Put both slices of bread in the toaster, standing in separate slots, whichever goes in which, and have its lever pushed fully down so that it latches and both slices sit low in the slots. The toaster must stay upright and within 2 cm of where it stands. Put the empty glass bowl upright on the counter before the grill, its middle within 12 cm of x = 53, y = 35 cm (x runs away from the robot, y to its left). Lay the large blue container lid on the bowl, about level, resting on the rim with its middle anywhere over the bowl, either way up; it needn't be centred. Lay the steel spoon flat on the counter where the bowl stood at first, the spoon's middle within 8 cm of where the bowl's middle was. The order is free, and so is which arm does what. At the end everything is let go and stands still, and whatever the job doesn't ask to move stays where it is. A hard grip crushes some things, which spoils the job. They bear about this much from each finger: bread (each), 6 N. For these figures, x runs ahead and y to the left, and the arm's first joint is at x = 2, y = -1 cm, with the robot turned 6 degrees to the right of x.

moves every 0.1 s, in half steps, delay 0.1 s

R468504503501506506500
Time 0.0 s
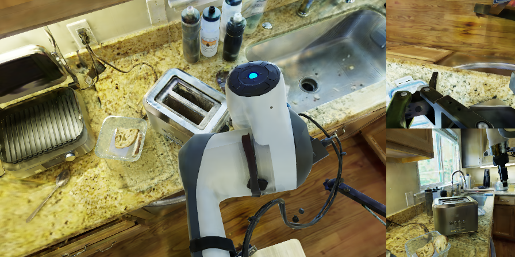C567 R541650294527596494415521452089e520566179

R436506508503514512500
R386512513507524521487
R349514520508532527487
R327516524511538530481
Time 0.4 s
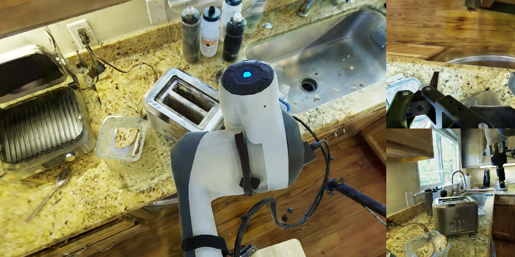C567 R532652294520598494410516459082e520566179

R320518528511540532491
R321526532512542534483
R323534535510544537491
R331548542510544535484
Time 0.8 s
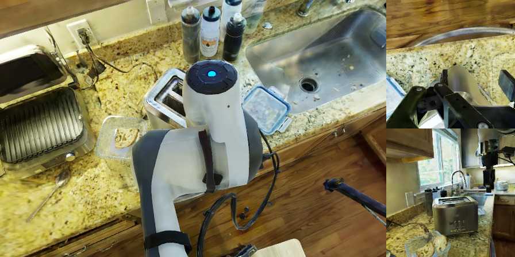C567 R508654297504600498403504475067e519565182

R336560547507542533492
R347578557507540531487
R355590565507538529493
R366600571506536527484
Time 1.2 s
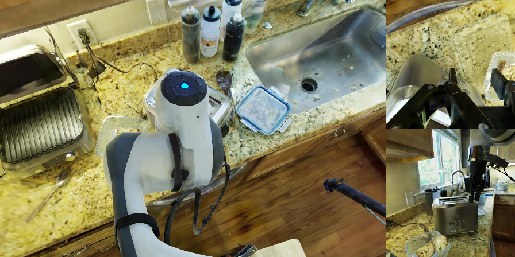C567 R480663305485599505401485497046e517564190

R373604574506534527489
R394590567505530523492
R412576557504526520500
R443544539503518512500
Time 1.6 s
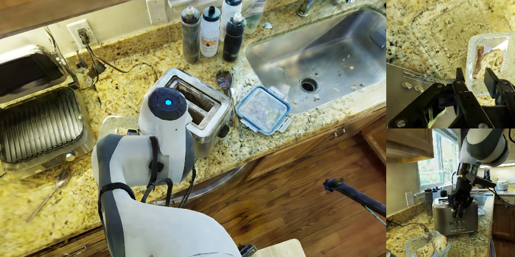C567 R463678314473596512405472511033e511565204

R465516526500512508500
R480496519501506506500
R487488513501504504500
R490488510
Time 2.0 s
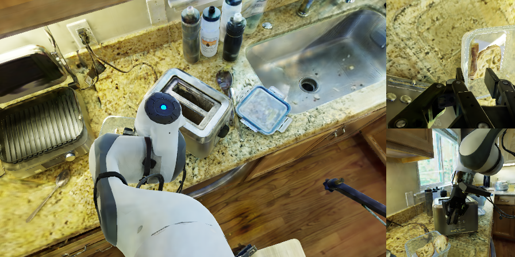C567 R458683317471595514406469515033e509566210

R489492507
R491494504
R492498502
R494500499
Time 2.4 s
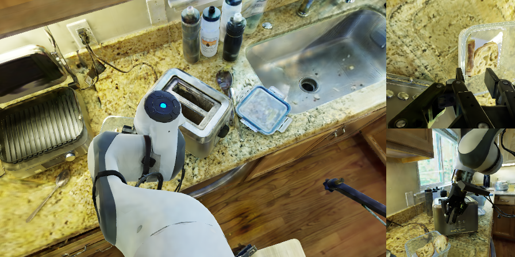C567 R457682319470594514407468516033e508566210

hold
hold
hold
hold
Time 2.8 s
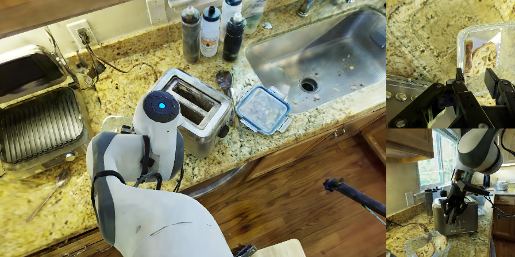C567 R457682318470594514407468517033e508566210

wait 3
R490520508
R479540515
R472558521
R468570523
R472568523
R476564522
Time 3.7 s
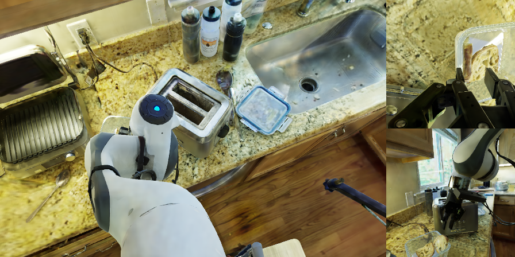C567 R453689320470594514407468518033e505568216

R482558520
R484554518
R489536515
R494520512504496501500
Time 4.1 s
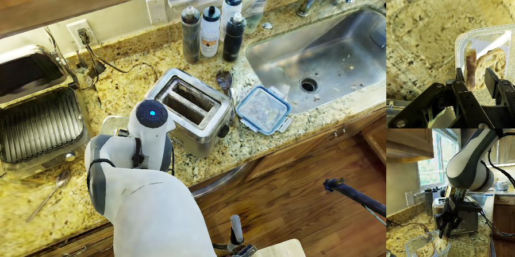C567 R450698322470595513407468519033e502571223

R498506509504496501476
R501498506504496501476
R503498503502494500479
R502498502502494500488
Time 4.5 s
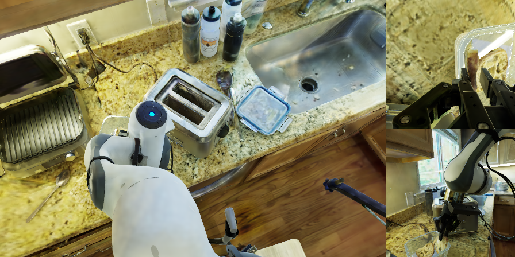C567 R449700323470594514407468519017e501572225

R502498502
hold
hold
hold
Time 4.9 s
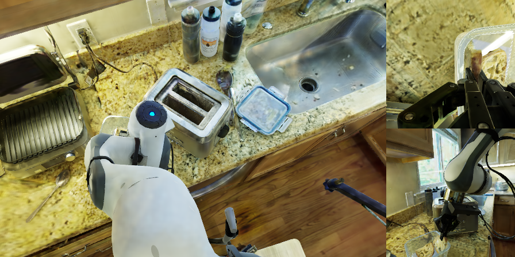C567 R449700323470594514407468516009e501572225

hold
hold
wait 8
R510470498
R521442495
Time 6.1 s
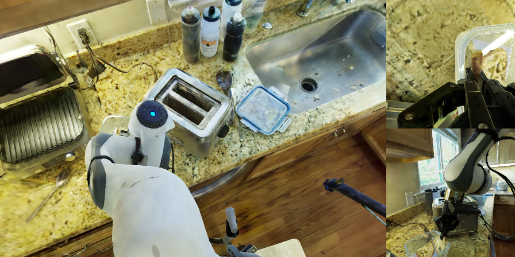C567 R449700323470594514407468516009e501572225

R531406493
R538380487
R531368485500478492500
R523368485501458485500
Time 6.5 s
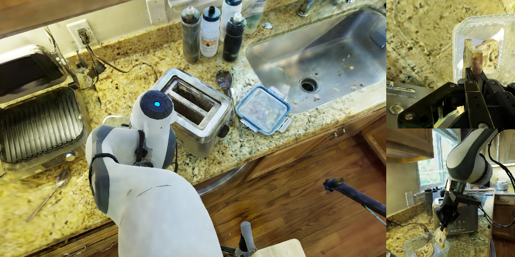C567 R452691325469594514407467515009e504570221

R510372490503434477500
R502378498504416470500
R495382507505404466500
R493384514504400464500
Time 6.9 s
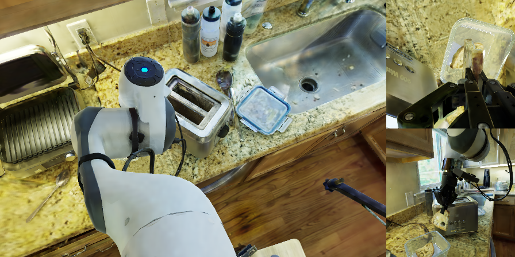C567 R453668323475597506405476481009e507567213

R492392518504398464500
R494400526504398464500
R515418542505410466500
R539428557504422470500
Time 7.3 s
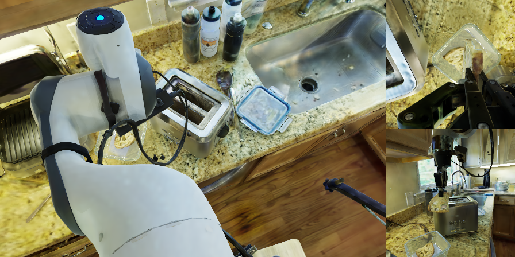C567 R453650324489599500425492434009e506567214

R585458575501450477500
R620480588499474486500
R649502596498488490500
R659512598498496492500
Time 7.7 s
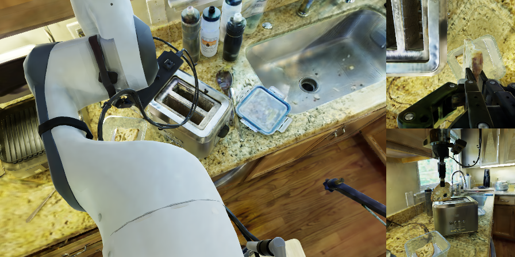C567 R464643333497600500445499417009e506569220

R654514593499498494500
R643514589
R613510575
R588508562
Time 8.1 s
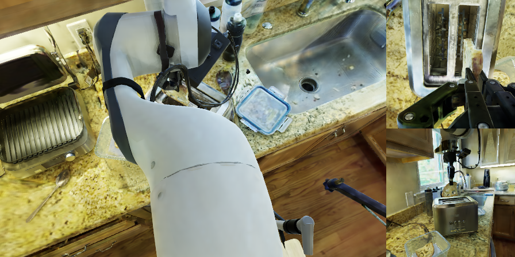C567 R489645346499600501446500416009e508572227

R546504541
R516500525
R499498513
R494496508
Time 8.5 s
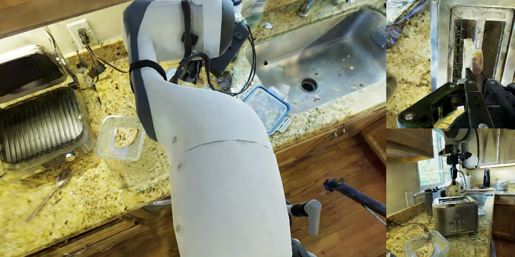C567 R499646352499600500446500416009e509574232

R495496505
R495498503
R495500503
R495502503
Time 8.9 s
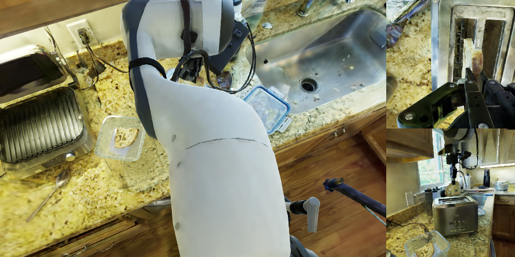C567 R498645352499600500446500416009e509574233

R497502503
hold
hold
hold
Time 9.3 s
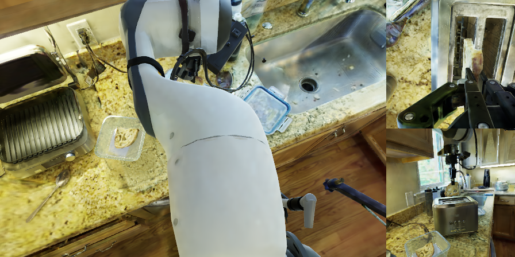C567 R498646353499600500447499415009e509575234

hold
hold
R505520497500504498500
R509542496
R511570495500504498500
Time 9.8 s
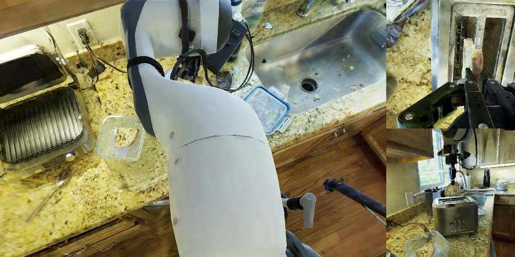C567 R498646353500600499446499416009e509575234

R512588497
R510598500
R508598498
R506578499
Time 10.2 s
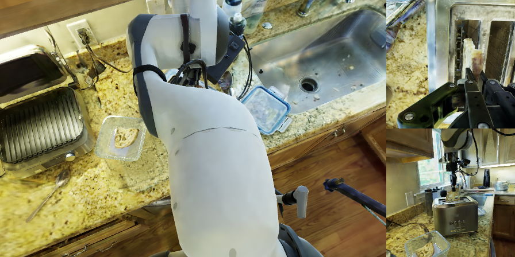C567 R498658353500600497445498417009e509576235

R505560497
R503542497506500501500
R503534497506500501500
R503524497506500501500
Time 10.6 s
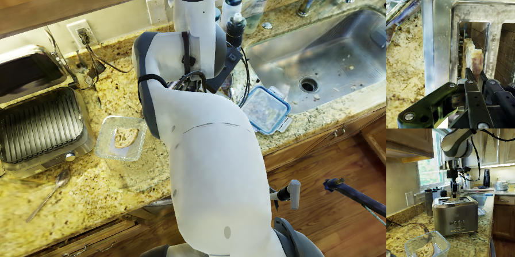C567 R499667353500600497444498417009e508577237

R502516498
R502510500506500501509
R502506500504500501509
R502506500504500501508
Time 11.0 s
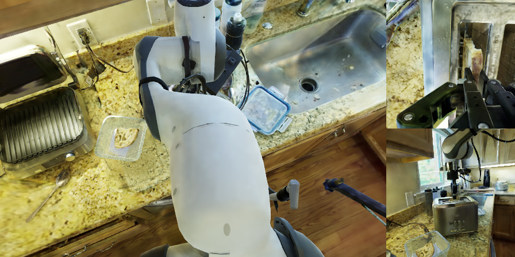C567 R499669352500600498444498417015e508577237

R502506498
R502506498
R503502495
R503502495
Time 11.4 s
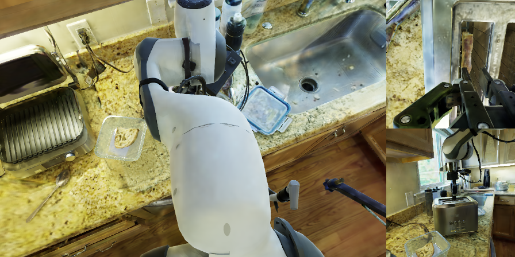C567 R499669353500600499444499417019e508577237

R503502495
R503500497
hold
hold
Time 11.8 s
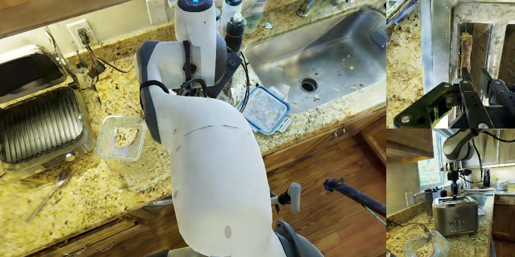C567 R499670352500600500444500417019e508576236

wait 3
R500464500
R500432500
R471416480501494494500
R443410457501490487500
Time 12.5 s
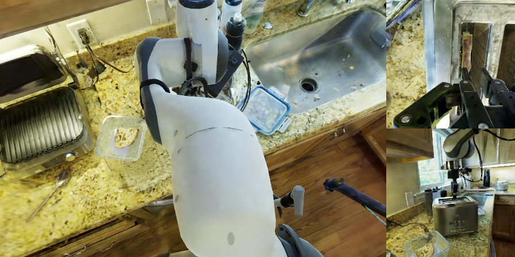C567 R499666353500600501444501417019e509575234

R399440426503482479508
R368470403506478474508
R351496384508476470512
R352508377509476467506
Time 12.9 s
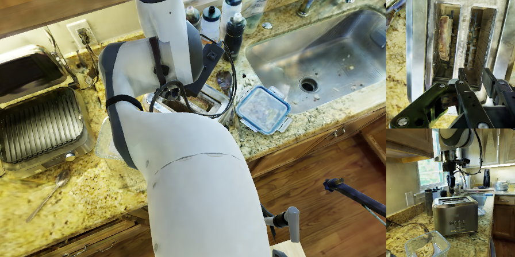C567 R485656344507600504452507412028e507571226

R357518384511474469512
R363526391513474468507
R370546404514476470506
R373564416512478473500
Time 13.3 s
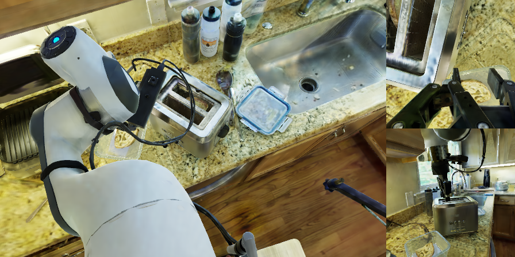C567 R463658328520597509465516408041e503569217

R378590431511482477500
R381610447510484479500
R387628462510486481500
R389638472509488484500
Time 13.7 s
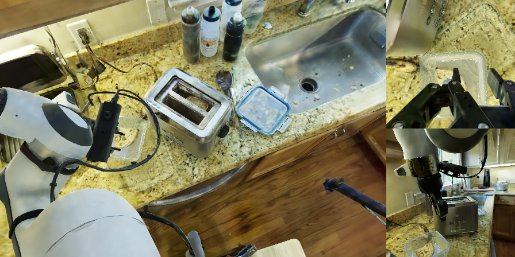C567 R442671313531593518480525405041e497570217

R404622483507490486500
R418602490506492488500
R442558505506496492500
R462526515505498495500
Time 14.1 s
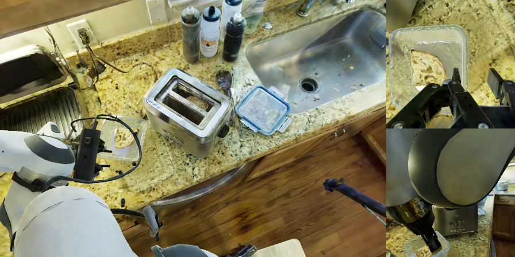C567 R430690307536591522488528405041e488575224

R476504520
R482496518
R485496516
R489498515
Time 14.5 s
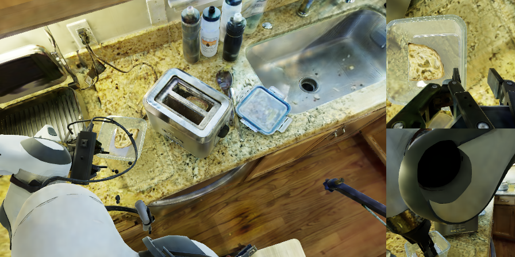C567 R427692307537590523488529405041e486577226

R490500510
R493502504
R496502501
hold
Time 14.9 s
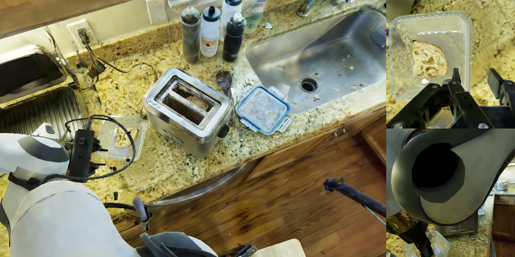C567 R426692309537590524489530405041e485577227

hold
R502498498
R503498497
R502498498
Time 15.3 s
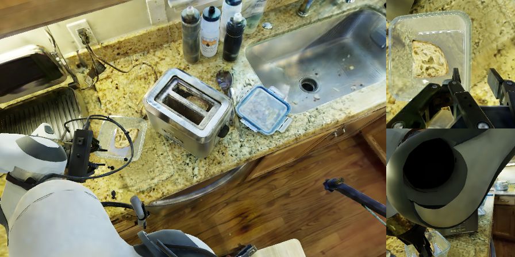C567 R425692309538589524489530405041e484578228

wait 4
R512520508
R522544516
R529562520
R532576526
R528578526
R526572525
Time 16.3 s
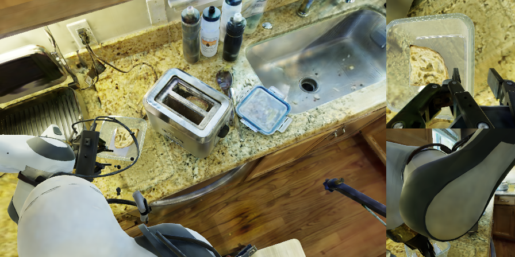C567 R429699311540589524489530405041e484580230

R518558518501498506500
R514546515501498506500
R507530511501498506500
R504520507501498506500
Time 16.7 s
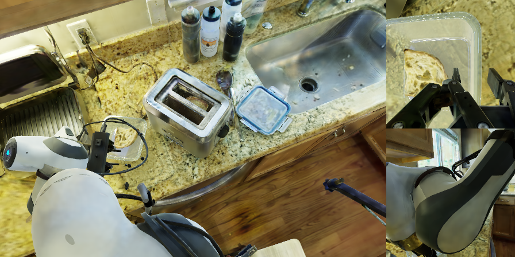C567 R432706313540589524489530405041e483582233

R501512506501498506460
R501510504501498506460
R501510504501498506463
R503510503501500506472
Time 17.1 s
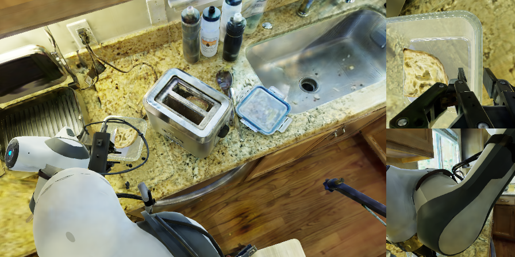C567 R432707314539589524489530405024e482582233

R505508503499500504481
R505504503500500502490
R504504501498500502491
R504504499498500500491
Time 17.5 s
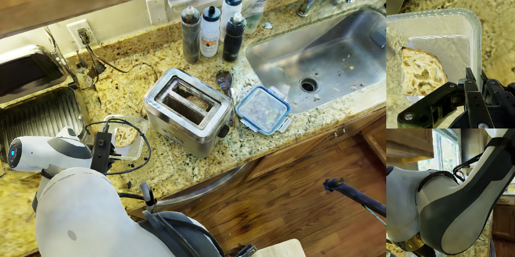C567 R432708314538589524489531406010e483582234

R504504499
R503504497
R503504497
R503504497
R503504497
R503504497
R501504496
R501504496
R501504496
R501504496
R501504496
R501504496
R501504496
R501504496
R501504496
R501504496
R501504496
R500486492
R499468488
R491464469498518500491
R481460453500536500491
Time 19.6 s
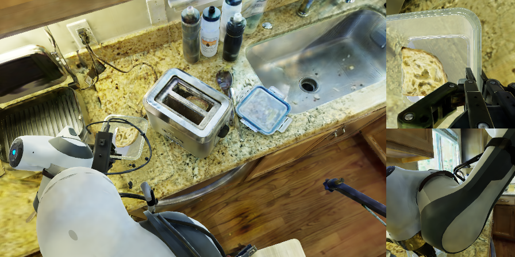C567 R433708314538589524488531405010e483582233

R469458435502554498491
R456458424503566497491
R448460424503574495491
R445464428505576495491
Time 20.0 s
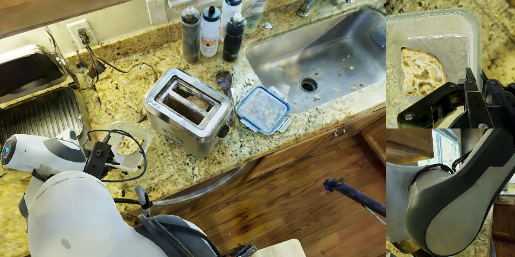C567 R431707304541590512464528411010e482582232

R448468444505578495491
R451470454505578495491
R456470459503578493491
R456470459503578493491
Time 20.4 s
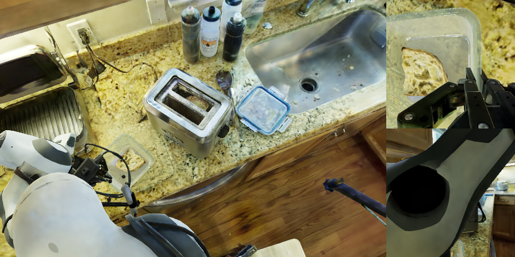C567 R426707294542591496433528432010e479584233

R458470460501576494491
R458472460500574492491
R466476469500556492491
R470480476500540492491
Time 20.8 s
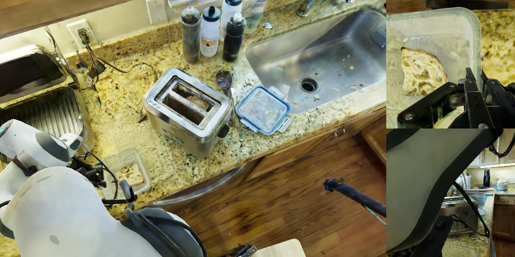C567 R423707289538591482414528458010e477586234

R476486485501522494491
R479490486499512494491
R481494490499508494491
R479500490499506494491
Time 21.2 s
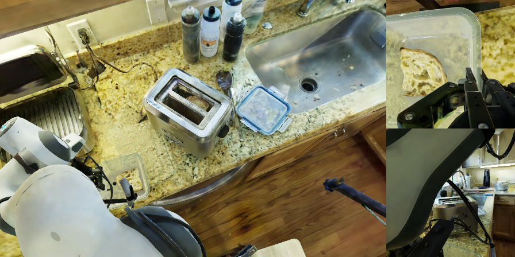C567 R422708287536590477409529471010e477587235

R479498490499504494491
R479498490497504495491
R479498490497504495526
R479498490497504495526
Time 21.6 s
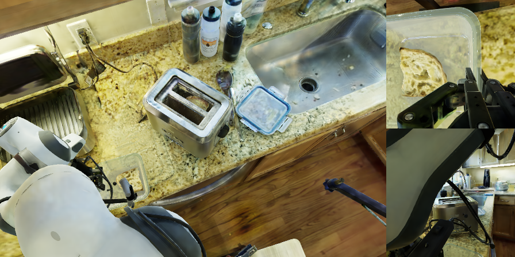C567 R422708287536590477409529472010e477587235

R479498490497504495525
R480494494499504496516
R483488496499502496507
R487486499
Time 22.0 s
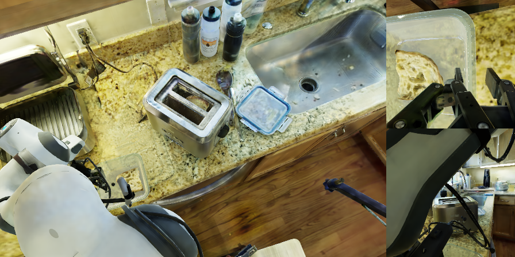C567 R420709286537590475409530473036e475588236

R494488501
R498494502
hold
R504502501
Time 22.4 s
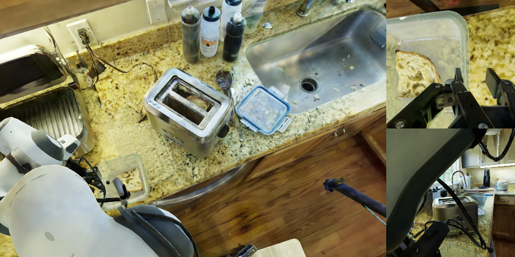C567 R419707286538589475409531473036e474589236

R504502499
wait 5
R491474506502498502500
R478450513505498503500
R490428521513496511507
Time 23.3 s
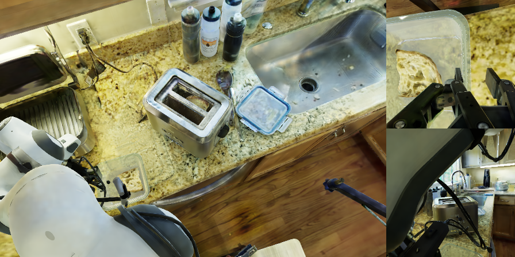C567 R419707286538589475409531473036e475588235

R508414525520492518507
R544426523530488524518
R581444521537486529513
R605462513539484528520
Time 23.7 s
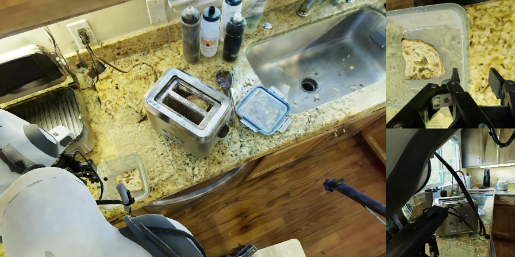C567 R416698290532593482407527475043e478584232

R616470507539484528513
R591478496529486520507
R563484488519488512500
R534490486512490506500
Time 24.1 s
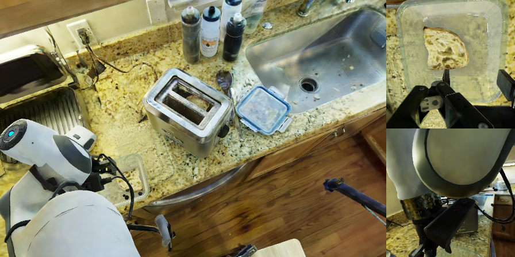C567 R430694294519598500405518475063e492572220

R515496493509492504500
R508498498507492503500
R507498503506492501500
R506496501504494501500
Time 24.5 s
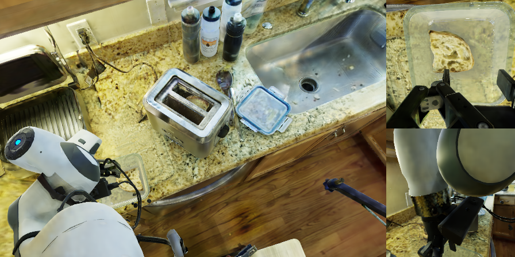C567 R432693292517598503405517474063e495570217

R504494501
R502496500
hold
hold
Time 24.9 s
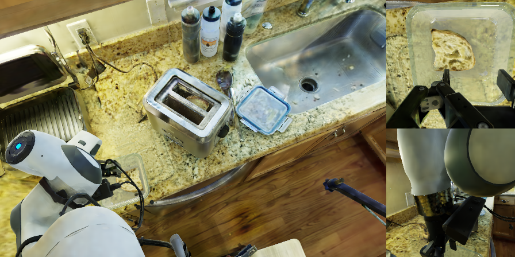C567 R432693292516599505406517472063e496570215

hold
hold
hold
hold
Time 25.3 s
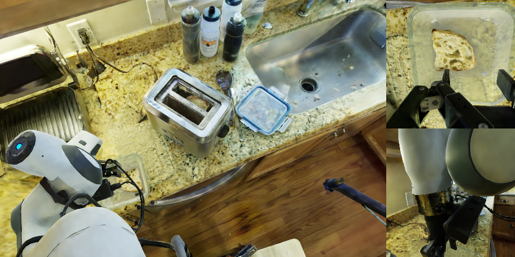C567 R433692292516599505406517472063e496569215

R504524507
R511546512500498500500
R516568517498496500500
R519584520
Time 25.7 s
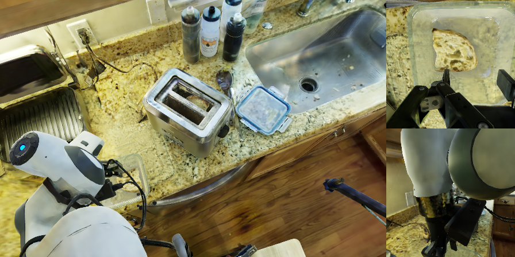C567 R434695293516599505406517471063e496570216

R519586522498496500500
R517582523
R510570518
R505560513
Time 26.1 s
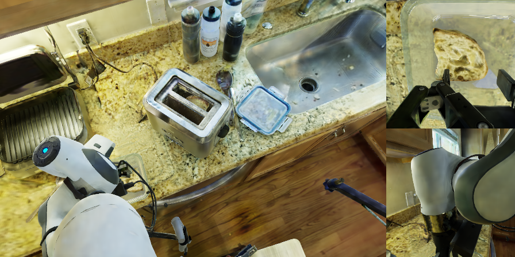C567 R437706295515599505406516469063e493572221

R502554510
R500552508
R502538508
R502526508
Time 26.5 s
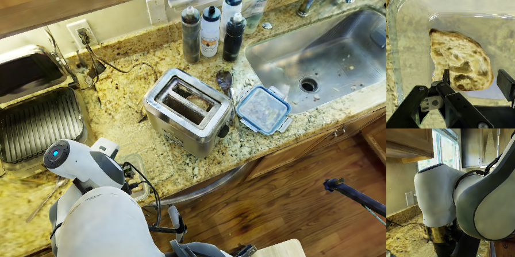C567 R437714295515599505407516468063e491574225

R507514511
R511508512
R515506513
R519506512
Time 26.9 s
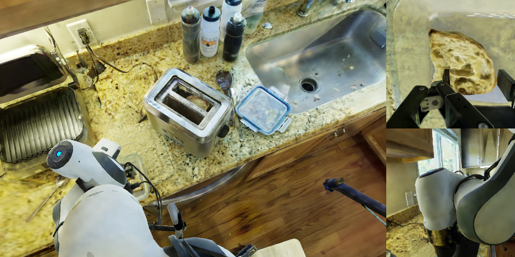C567 R438715296515599505407516468063e490575226

R521506512
R523506511
R525502511
R525498511
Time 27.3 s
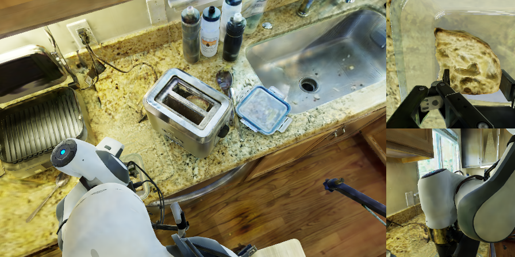C567 R440716297515599505406516469063e491575227

R522490507501500496500
R520482506503500493500
R519470502504500489500
R520460500505502485500
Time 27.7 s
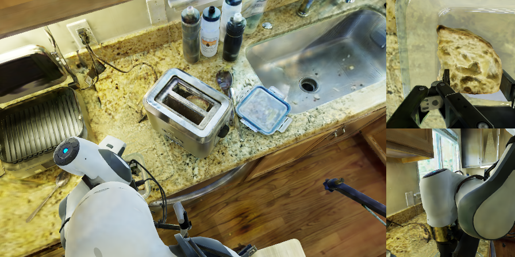C567 R441715298516599506407517468063e491575226

R522452497506504480500
R520446496505506478500
R520444498507506476500
R520446500507506476500
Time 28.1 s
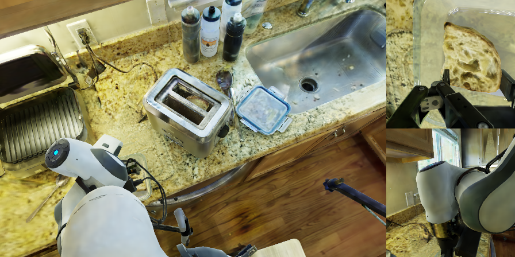C567 R444710298522597508408524467063e493573224

R523448501507506476500
R525450503507506476500
R530454506504506483500
R534458507504506489500
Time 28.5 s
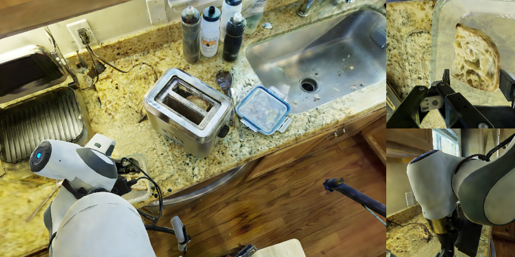C567 R446703298531594511411533468063e493572221

R541462509501506496500
R547468510498506500500
R553476507494504510500
R554482504491504516500
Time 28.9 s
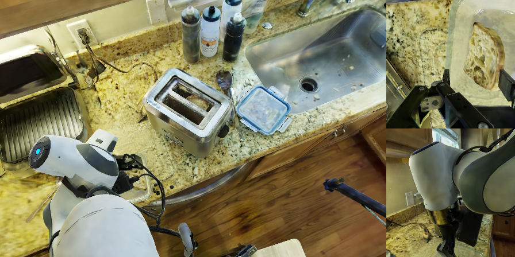C567 R450699300532594512411534470063e496570218

R552490505488502527500
R548496506487502534500
R546502504486502538500
R544506503485502542500
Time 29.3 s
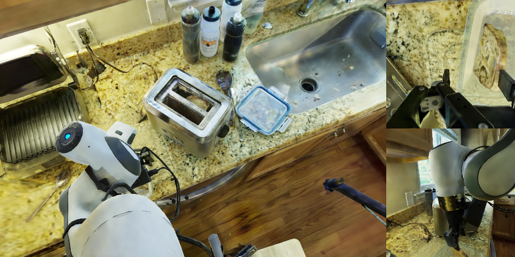C567 R457697302520598507407521468063e501569216

R542510503485502542500
R540510503486502540500
R531500503489502535500
R525488503489502533500
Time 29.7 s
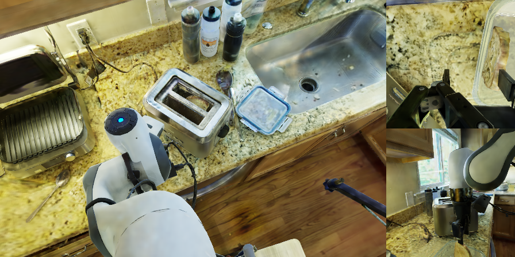C567 R464699304499600499405499468063e505567214

R502470498492500526487
R482456492495500522487
R461448482493500516473
R449446474493500514482
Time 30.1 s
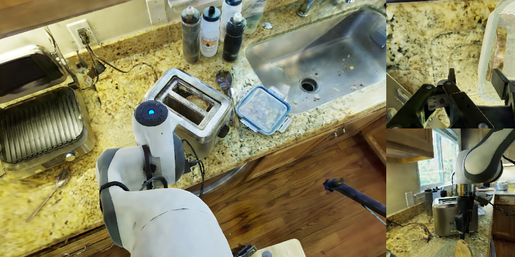C567 R466696305487599497406487468050e507567213

R456458477494500510483
R467472483494500508492
R479484488493502506500
R486492491493502504500
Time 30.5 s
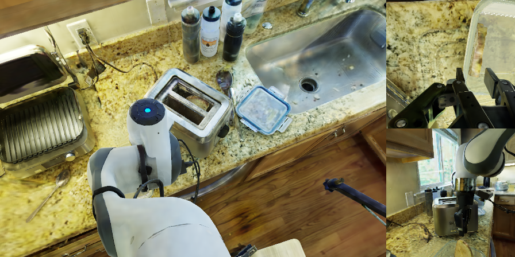C567 R462691303484599497407484468033e509566210

R486494491493502504500
R486494491493502504500
R487494495495502503500
R492494500
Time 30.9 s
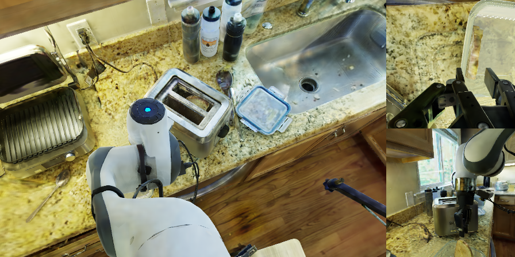C567 R461691302483598495407482468033e509566209

R497496503
hold
hold
hold
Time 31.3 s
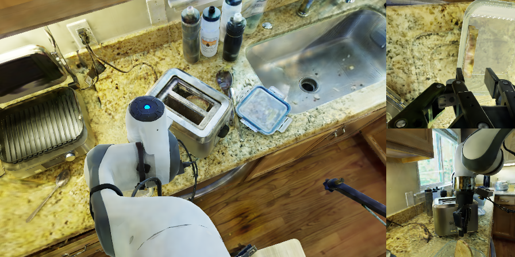C567 R460690302482598494407481469033e509566209

hold
hold
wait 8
R500510500498510511500
R502520498495522524500
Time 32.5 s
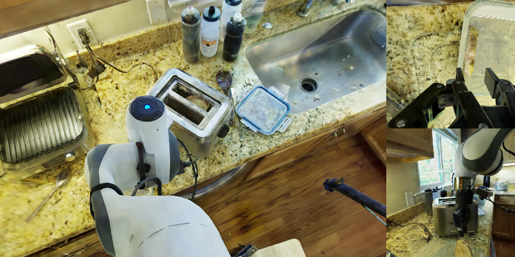C567 R460690302481598493407480470033e509566210

R502534498497520521500
R505544497499512515500
R501550496501506506500
R495552495
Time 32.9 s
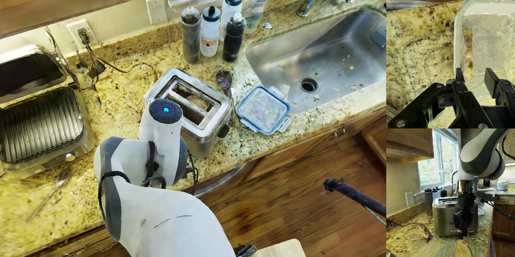C567 R459694301471595492407470479033e508567212

R495538497
R497524497
R500512498506498499476
R500504498506498499476
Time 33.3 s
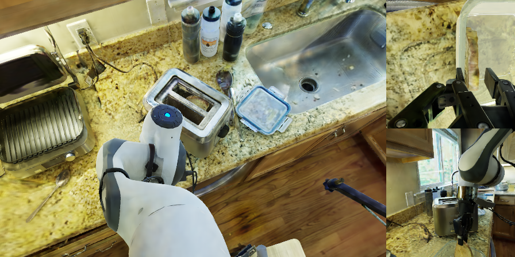C567 R458699301471595491407469481032e506568215

R502502498506498501479
R502502498506500501488
R503502497
R503500495
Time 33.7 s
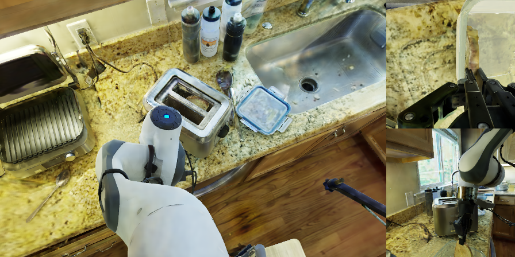C567 R458699302471595493407470480009e506568215

R503498495
R503496495
R503494495
R503496497
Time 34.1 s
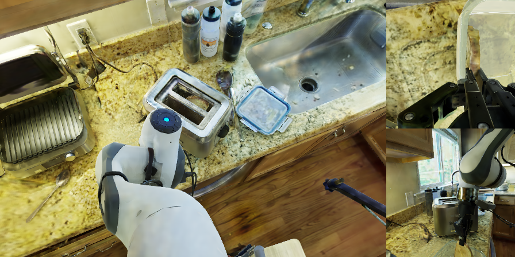C567 R458700301471595494407470479009e506567215

R502496500
hold
hold
hold
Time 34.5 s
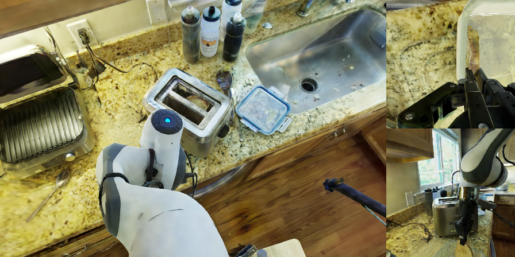C567 R458699301470595494407470480009e507567214

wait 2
R509470504
R518440506
R526404506
R534380505
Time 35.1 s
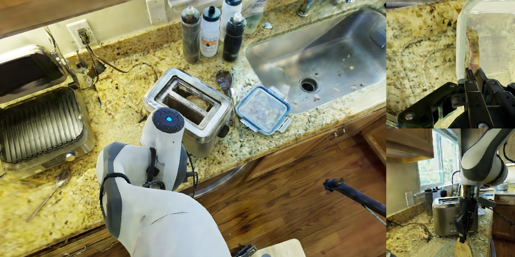C567 R459696302470595495407469479009e508567212

R530358504502478489500
R523348503506456480500
R509338502512432471500
R497334505517416465500
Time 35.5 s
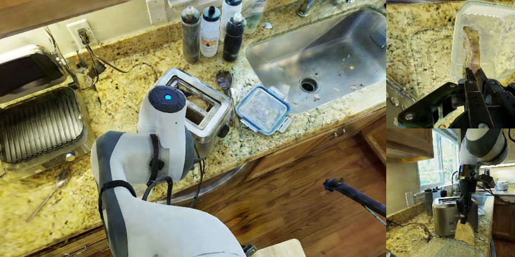C567 R462676302474596494410474465009e513565202

R498346519520406463500
R503358532522402460500
R532394571513428468500
R560422605507456478500
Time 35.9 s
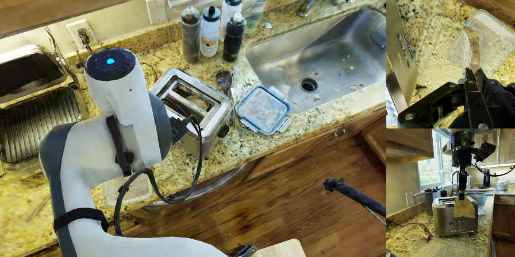C567 R462652304492600499434494425009e515564197

R589460640501480485500
R606490663495492489500
R610510670493498489500
R604516669493498489500
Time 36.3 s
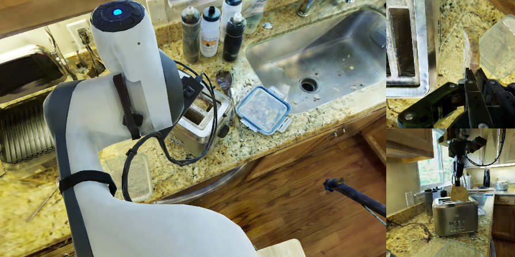C567 R473643320496600503444500417009e513565204

R582516646494498491500
R562510621494500493500
R532504581495500495500
R513500548495500497500
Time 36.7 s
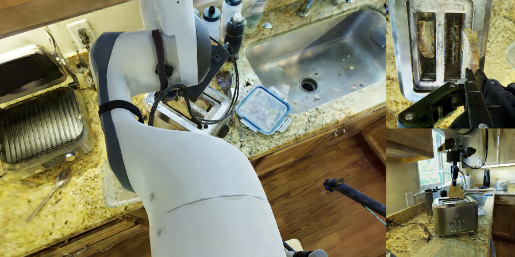C567 R487645339499600502444501417009e509568219

R502498526495500497500
R499498515
R503498512
R502500510
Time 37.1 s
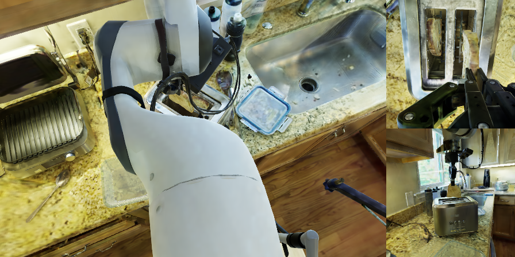C567 R487645342499600502445501417009e508570223

R503502512
R502504510
R499504506
hold
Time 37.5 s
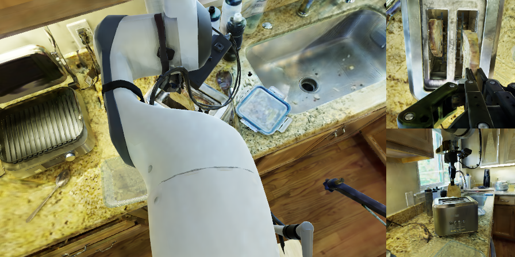C567 R488645344500600500444500417009e507571225

hold
R499498496
R501498496
R501498496
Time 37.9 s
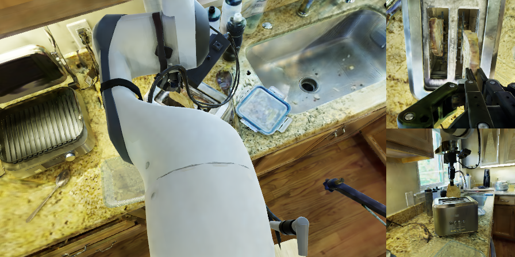C567 R488645344500600500445500417009e507571226

R501498496
R501498496
R501498496
R501498496
R501498496
R501520496
R499544494
R499570496500498500500
R498588500
R497598505
R497600507
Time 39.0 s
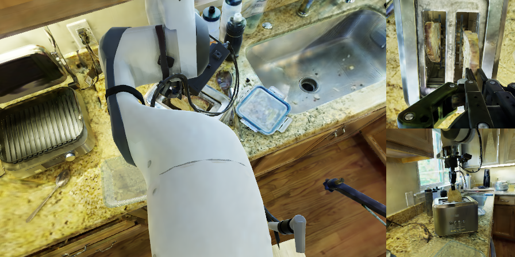C567 R488652343500600498444499417009e507571226

R495584507
R496566509
R494550510
R494542510
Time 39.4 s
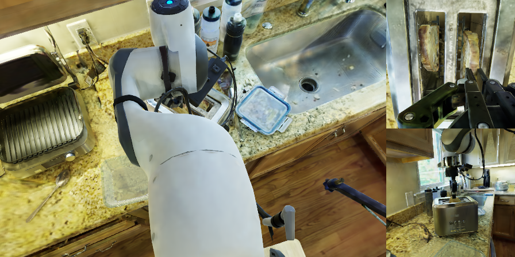C567 R488665342501600498444499417009e506572228

R494530510
R494522510
R494516510504498501509
R494512512504498501509
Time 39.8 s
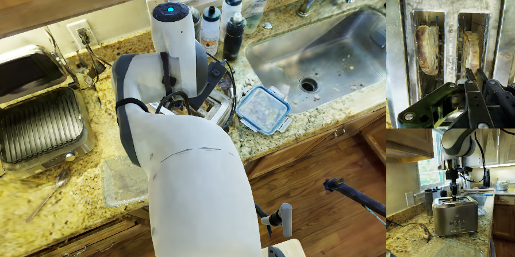C567 R488668342501600498444499417010e506572228

R494512508502498502508
R495508505
R499506504
hold
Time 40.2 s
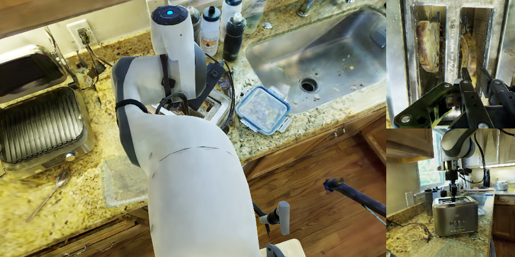C567 R488669343500600500445500416019e506573229

hold
hold
hold
hold
hold
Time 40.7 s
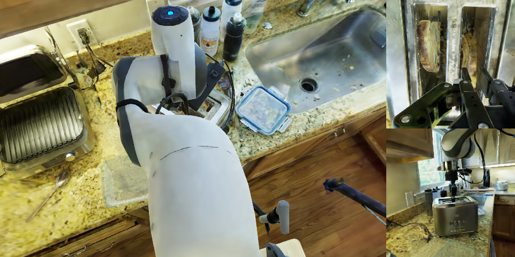C567 R488669344500600500445500416019e506573229

hold
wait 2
R500468500
R500438498
R473420481498514498500
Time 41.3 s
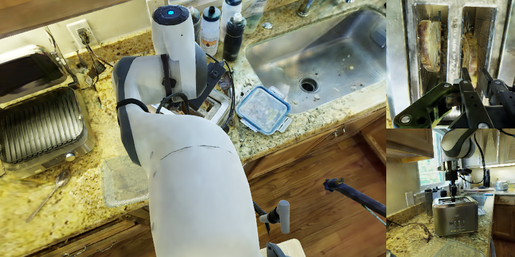C567 R488669344500600500445500416019e506573229

R449412462493526497500
R410438436489548496505
R379466418485562495505
R363494410482572494500
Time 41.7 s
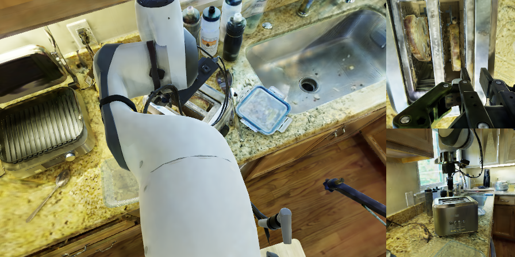C567 R482659341499600498437498422021e506572226

R358508407482576492500
R361520408482578492506
R365530411482580492506
R369546417482578492505
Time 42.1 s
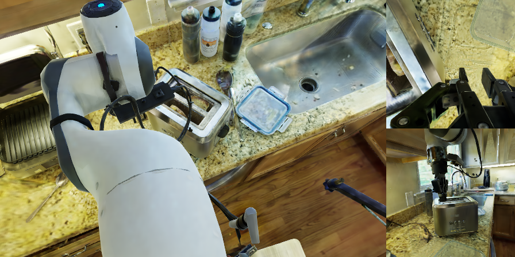C567 R456660327498599489412493453028e501572224

R371556418480578492500
R372566424482576492500
R373570428482576492500
R371576435484576491500
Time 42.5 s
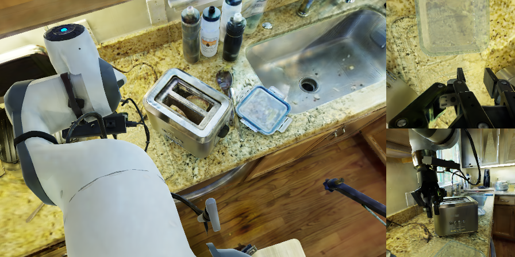C567 R434668315494598480401492490031e496573226

R371578435484578491500
R369580437488568490500
R370582439490556492500
R370582439492546494500
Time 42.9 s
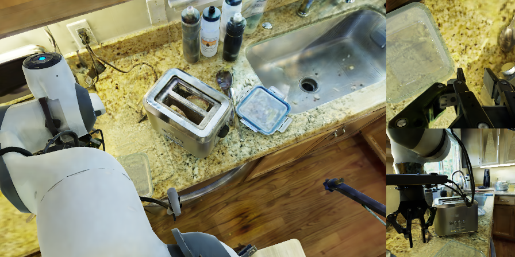C567 R413679304488596475403494525031e489577229

R368584441492540494500
R371582447494536493500
R373582453494534493500
R389570463495528495500
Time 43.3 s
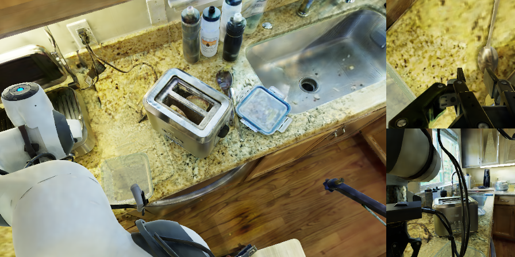C567 R394692294485595474410497542031e480582231

R406558472497524495500
R440534489499518496500
R465516500499512496500
R484502503500508498500
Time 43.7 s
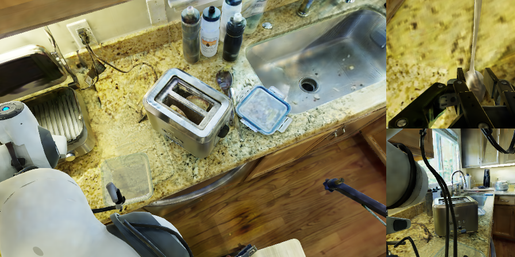C567 R381701289483595473414499551031e473588233

R491496504500506498500
R495498503502506498500
R497498503501506496500
R498500500
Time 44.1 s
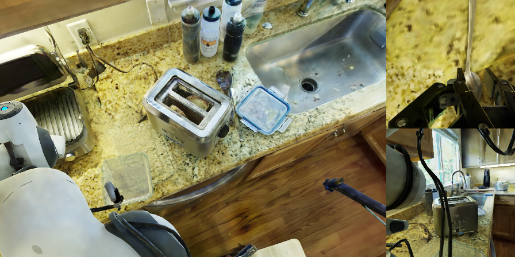C567 R380700290483595473415499552031e472589234

hold
hold
R502504500
hold
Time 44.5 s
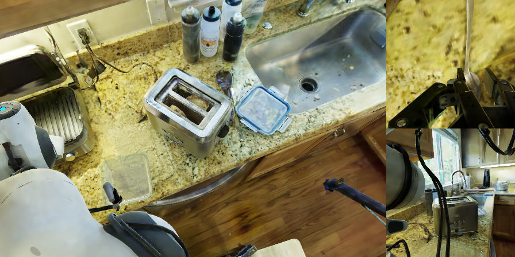C567 R379700290483595474416500554031e472589233

R504502501
R504500501
R504498501
hold
hold
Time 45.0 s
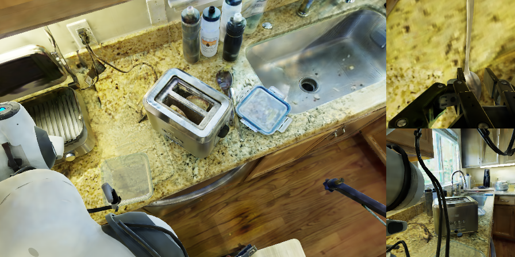C567 R379701290483595474416500554031e472589233

hold
hold
R496524491498504500500
R488548484498508500500
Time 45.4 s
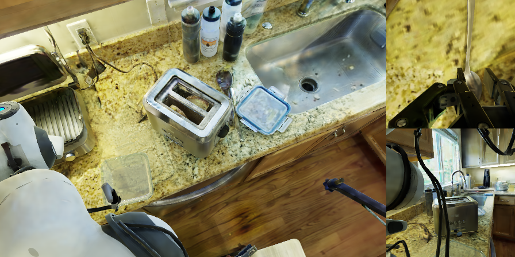C567 R380701290484595474416500554031e471589233

R485562481500508502500
R481568480501506504500
R481564480501504504500
R482556482501504506500
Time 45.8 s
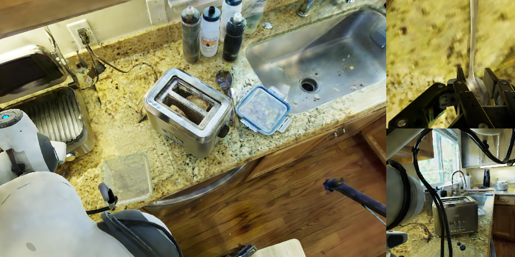C567 R379709288485595474417502555031e469592234

R482542485501504506500
R485532487499504506500
R487524489499504506500
R486520491500504508500
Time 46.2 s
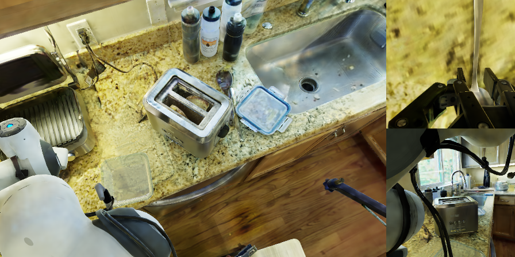C567 R378715286486596474417503555031e467595235

R486514493500504508500
R488510492500504508500
R488506492500504508500
R490504494500504508500
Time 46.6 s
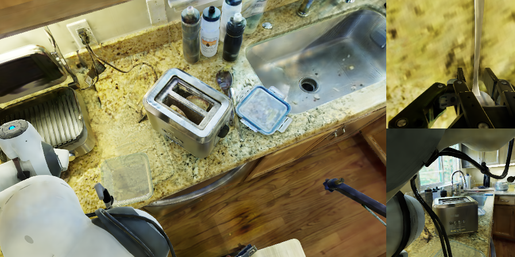C567 R377717286486596474417503555031e466595235

R490502494499504506470
R490502494501504506470
R494502493501502506472
R499502494501502504482
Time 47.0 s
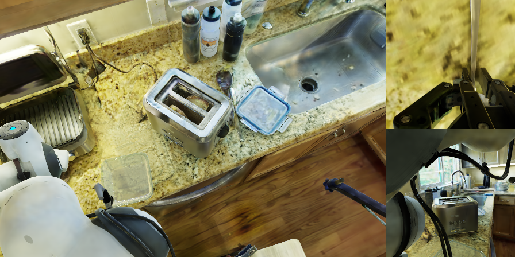C567 R376717286484595474417502556019e466595235

R505502493498500502488
R507502494498498500489
R507502494498498500489
R507502496
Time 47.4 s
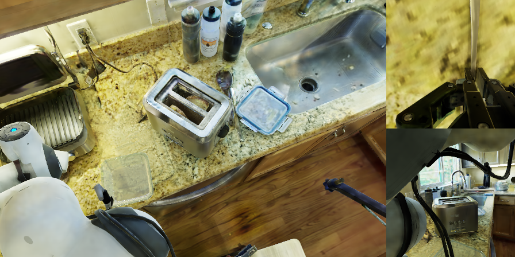C567 R375717286482595475418500558012e466595235

R507502496
R505502497
R504502499
R504502499
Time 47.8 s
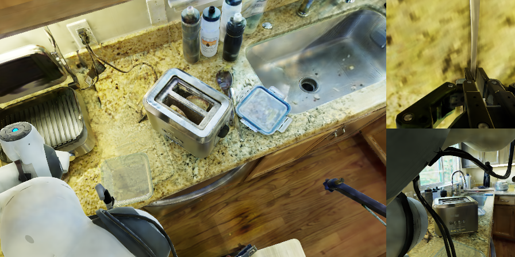C567 R376717285482595474418500557012e467595235

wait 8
R504472499
R508440498
R515404501
R520370508
R551364527502498500490
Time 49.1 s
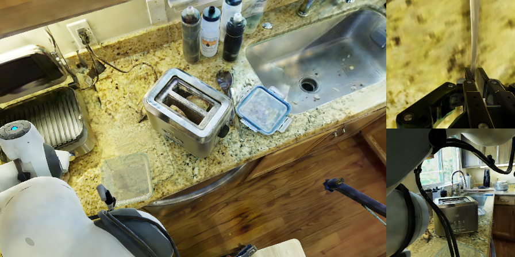C567 R377713284482595473418501557012e469592234

R584372545504496499490
R621400565504494499490
R642424577504494499490
R649442590503492497490
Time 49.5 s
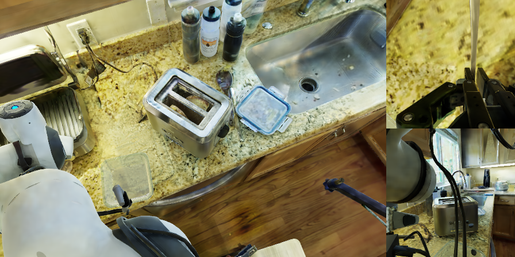C567 R389698291482594472416500555012e477585232

R645452597503490497490
R626466613504490499490
R610478627504490499490
R585494643504488499490
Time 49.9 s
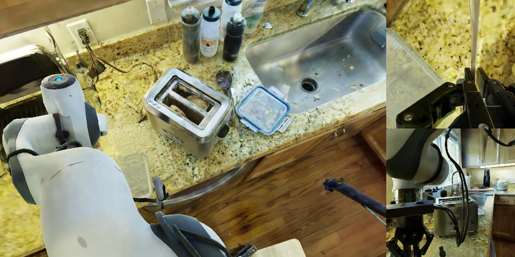C567 R412694305483594472415500552012e485582234

R563506660503488497490
R539522655503488497490
R522536645503488497490
R506548611503492495490
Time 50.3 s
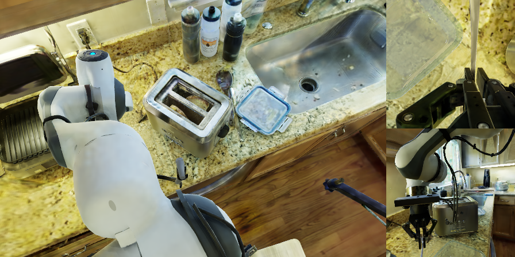C567 R426696323483594471412499548012e487587243

R496552585503494495490
R490552558503496495490
R487550542505496495490
R487542536505498497490
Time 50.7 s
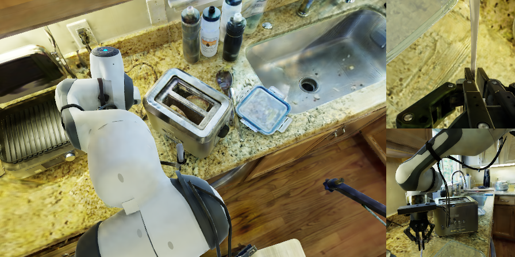C567 R428707332485594470411500546012e485597251

R486538536508498498490
R486526536508498498490
R483516535508498498490
R485510534508500498490
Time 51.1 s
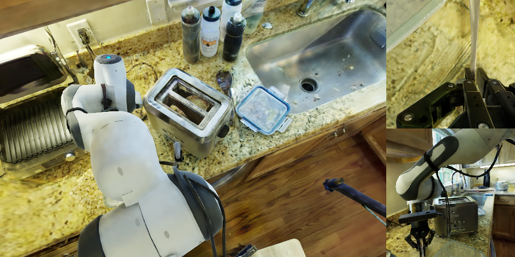C567 R428714332486594469411502545012e483601254

R483508535508500500490
R483500535510500500490
R483494535508500500490
R485492532508500500514
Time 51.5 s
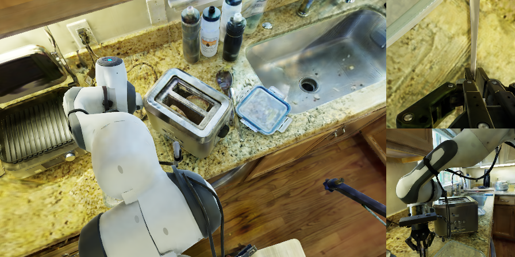C567 R428717332486594469411502545012e483602254

R485492532508500500513
R485492532508500500513
R485492532508500500505
R487494525506500499500
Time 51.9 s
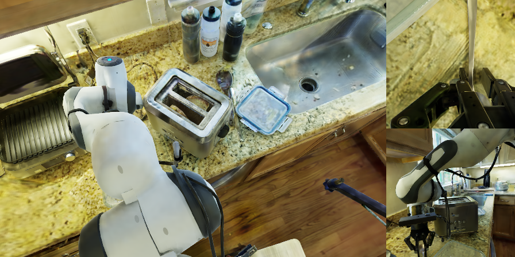C567 R428717333486594470411501545025e483602254

R490496519
R494500510
hold
hold
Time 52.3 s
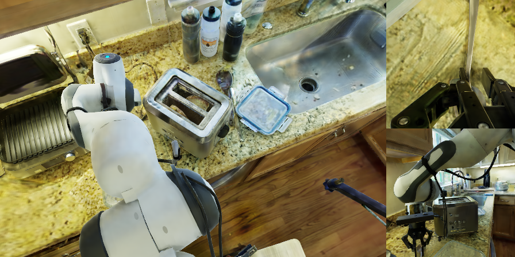C567 R426716336485595472411499545025e482604255

R501498496
R503498495
R503496497
R503496497
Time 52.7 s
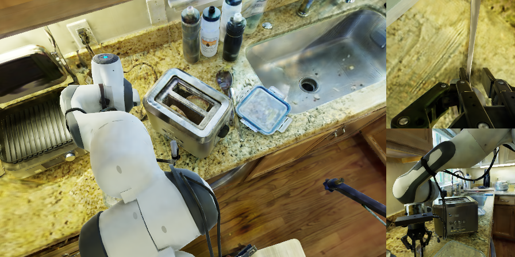C567 R426716336486595472411500545025e482604255

R503496497
R503496497
R503498497
R503498497
R503496495
R501496496
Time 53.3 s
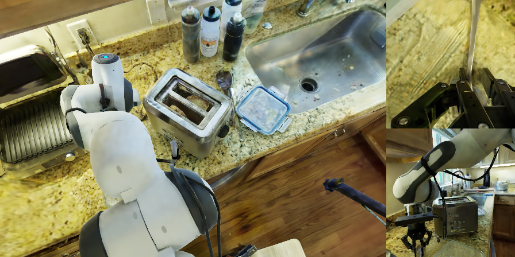C567 R426716337486595472411500546025e482604255

R502496498
R502496498
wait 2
R500470498
R500442498
R506414490502496502500
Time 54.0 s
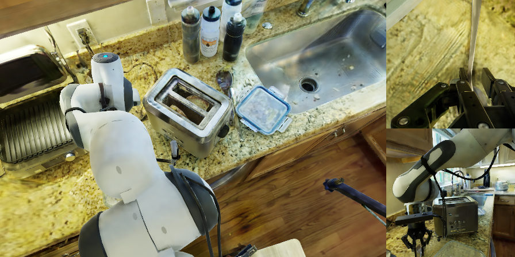C567 R426716336486595472411500545025e482604255

R515394484505494503500
R539394454512478510509
R563402424520462516509
R591424394525450521514
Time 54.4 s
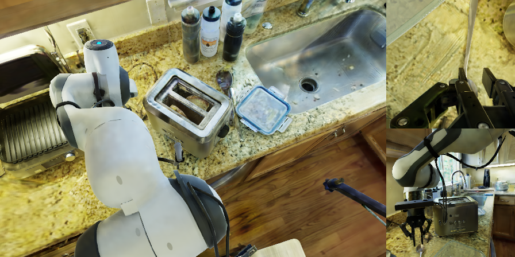C567 R428700335486596474408497540031e485595249

R610440377530444524506
R628464365532442526505
R633482360535442527500
R629496361533446527500
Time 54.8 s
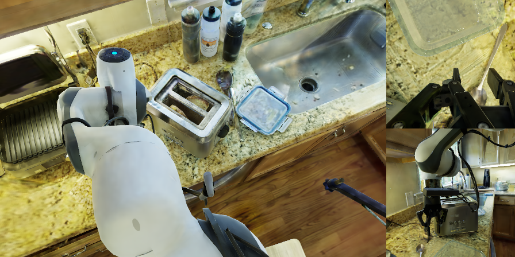C567 R440690324483597481402486516041e494579235

R622504366531450528500
R602506387528458523500
R584504409527466519500
R551502444521478514500
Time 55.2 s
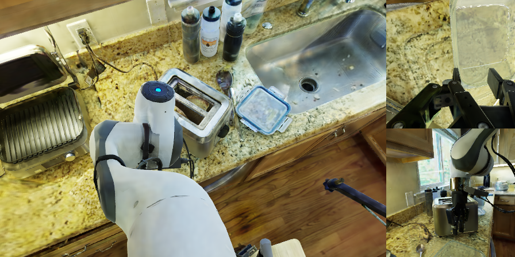C567 R460690305474596487405473486041e507568215

R524500472514488509500
R508500490512494506500
R501502504509498504500
R500504508509498504500
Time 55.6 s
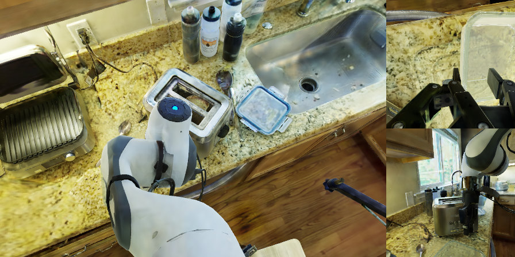C567 R464690298472595489407470478041e511565208

R500504508507500505500
R501502504507500503500
hold
hold
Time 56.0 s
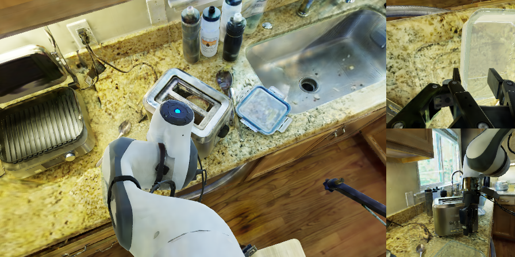C567 R464690299471595492407470477041e511565207

hold
hold
hold
hold
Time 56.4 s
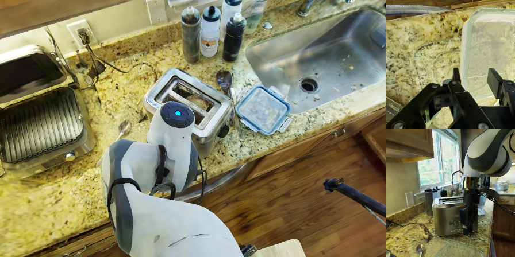C567 R464690299471595493408470477041e511565206

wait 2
R491526498
R485552495498502500500
R480570494
R479582497
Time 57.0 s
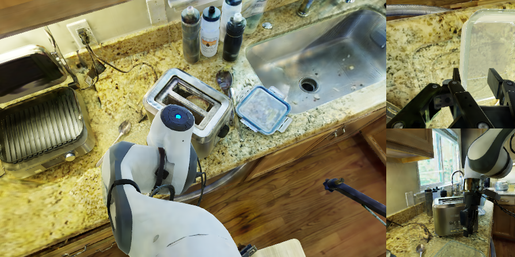C567 R464693298470595493408469478041e510565207

R477582499
R474576502
R476562503
R479550505
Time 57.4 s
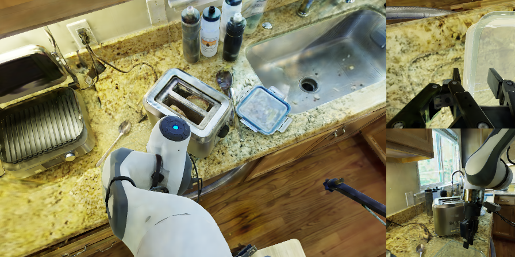C567 R461703297470595493407469478041e507567213

R483532506
R487520507
R488512509500500500460
R488508509500500500460
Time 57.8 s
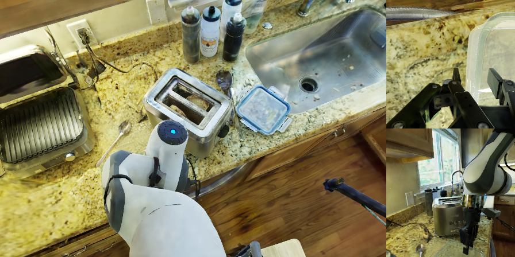C567 R460707297470595493407469479039e505568216

R490508508500500500463
R489508507500498500472
R490508508500498500481
R494506508500500500490
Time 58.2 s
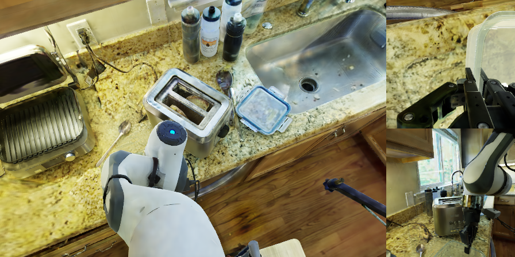C567 R460707297470595493407469478010e505568217

R497506507500500500491
R501506504500500498491
R502506502
R504506499
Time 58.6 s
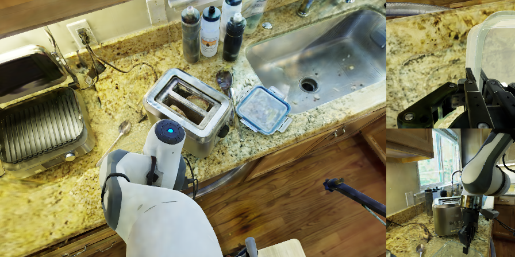C567 R459707298470595493407469478010e505568218

R504506499
R506506499
R506506499
R505506497
R505506497
R505506497
R506506499
R506506499
R505506497
R505506497
R506506499
R505506497
R505506497
R505506497
R505506497
R497480497
R491454496
R456446487500494498491
R423438476498486500491
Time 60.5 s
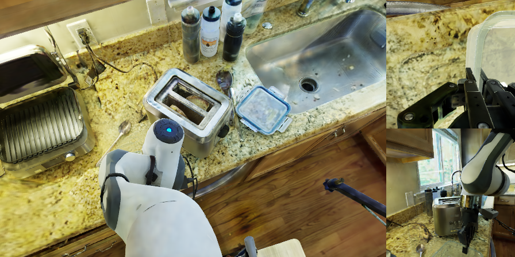C567 R458707298471595493407470477010e504569218

R385440464498480502491
R361442457498476502491
R351450458498474502491
R352458459498474502491
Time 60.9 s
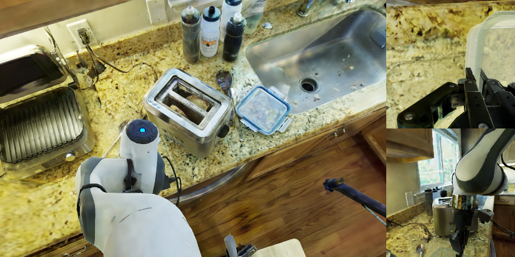C567 R442704293472595490410470467010e501569217

R361468466498474500491
R371472472498476500491
R377474474498478500491
R378474476498480500491
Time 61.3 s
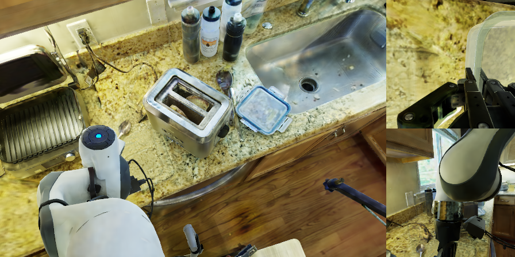C567 R421704287473595487416470455010e495571219

R377474474498480500491
R377472474498480500491
R401480481498484500491
R426488490498488498491
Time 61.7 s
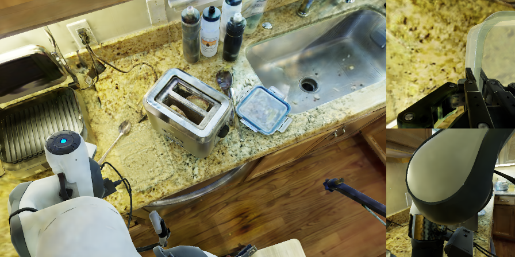C567 R406705282474595484421470446010e489574223

R459490499498494498491
R480488504
R495490503
R500498500
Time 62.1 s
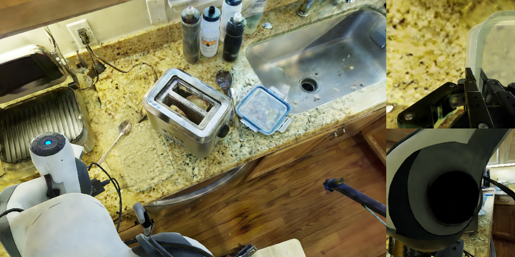C567 R397708281474595483424469442010e484578227

R502498498
R503498497
R503498497498500498526
R503498497498500498526
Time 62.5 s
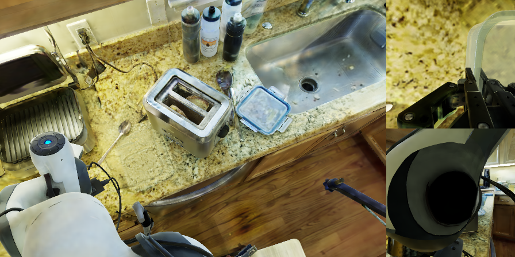C567 R396708281474595483424469442010e484578227

R503498497498500498525
R502490500500500498516
R500482502500500500508
R500480502
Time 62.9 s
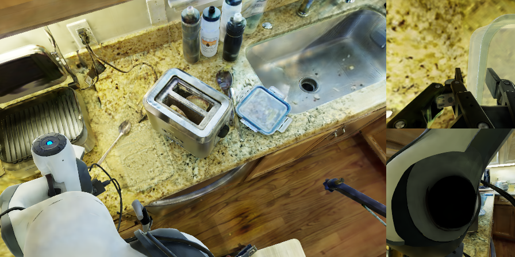C567 R397710281475595482424469443036e483579228

R504482499
R507486496
R507490494
R506492492
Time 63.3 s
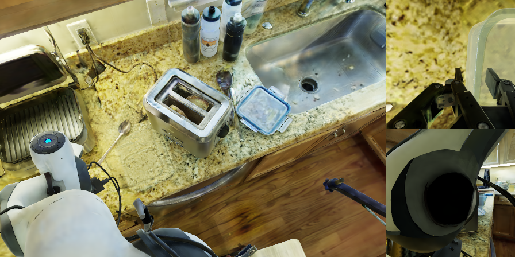C567 R396708282474595482424469443036e484578228

R505496493
R505500495
R505502497
R505504497
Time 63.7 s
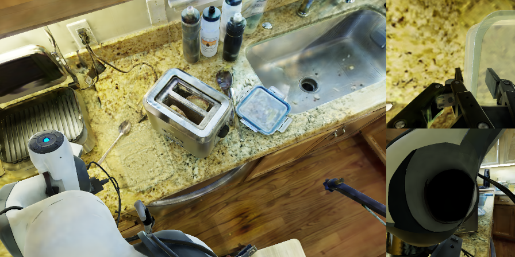C567 R396707281475595481424469443036e484578227

R504502499
hold
hold
hold
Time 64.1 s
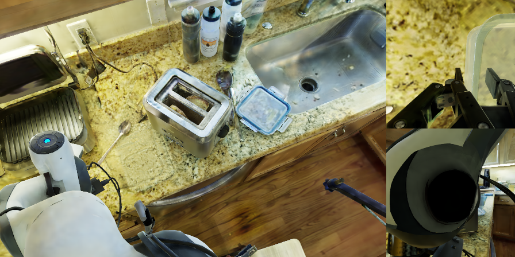C567 R397707281475595481424469443036e485578227

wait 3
R508470506
R515440513
R527406521
R537384527
R556376549513494501500
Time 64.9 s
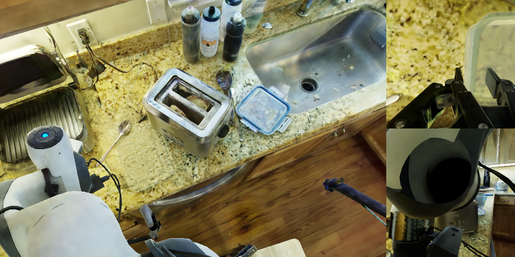C567 R399700283475595482424469442036e488575224

R571378570524488505500
R599396576532482507490
R625412574535480509490
R652434556532480507493
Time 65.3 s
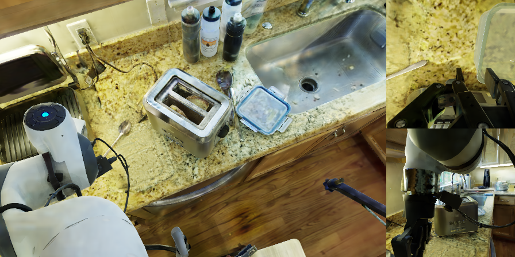C567 R410681294473596492427475436030e497570216

R666448545528482506500
R674462527526484506493
R674470516522486507492
R674476508522488507493
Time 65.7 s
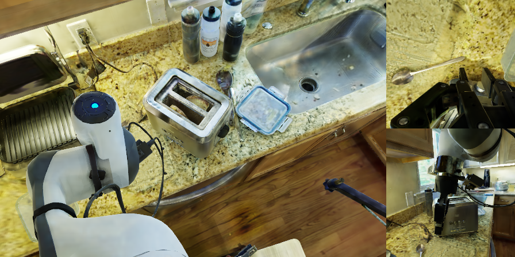C567 R436673302472596503433482428022e508565205

R669476505521488510500
R667476504521488510494
R667474506521488510493
R666474508521490510495
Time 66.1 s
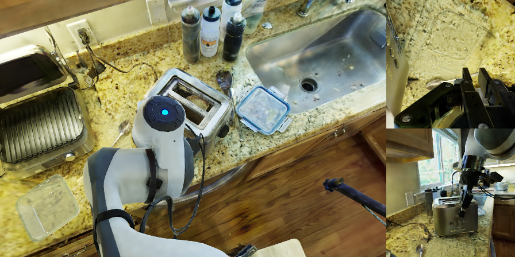C567 R461671304471595509436487424017e516564194

R666474510521488510500
R666474510520488508489
R669474511520488508489
R665476514520486506492
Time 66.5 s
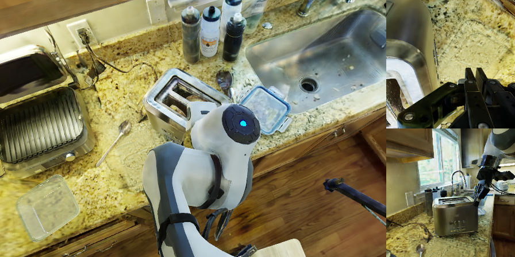C567 R491668306466593518439493421005e524565184

R663480521520486506500
R633492538515488503500
R607504556511488502500
R567518581506490501500
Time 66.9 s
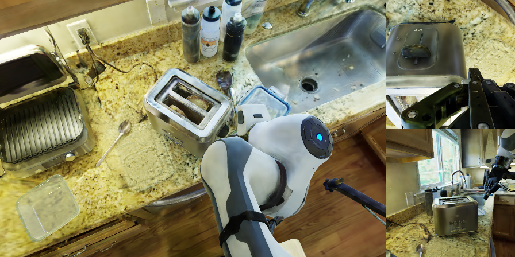C567 R516666308463590525442499418001e528566181

R542532603502492500500
R521548614500494498500
R515558622500494498500
R507568605499496496500
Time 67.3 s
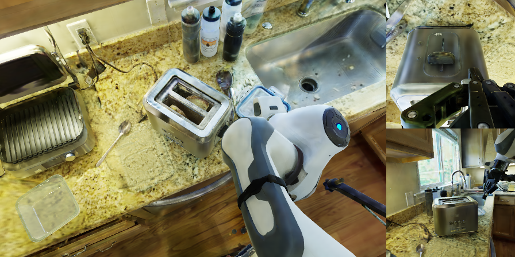C567 R523669316461588526444499417001e527565192

R503574585501496496500
R504574565503496495500
R505572550505498495500
R509568541505498495500
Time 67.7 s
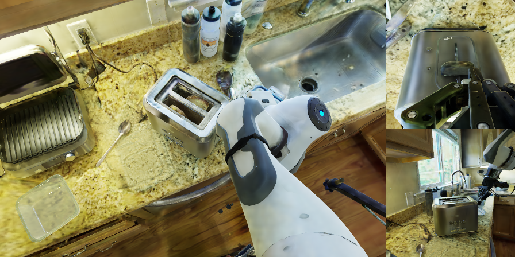C567 R522680324461589523445497417001e522566207

R510566537505498495500
R508566535505498495500
R507572533505498495500
R507554533505498495500
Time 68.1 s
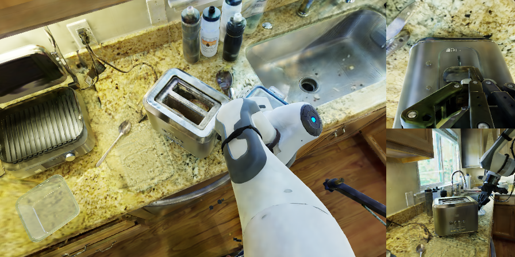C567 R522689324460589523445496417001e519567214

R507536533505498495500
R507516533507498494500
R506504536507498494500
R505500534507500496500
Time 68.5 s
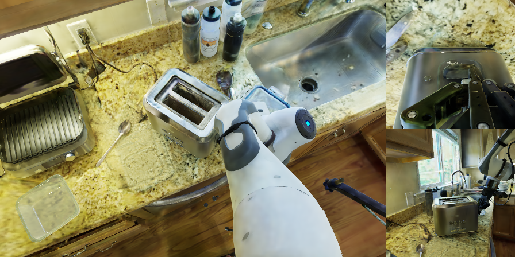C567 R522695324460589522445496417001e517568219

R503500532507500496500
R504504526505500497500
R504506518
R504506509
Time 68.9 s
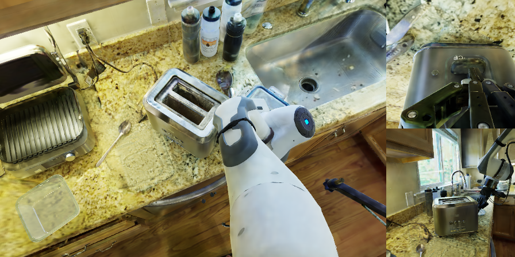C567 R522694328461589524445499417001e516569220

R505504503
hold
R502498498
R500496498
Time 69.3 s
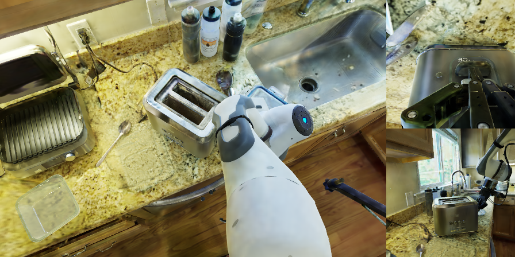C567 R523695329462589525445500417001e515569222

R497496497
R497496497
R497496497
R497496497
R497496497
R497496497
R510472492500500500514
R523448485500500500509
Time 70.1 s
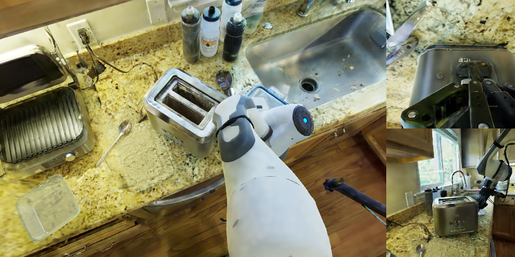C567 R523695329462589525445500417002e516569221

R550440511498502498518
R569440536496508499509
R588454571494512499520
R599472595489514496512
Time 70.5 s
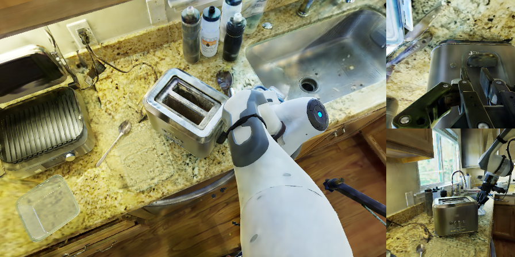C567 R528688331463589527444502417022e518568219

R595494596487512495519
R584510592484510493510
R554522566485508495507
R530524542487504499500
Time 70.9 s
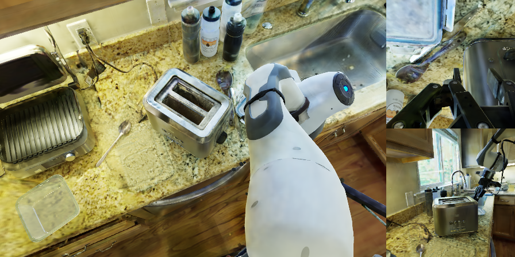C567 R543681344466590529439502421041e517572228

R515522521490504500500
R508516510492502502500
R507512505494504501500
R507508503495504503500
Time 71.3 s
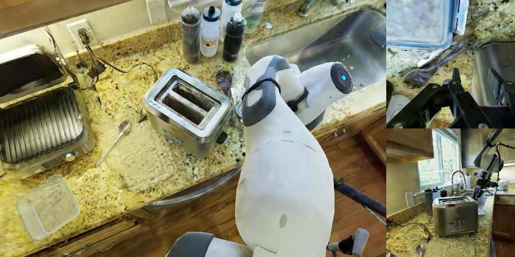C567 R545682348468591527439501421041e515575233

R504508501495502503500
R502508502
R501506504
R498504502
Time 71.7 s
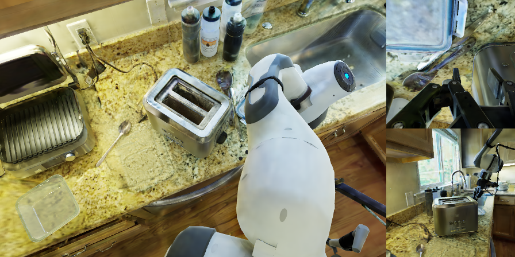C567 R546683348467591525438499422041e516575235

R497502503
hold
hold
hold
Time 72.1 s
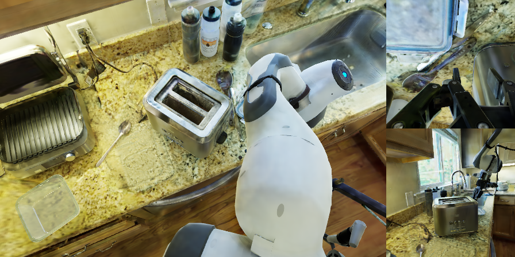C567 R545684348467591524438498422041e516576236

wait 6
R500498502500500498500e500500498
R501502512497502495500e500506508
R502506528492506492500e501514522
R507514548485510487500e503528542
R513524567479514480500e508542562
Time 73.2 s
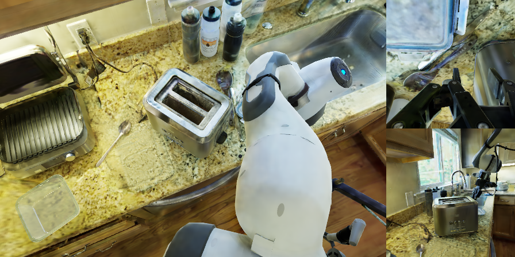C567 R545683350467591524436497423041e516577237

R516536582476518477500e513558577
R518546597476522477500e522570587
R521552604477528479500e531582593
R526552609481532480500e541590593
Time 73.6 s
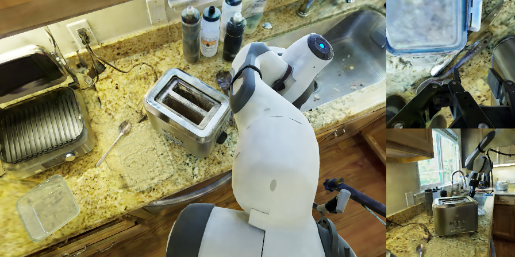C567 R545686361478596517429496430041e518582245

R535548609484536483500e550594587
R541540608489540486500e556596578
R547530600494542491500e560594566
R550522593498540492500e558588557
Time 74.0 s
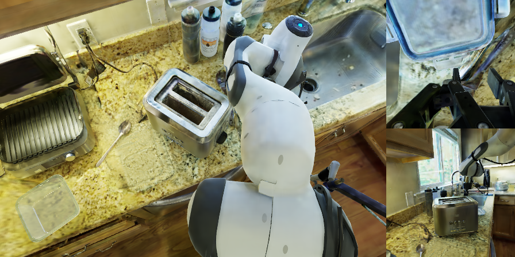C567 R548692374488598513417497444041e524593255

R550514579501538496500e553580545
R543510564501532496500e543568536
R531508546502522498500e528552526
R515508531499512496500e515536519
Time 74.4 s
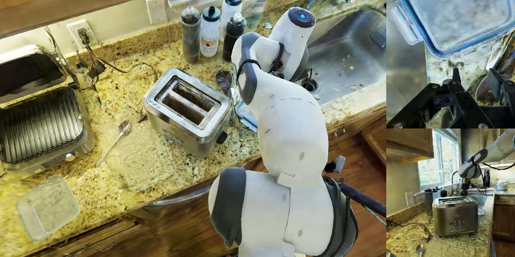C567 R555693384492598516408498461041e532602260

R502508520499504496500
R497506513
R494506508
R497508505
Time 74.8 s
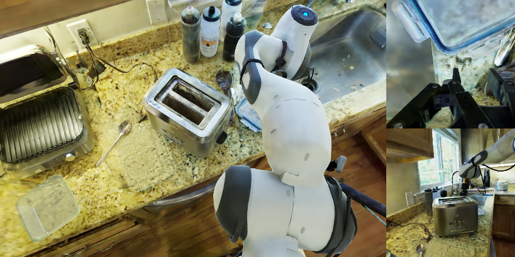C567 R557693387492598517406498465041e534605261

R498508502
R499508504
R498506502
R498504502
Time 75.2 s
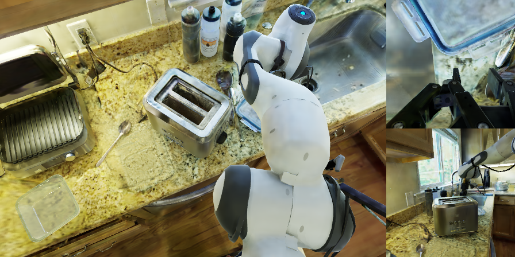C567 R557694387493598516406499465041e534606262

hold
hold
hold
hold
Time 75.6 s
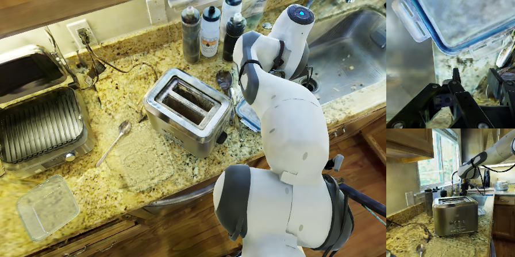C567 R557694388493598516407500464041e534606262

hold
hold
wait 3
R490524510500514500500
R481550523500526500500
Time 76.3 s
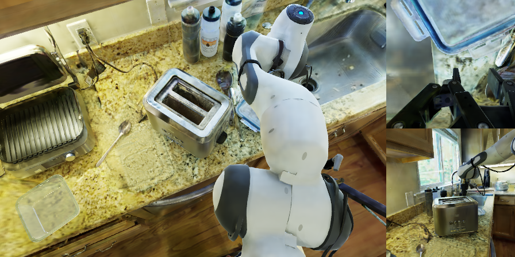C567 R556694388493598516406499465041e533607263

R468578540500536498500
R463594555502542498500
R471590554503536497500
R482578549505528497500
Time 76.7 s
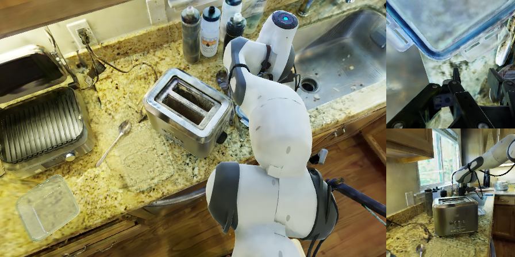C567 R551704390496599514402498482041e531612266

R500560535507518496500
R510546524508510498500
R517530511506504499500
R518518500506502499500
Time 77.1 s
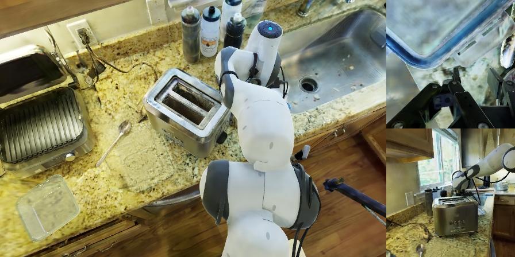C567 R548714393498599515400499491041e529620269

R525510494506508499500
R530506487506514499500
R533506480504518501514
R534504476504520501514
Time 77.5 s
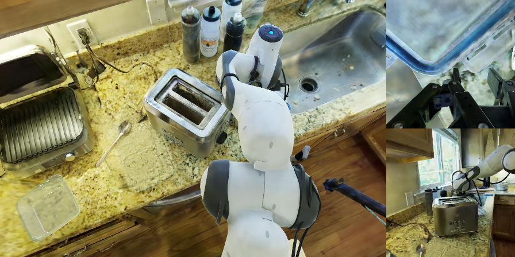C567 R551717393500599516400500495042e529620270

R526504472502510502539
R519506467502502502530
R516504460503484503534
R518506451503470503527
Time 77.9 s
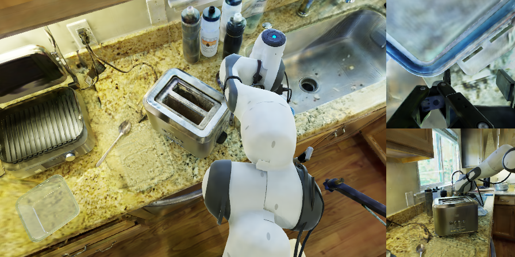C567 R555718391501599516400501499065e530619269

R520502442503458503519
R519496436503452505511
R518492434503448505500
R518490433503446503500
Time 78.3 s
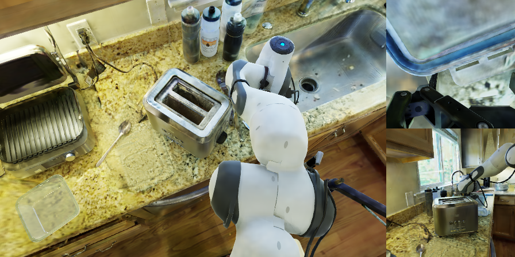C567 R559720386498599515402501481089e533615267

R517488431503450503500
R515488431503454503500
R515488431505464503500
R515488431504472501500
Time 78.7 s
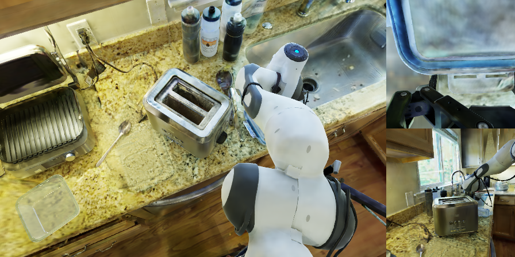C567 R563720378493599514409499459089e538610263

R517490429504480501500
R516488427504482501500
R516488425504484501500
R516488425504484501500
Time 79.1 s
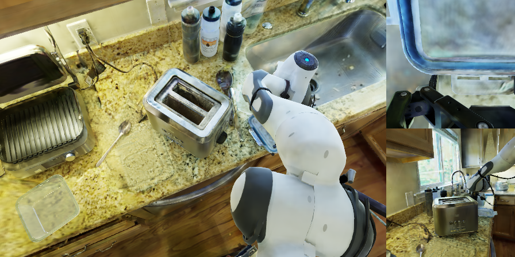C567 R567720370492599513413499451089e541605259

R507488441504488501500
R499488459504492501500
R490488476506494501500
R488490484507494503500
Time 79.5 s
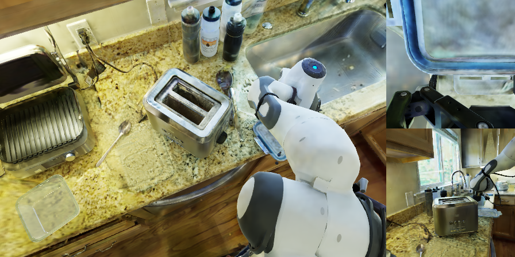C567 R570720363492599512415499448089e542601256

R489490488507496503500
R491490488507496503500
R493492487
R495496489
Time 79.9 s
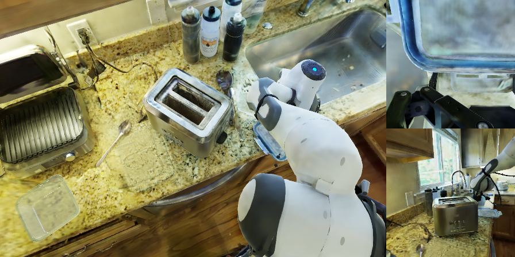C567 R569719363491599514416500446089e542599254

R496498493
R497502497
R498502500
R498504502
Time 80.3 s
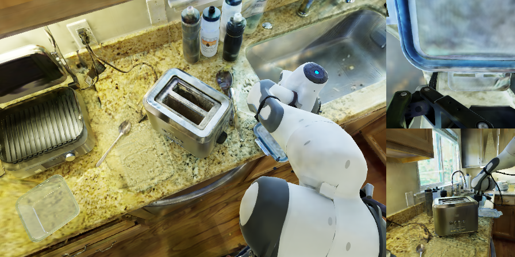C567 R569718361490598515416500446089e543597253

R499502504
R501502504
R501502504
R501502504
R501502504
R501502504
R501502504
R495470507
R490438508
R500412482495508485500
R511398448490514472500
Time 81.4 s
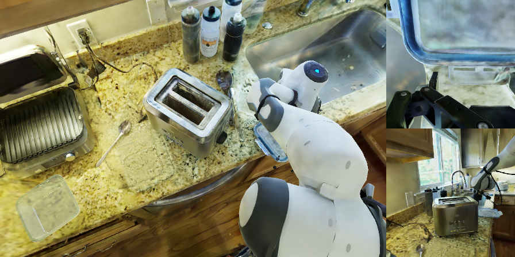C567 R569715363491598516416501446089e541596252

R529402401481522451488
R541412362478528437488
R540430339478530431483
R534442331482530430493
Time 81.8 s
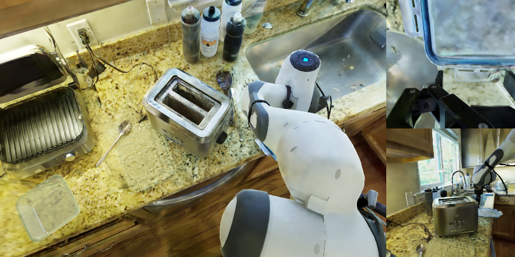C567 R574702354515598510414518453077e533586246

R514466333495516431488
R499482338505502431495
R482502346514490433489
R469514351519484436494
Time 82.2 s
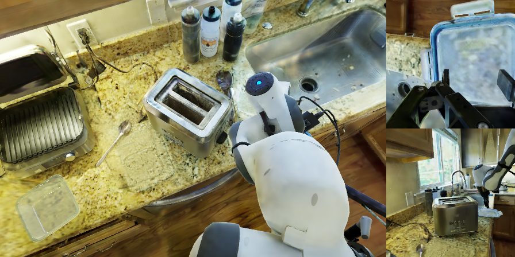C567 R578698335547588503421544457064e524577237

R469520378529478444495
R474522403536472451500
R485518432544468457494
R493514452551466462495
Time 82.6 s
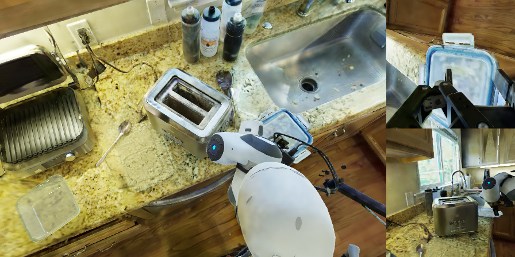C567 R573704316572566522448572455057e519572228

R495512470553464463500
R494516483556460465500
R488524492558458466500
R483534498559456468500
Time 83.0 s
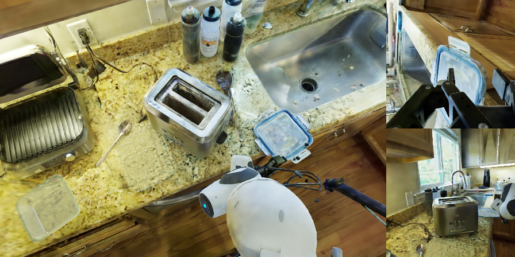C567 R574708308576543549471590466053e517573231

R478540503555456471493
R475544508550456475493
R476534513535466484495
R478526519523476493500
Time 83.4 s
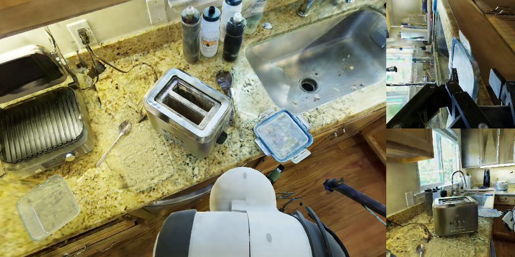C567 R573712305570516569492599486045e514582245

R481510525514486499500
R484496530510490500500
R488488529509492502500
R489488525509492502500
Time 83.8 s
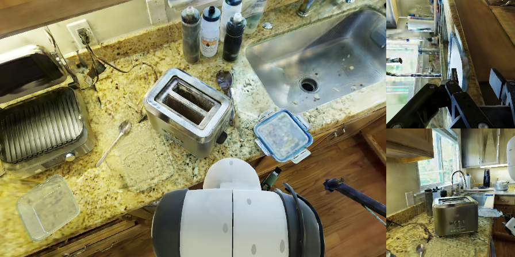C567 R572716304567511573495599489046e512589252

R491492516506494501500
R494496510
R497498503
hold
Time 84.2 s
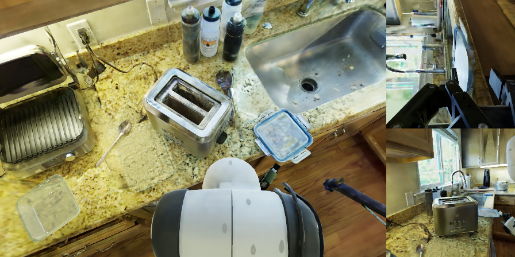C567 R571714308565509576495600493046e511589252

hold
R503502497
R503502497
R503502497
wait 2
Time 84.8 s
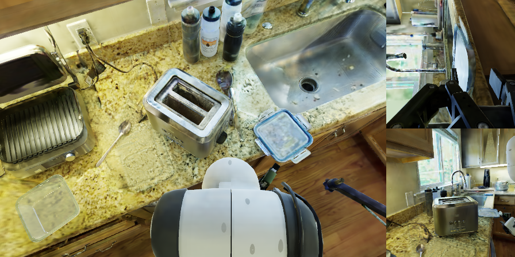C567 R571715308565509576495600493046e511590252

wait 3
R510500518
R522502534
R534504550
R539510557
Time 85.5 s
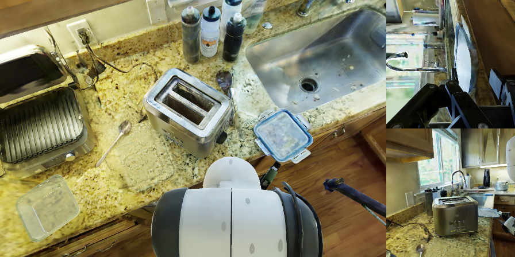C567 R572714310564508577496600494046e512590253

R544514558
R546516557497504503500
R535500539494504501489
R526482523494504501489
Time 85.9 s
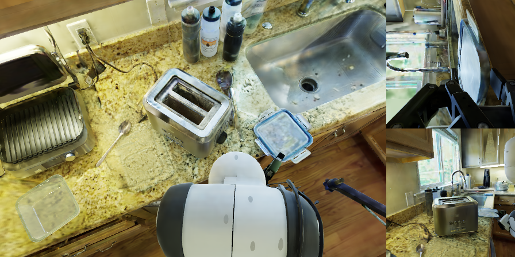C567 R577713318563506577495600496045e513591254

R516482509492504502491e505476478
R509486502492504502500e503476479
R504488501494502501466
R498490502494502501466
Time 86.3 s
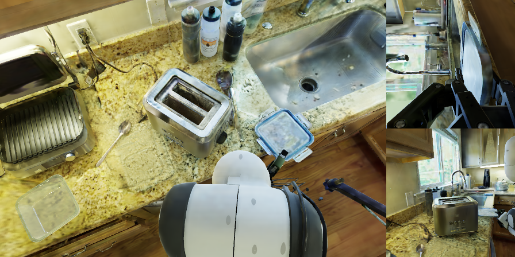C567 R579712320564507577495600495035e513591254

R498492500494502501469
R498492500494502501478
R500492500496502501487
R500494498496502501488
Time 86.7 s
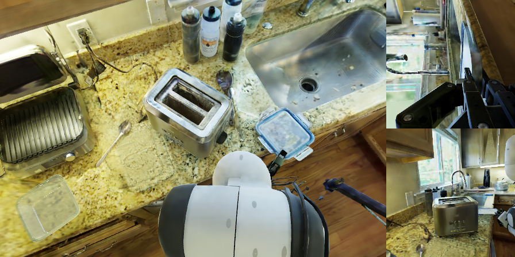C567 R579712320564508576495600494013e513590253

R500496498498500500488
R501498496
R501500496
R501500496
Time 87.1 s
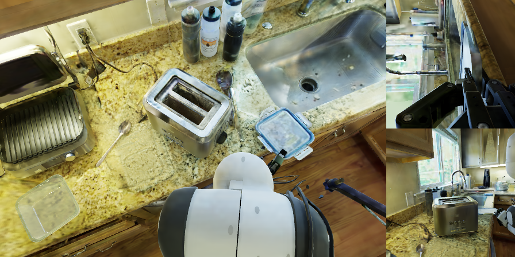C567 R579711321564509576494600493013e514589252

hold
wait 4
R498468500
R495434503
R487394507
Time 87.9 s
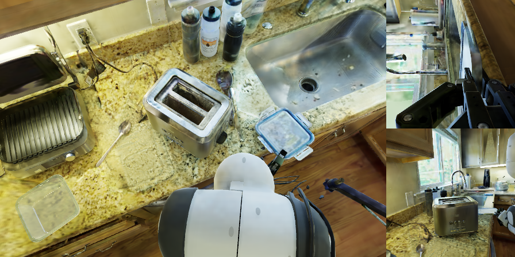C567 R579710320564509576494600493013e514587250

R479366509
R458342514
R438330516
R420324518
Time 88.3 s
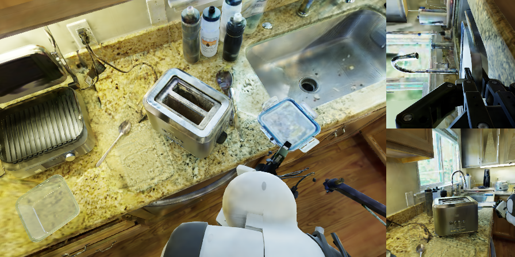C567 R577693323564508576496600493013e516576235

R412324518497500505490
R403332516
R394338513
R370362507497490505490
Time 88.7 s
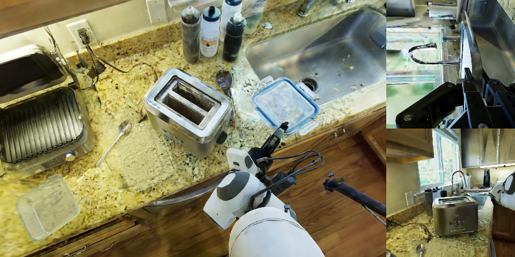C567 R565668328564509577495600492013e519566209

R351386501497480505490
R333424486495468503490
R323452476495462503490
R316476467495460503490
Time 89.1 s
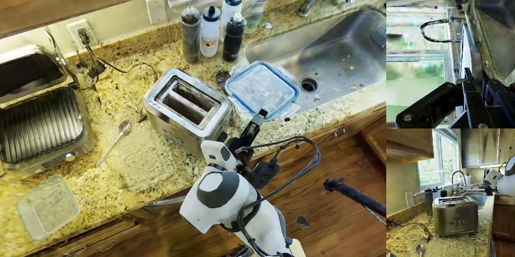C567 R543651329554510584496599491013e521565189

R314488466495458503490
R314492466495458503490
R314492468495458503490
R313490468495458503490
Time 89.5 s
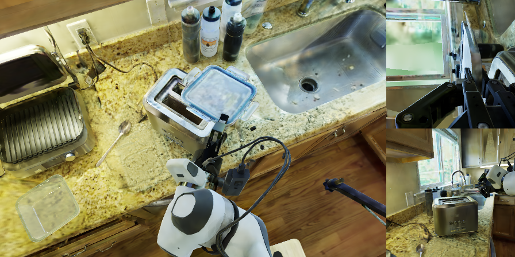C567 R516649324533513593498599487013e523566179

R311490471497456503490e500504482
R311490471495456503490e497500495
R311492473495456505490
R311498469495456507490
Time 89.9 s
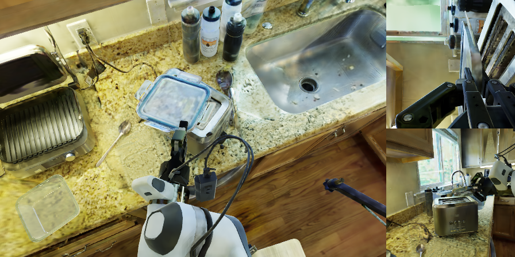C567 R489648319511515598502599484013e524567175

R306502466495454507490
R309516455496454509490
R312532446498456509490
R321552433498456509490
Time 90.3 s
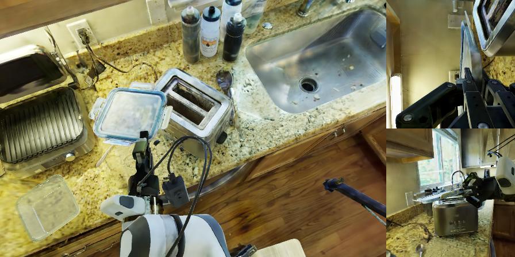C567 R463649311488516598506599485013e524567176

R329568422500458508490
R337576414502460508490
R342582406502462510490
R345584404500462510490
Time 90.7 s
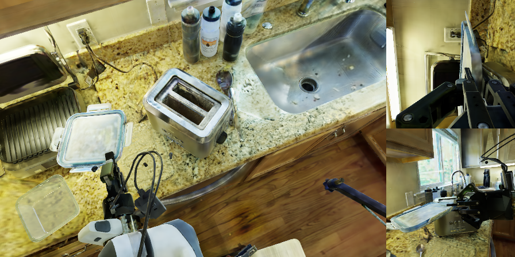C567 R440657298466515593508599487013e521565182

R345584402500460510490
R351588400500458508490
R354592399500456508490
R376600403500462510490
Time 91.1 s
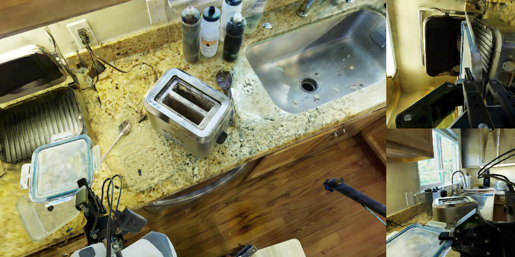C567 R420668283447512584510599492013e512564191

R395608409501468512490
R427616414501476512490
R453624416501482512490
R474614430499494513490
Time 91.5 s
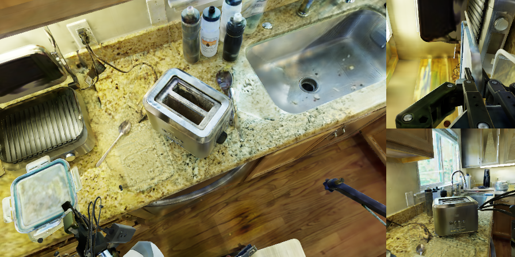C567 R409678271434508575508600497013e499566200

R487602441498504511490
R490584463496508509490
R487570480495508507490
R484556493495506505490
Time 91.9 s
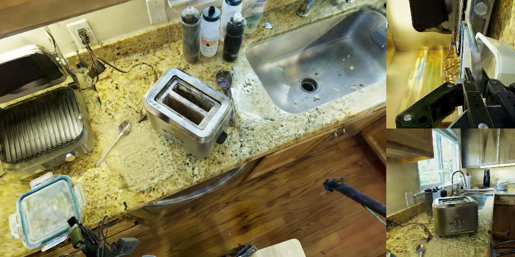C567 R408693261432504573505600499013e482573212

R484546500495506505490
R486534501495506505490
R488524501497506505490
R488518501497504505524
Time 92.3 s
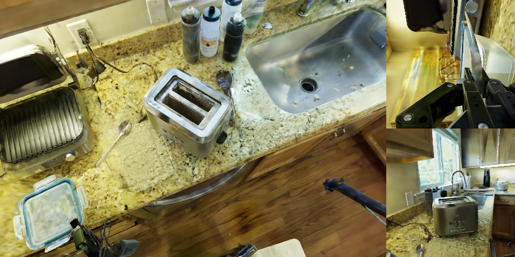C567 R408698261432504573505600499013e477577216

R490516500497504505524
R492516500495504505524
R492516500495504505515
R492516500497504503506
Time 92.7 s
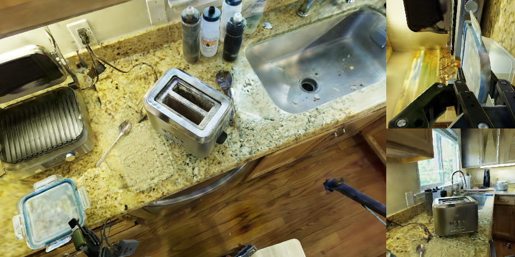C567 R407698261432504573504600499031e476578217

R494512499
R498508500
hold
hold
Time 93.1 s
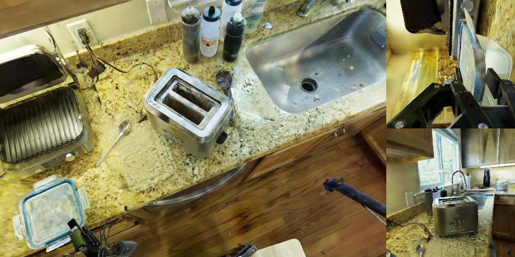C567 R406700261433504574503600497037e473580218

R502496502
R500496500
R500496498
R500496498
R500496498
R500496498
R500496498
R500496498
R500496500
R500496500
R502496500
hold
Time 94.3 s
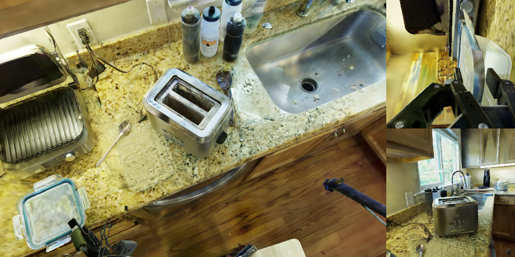C567 R406701261434504575503600497037e473580218

hold
hold
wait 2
R520502487500510500500
R536502476500522500500
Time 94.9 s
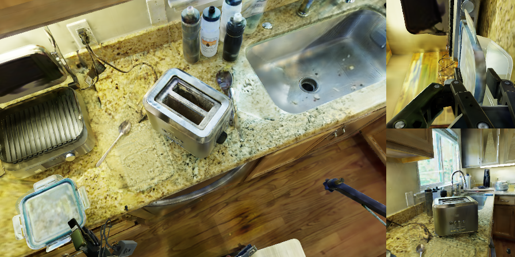C567 R406700261434504575503600497037e473580217

R549502460500530500500
R552502449500532500500
R551504452500532502500
R550508458500530502500
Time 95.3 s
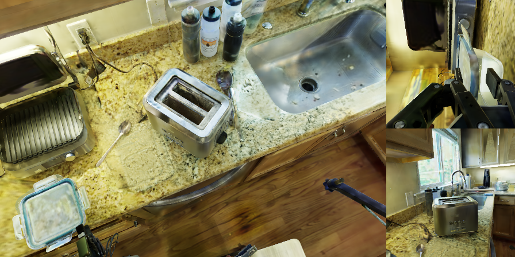C567 R414700256447505585503600496037e472579214

R532512477500520502500
R514514489500512502500
R502514500500506502500
R498514502
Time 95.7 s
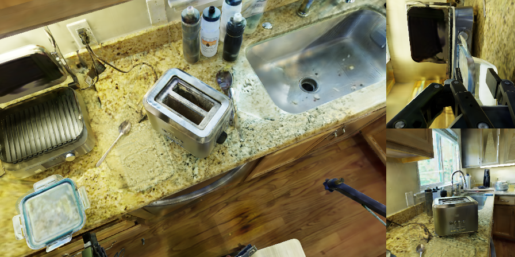C567 R420699252455504589503600497037e470580211

R495514503
R494514501
R494514501
R497510503
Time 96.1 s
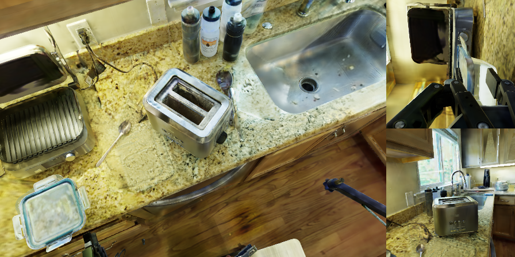C567 R419700252456504590502600497037e469581211

R498506502
hold
R503498503
R503496503
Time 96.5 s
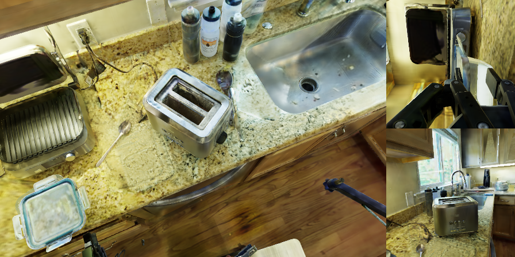C567 R419701252457504590502600497037e467582213

R502496502
hold
hold
R500496498
R500496498
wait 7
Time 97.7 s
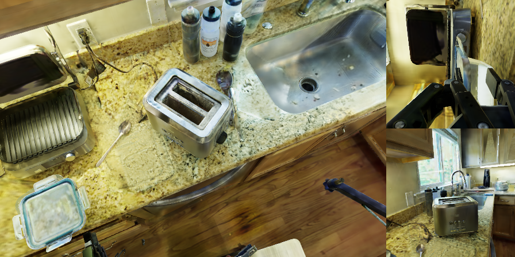C567 R419701252457504590502600497037e467582213

hold
hold
hold
hold
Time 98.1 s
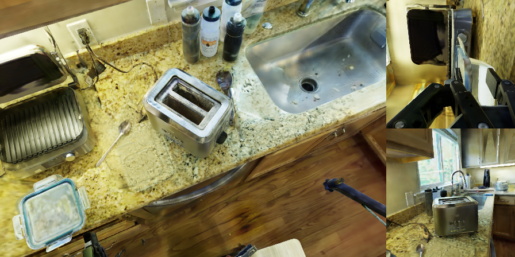C567 R419701252457504590501600497037e468582213

hold
hold
hold
hold
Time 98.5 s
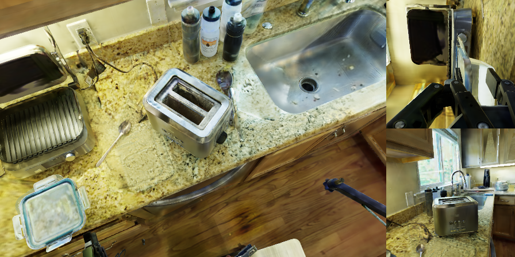C567 R419701252457503590501600497037e468582213

done
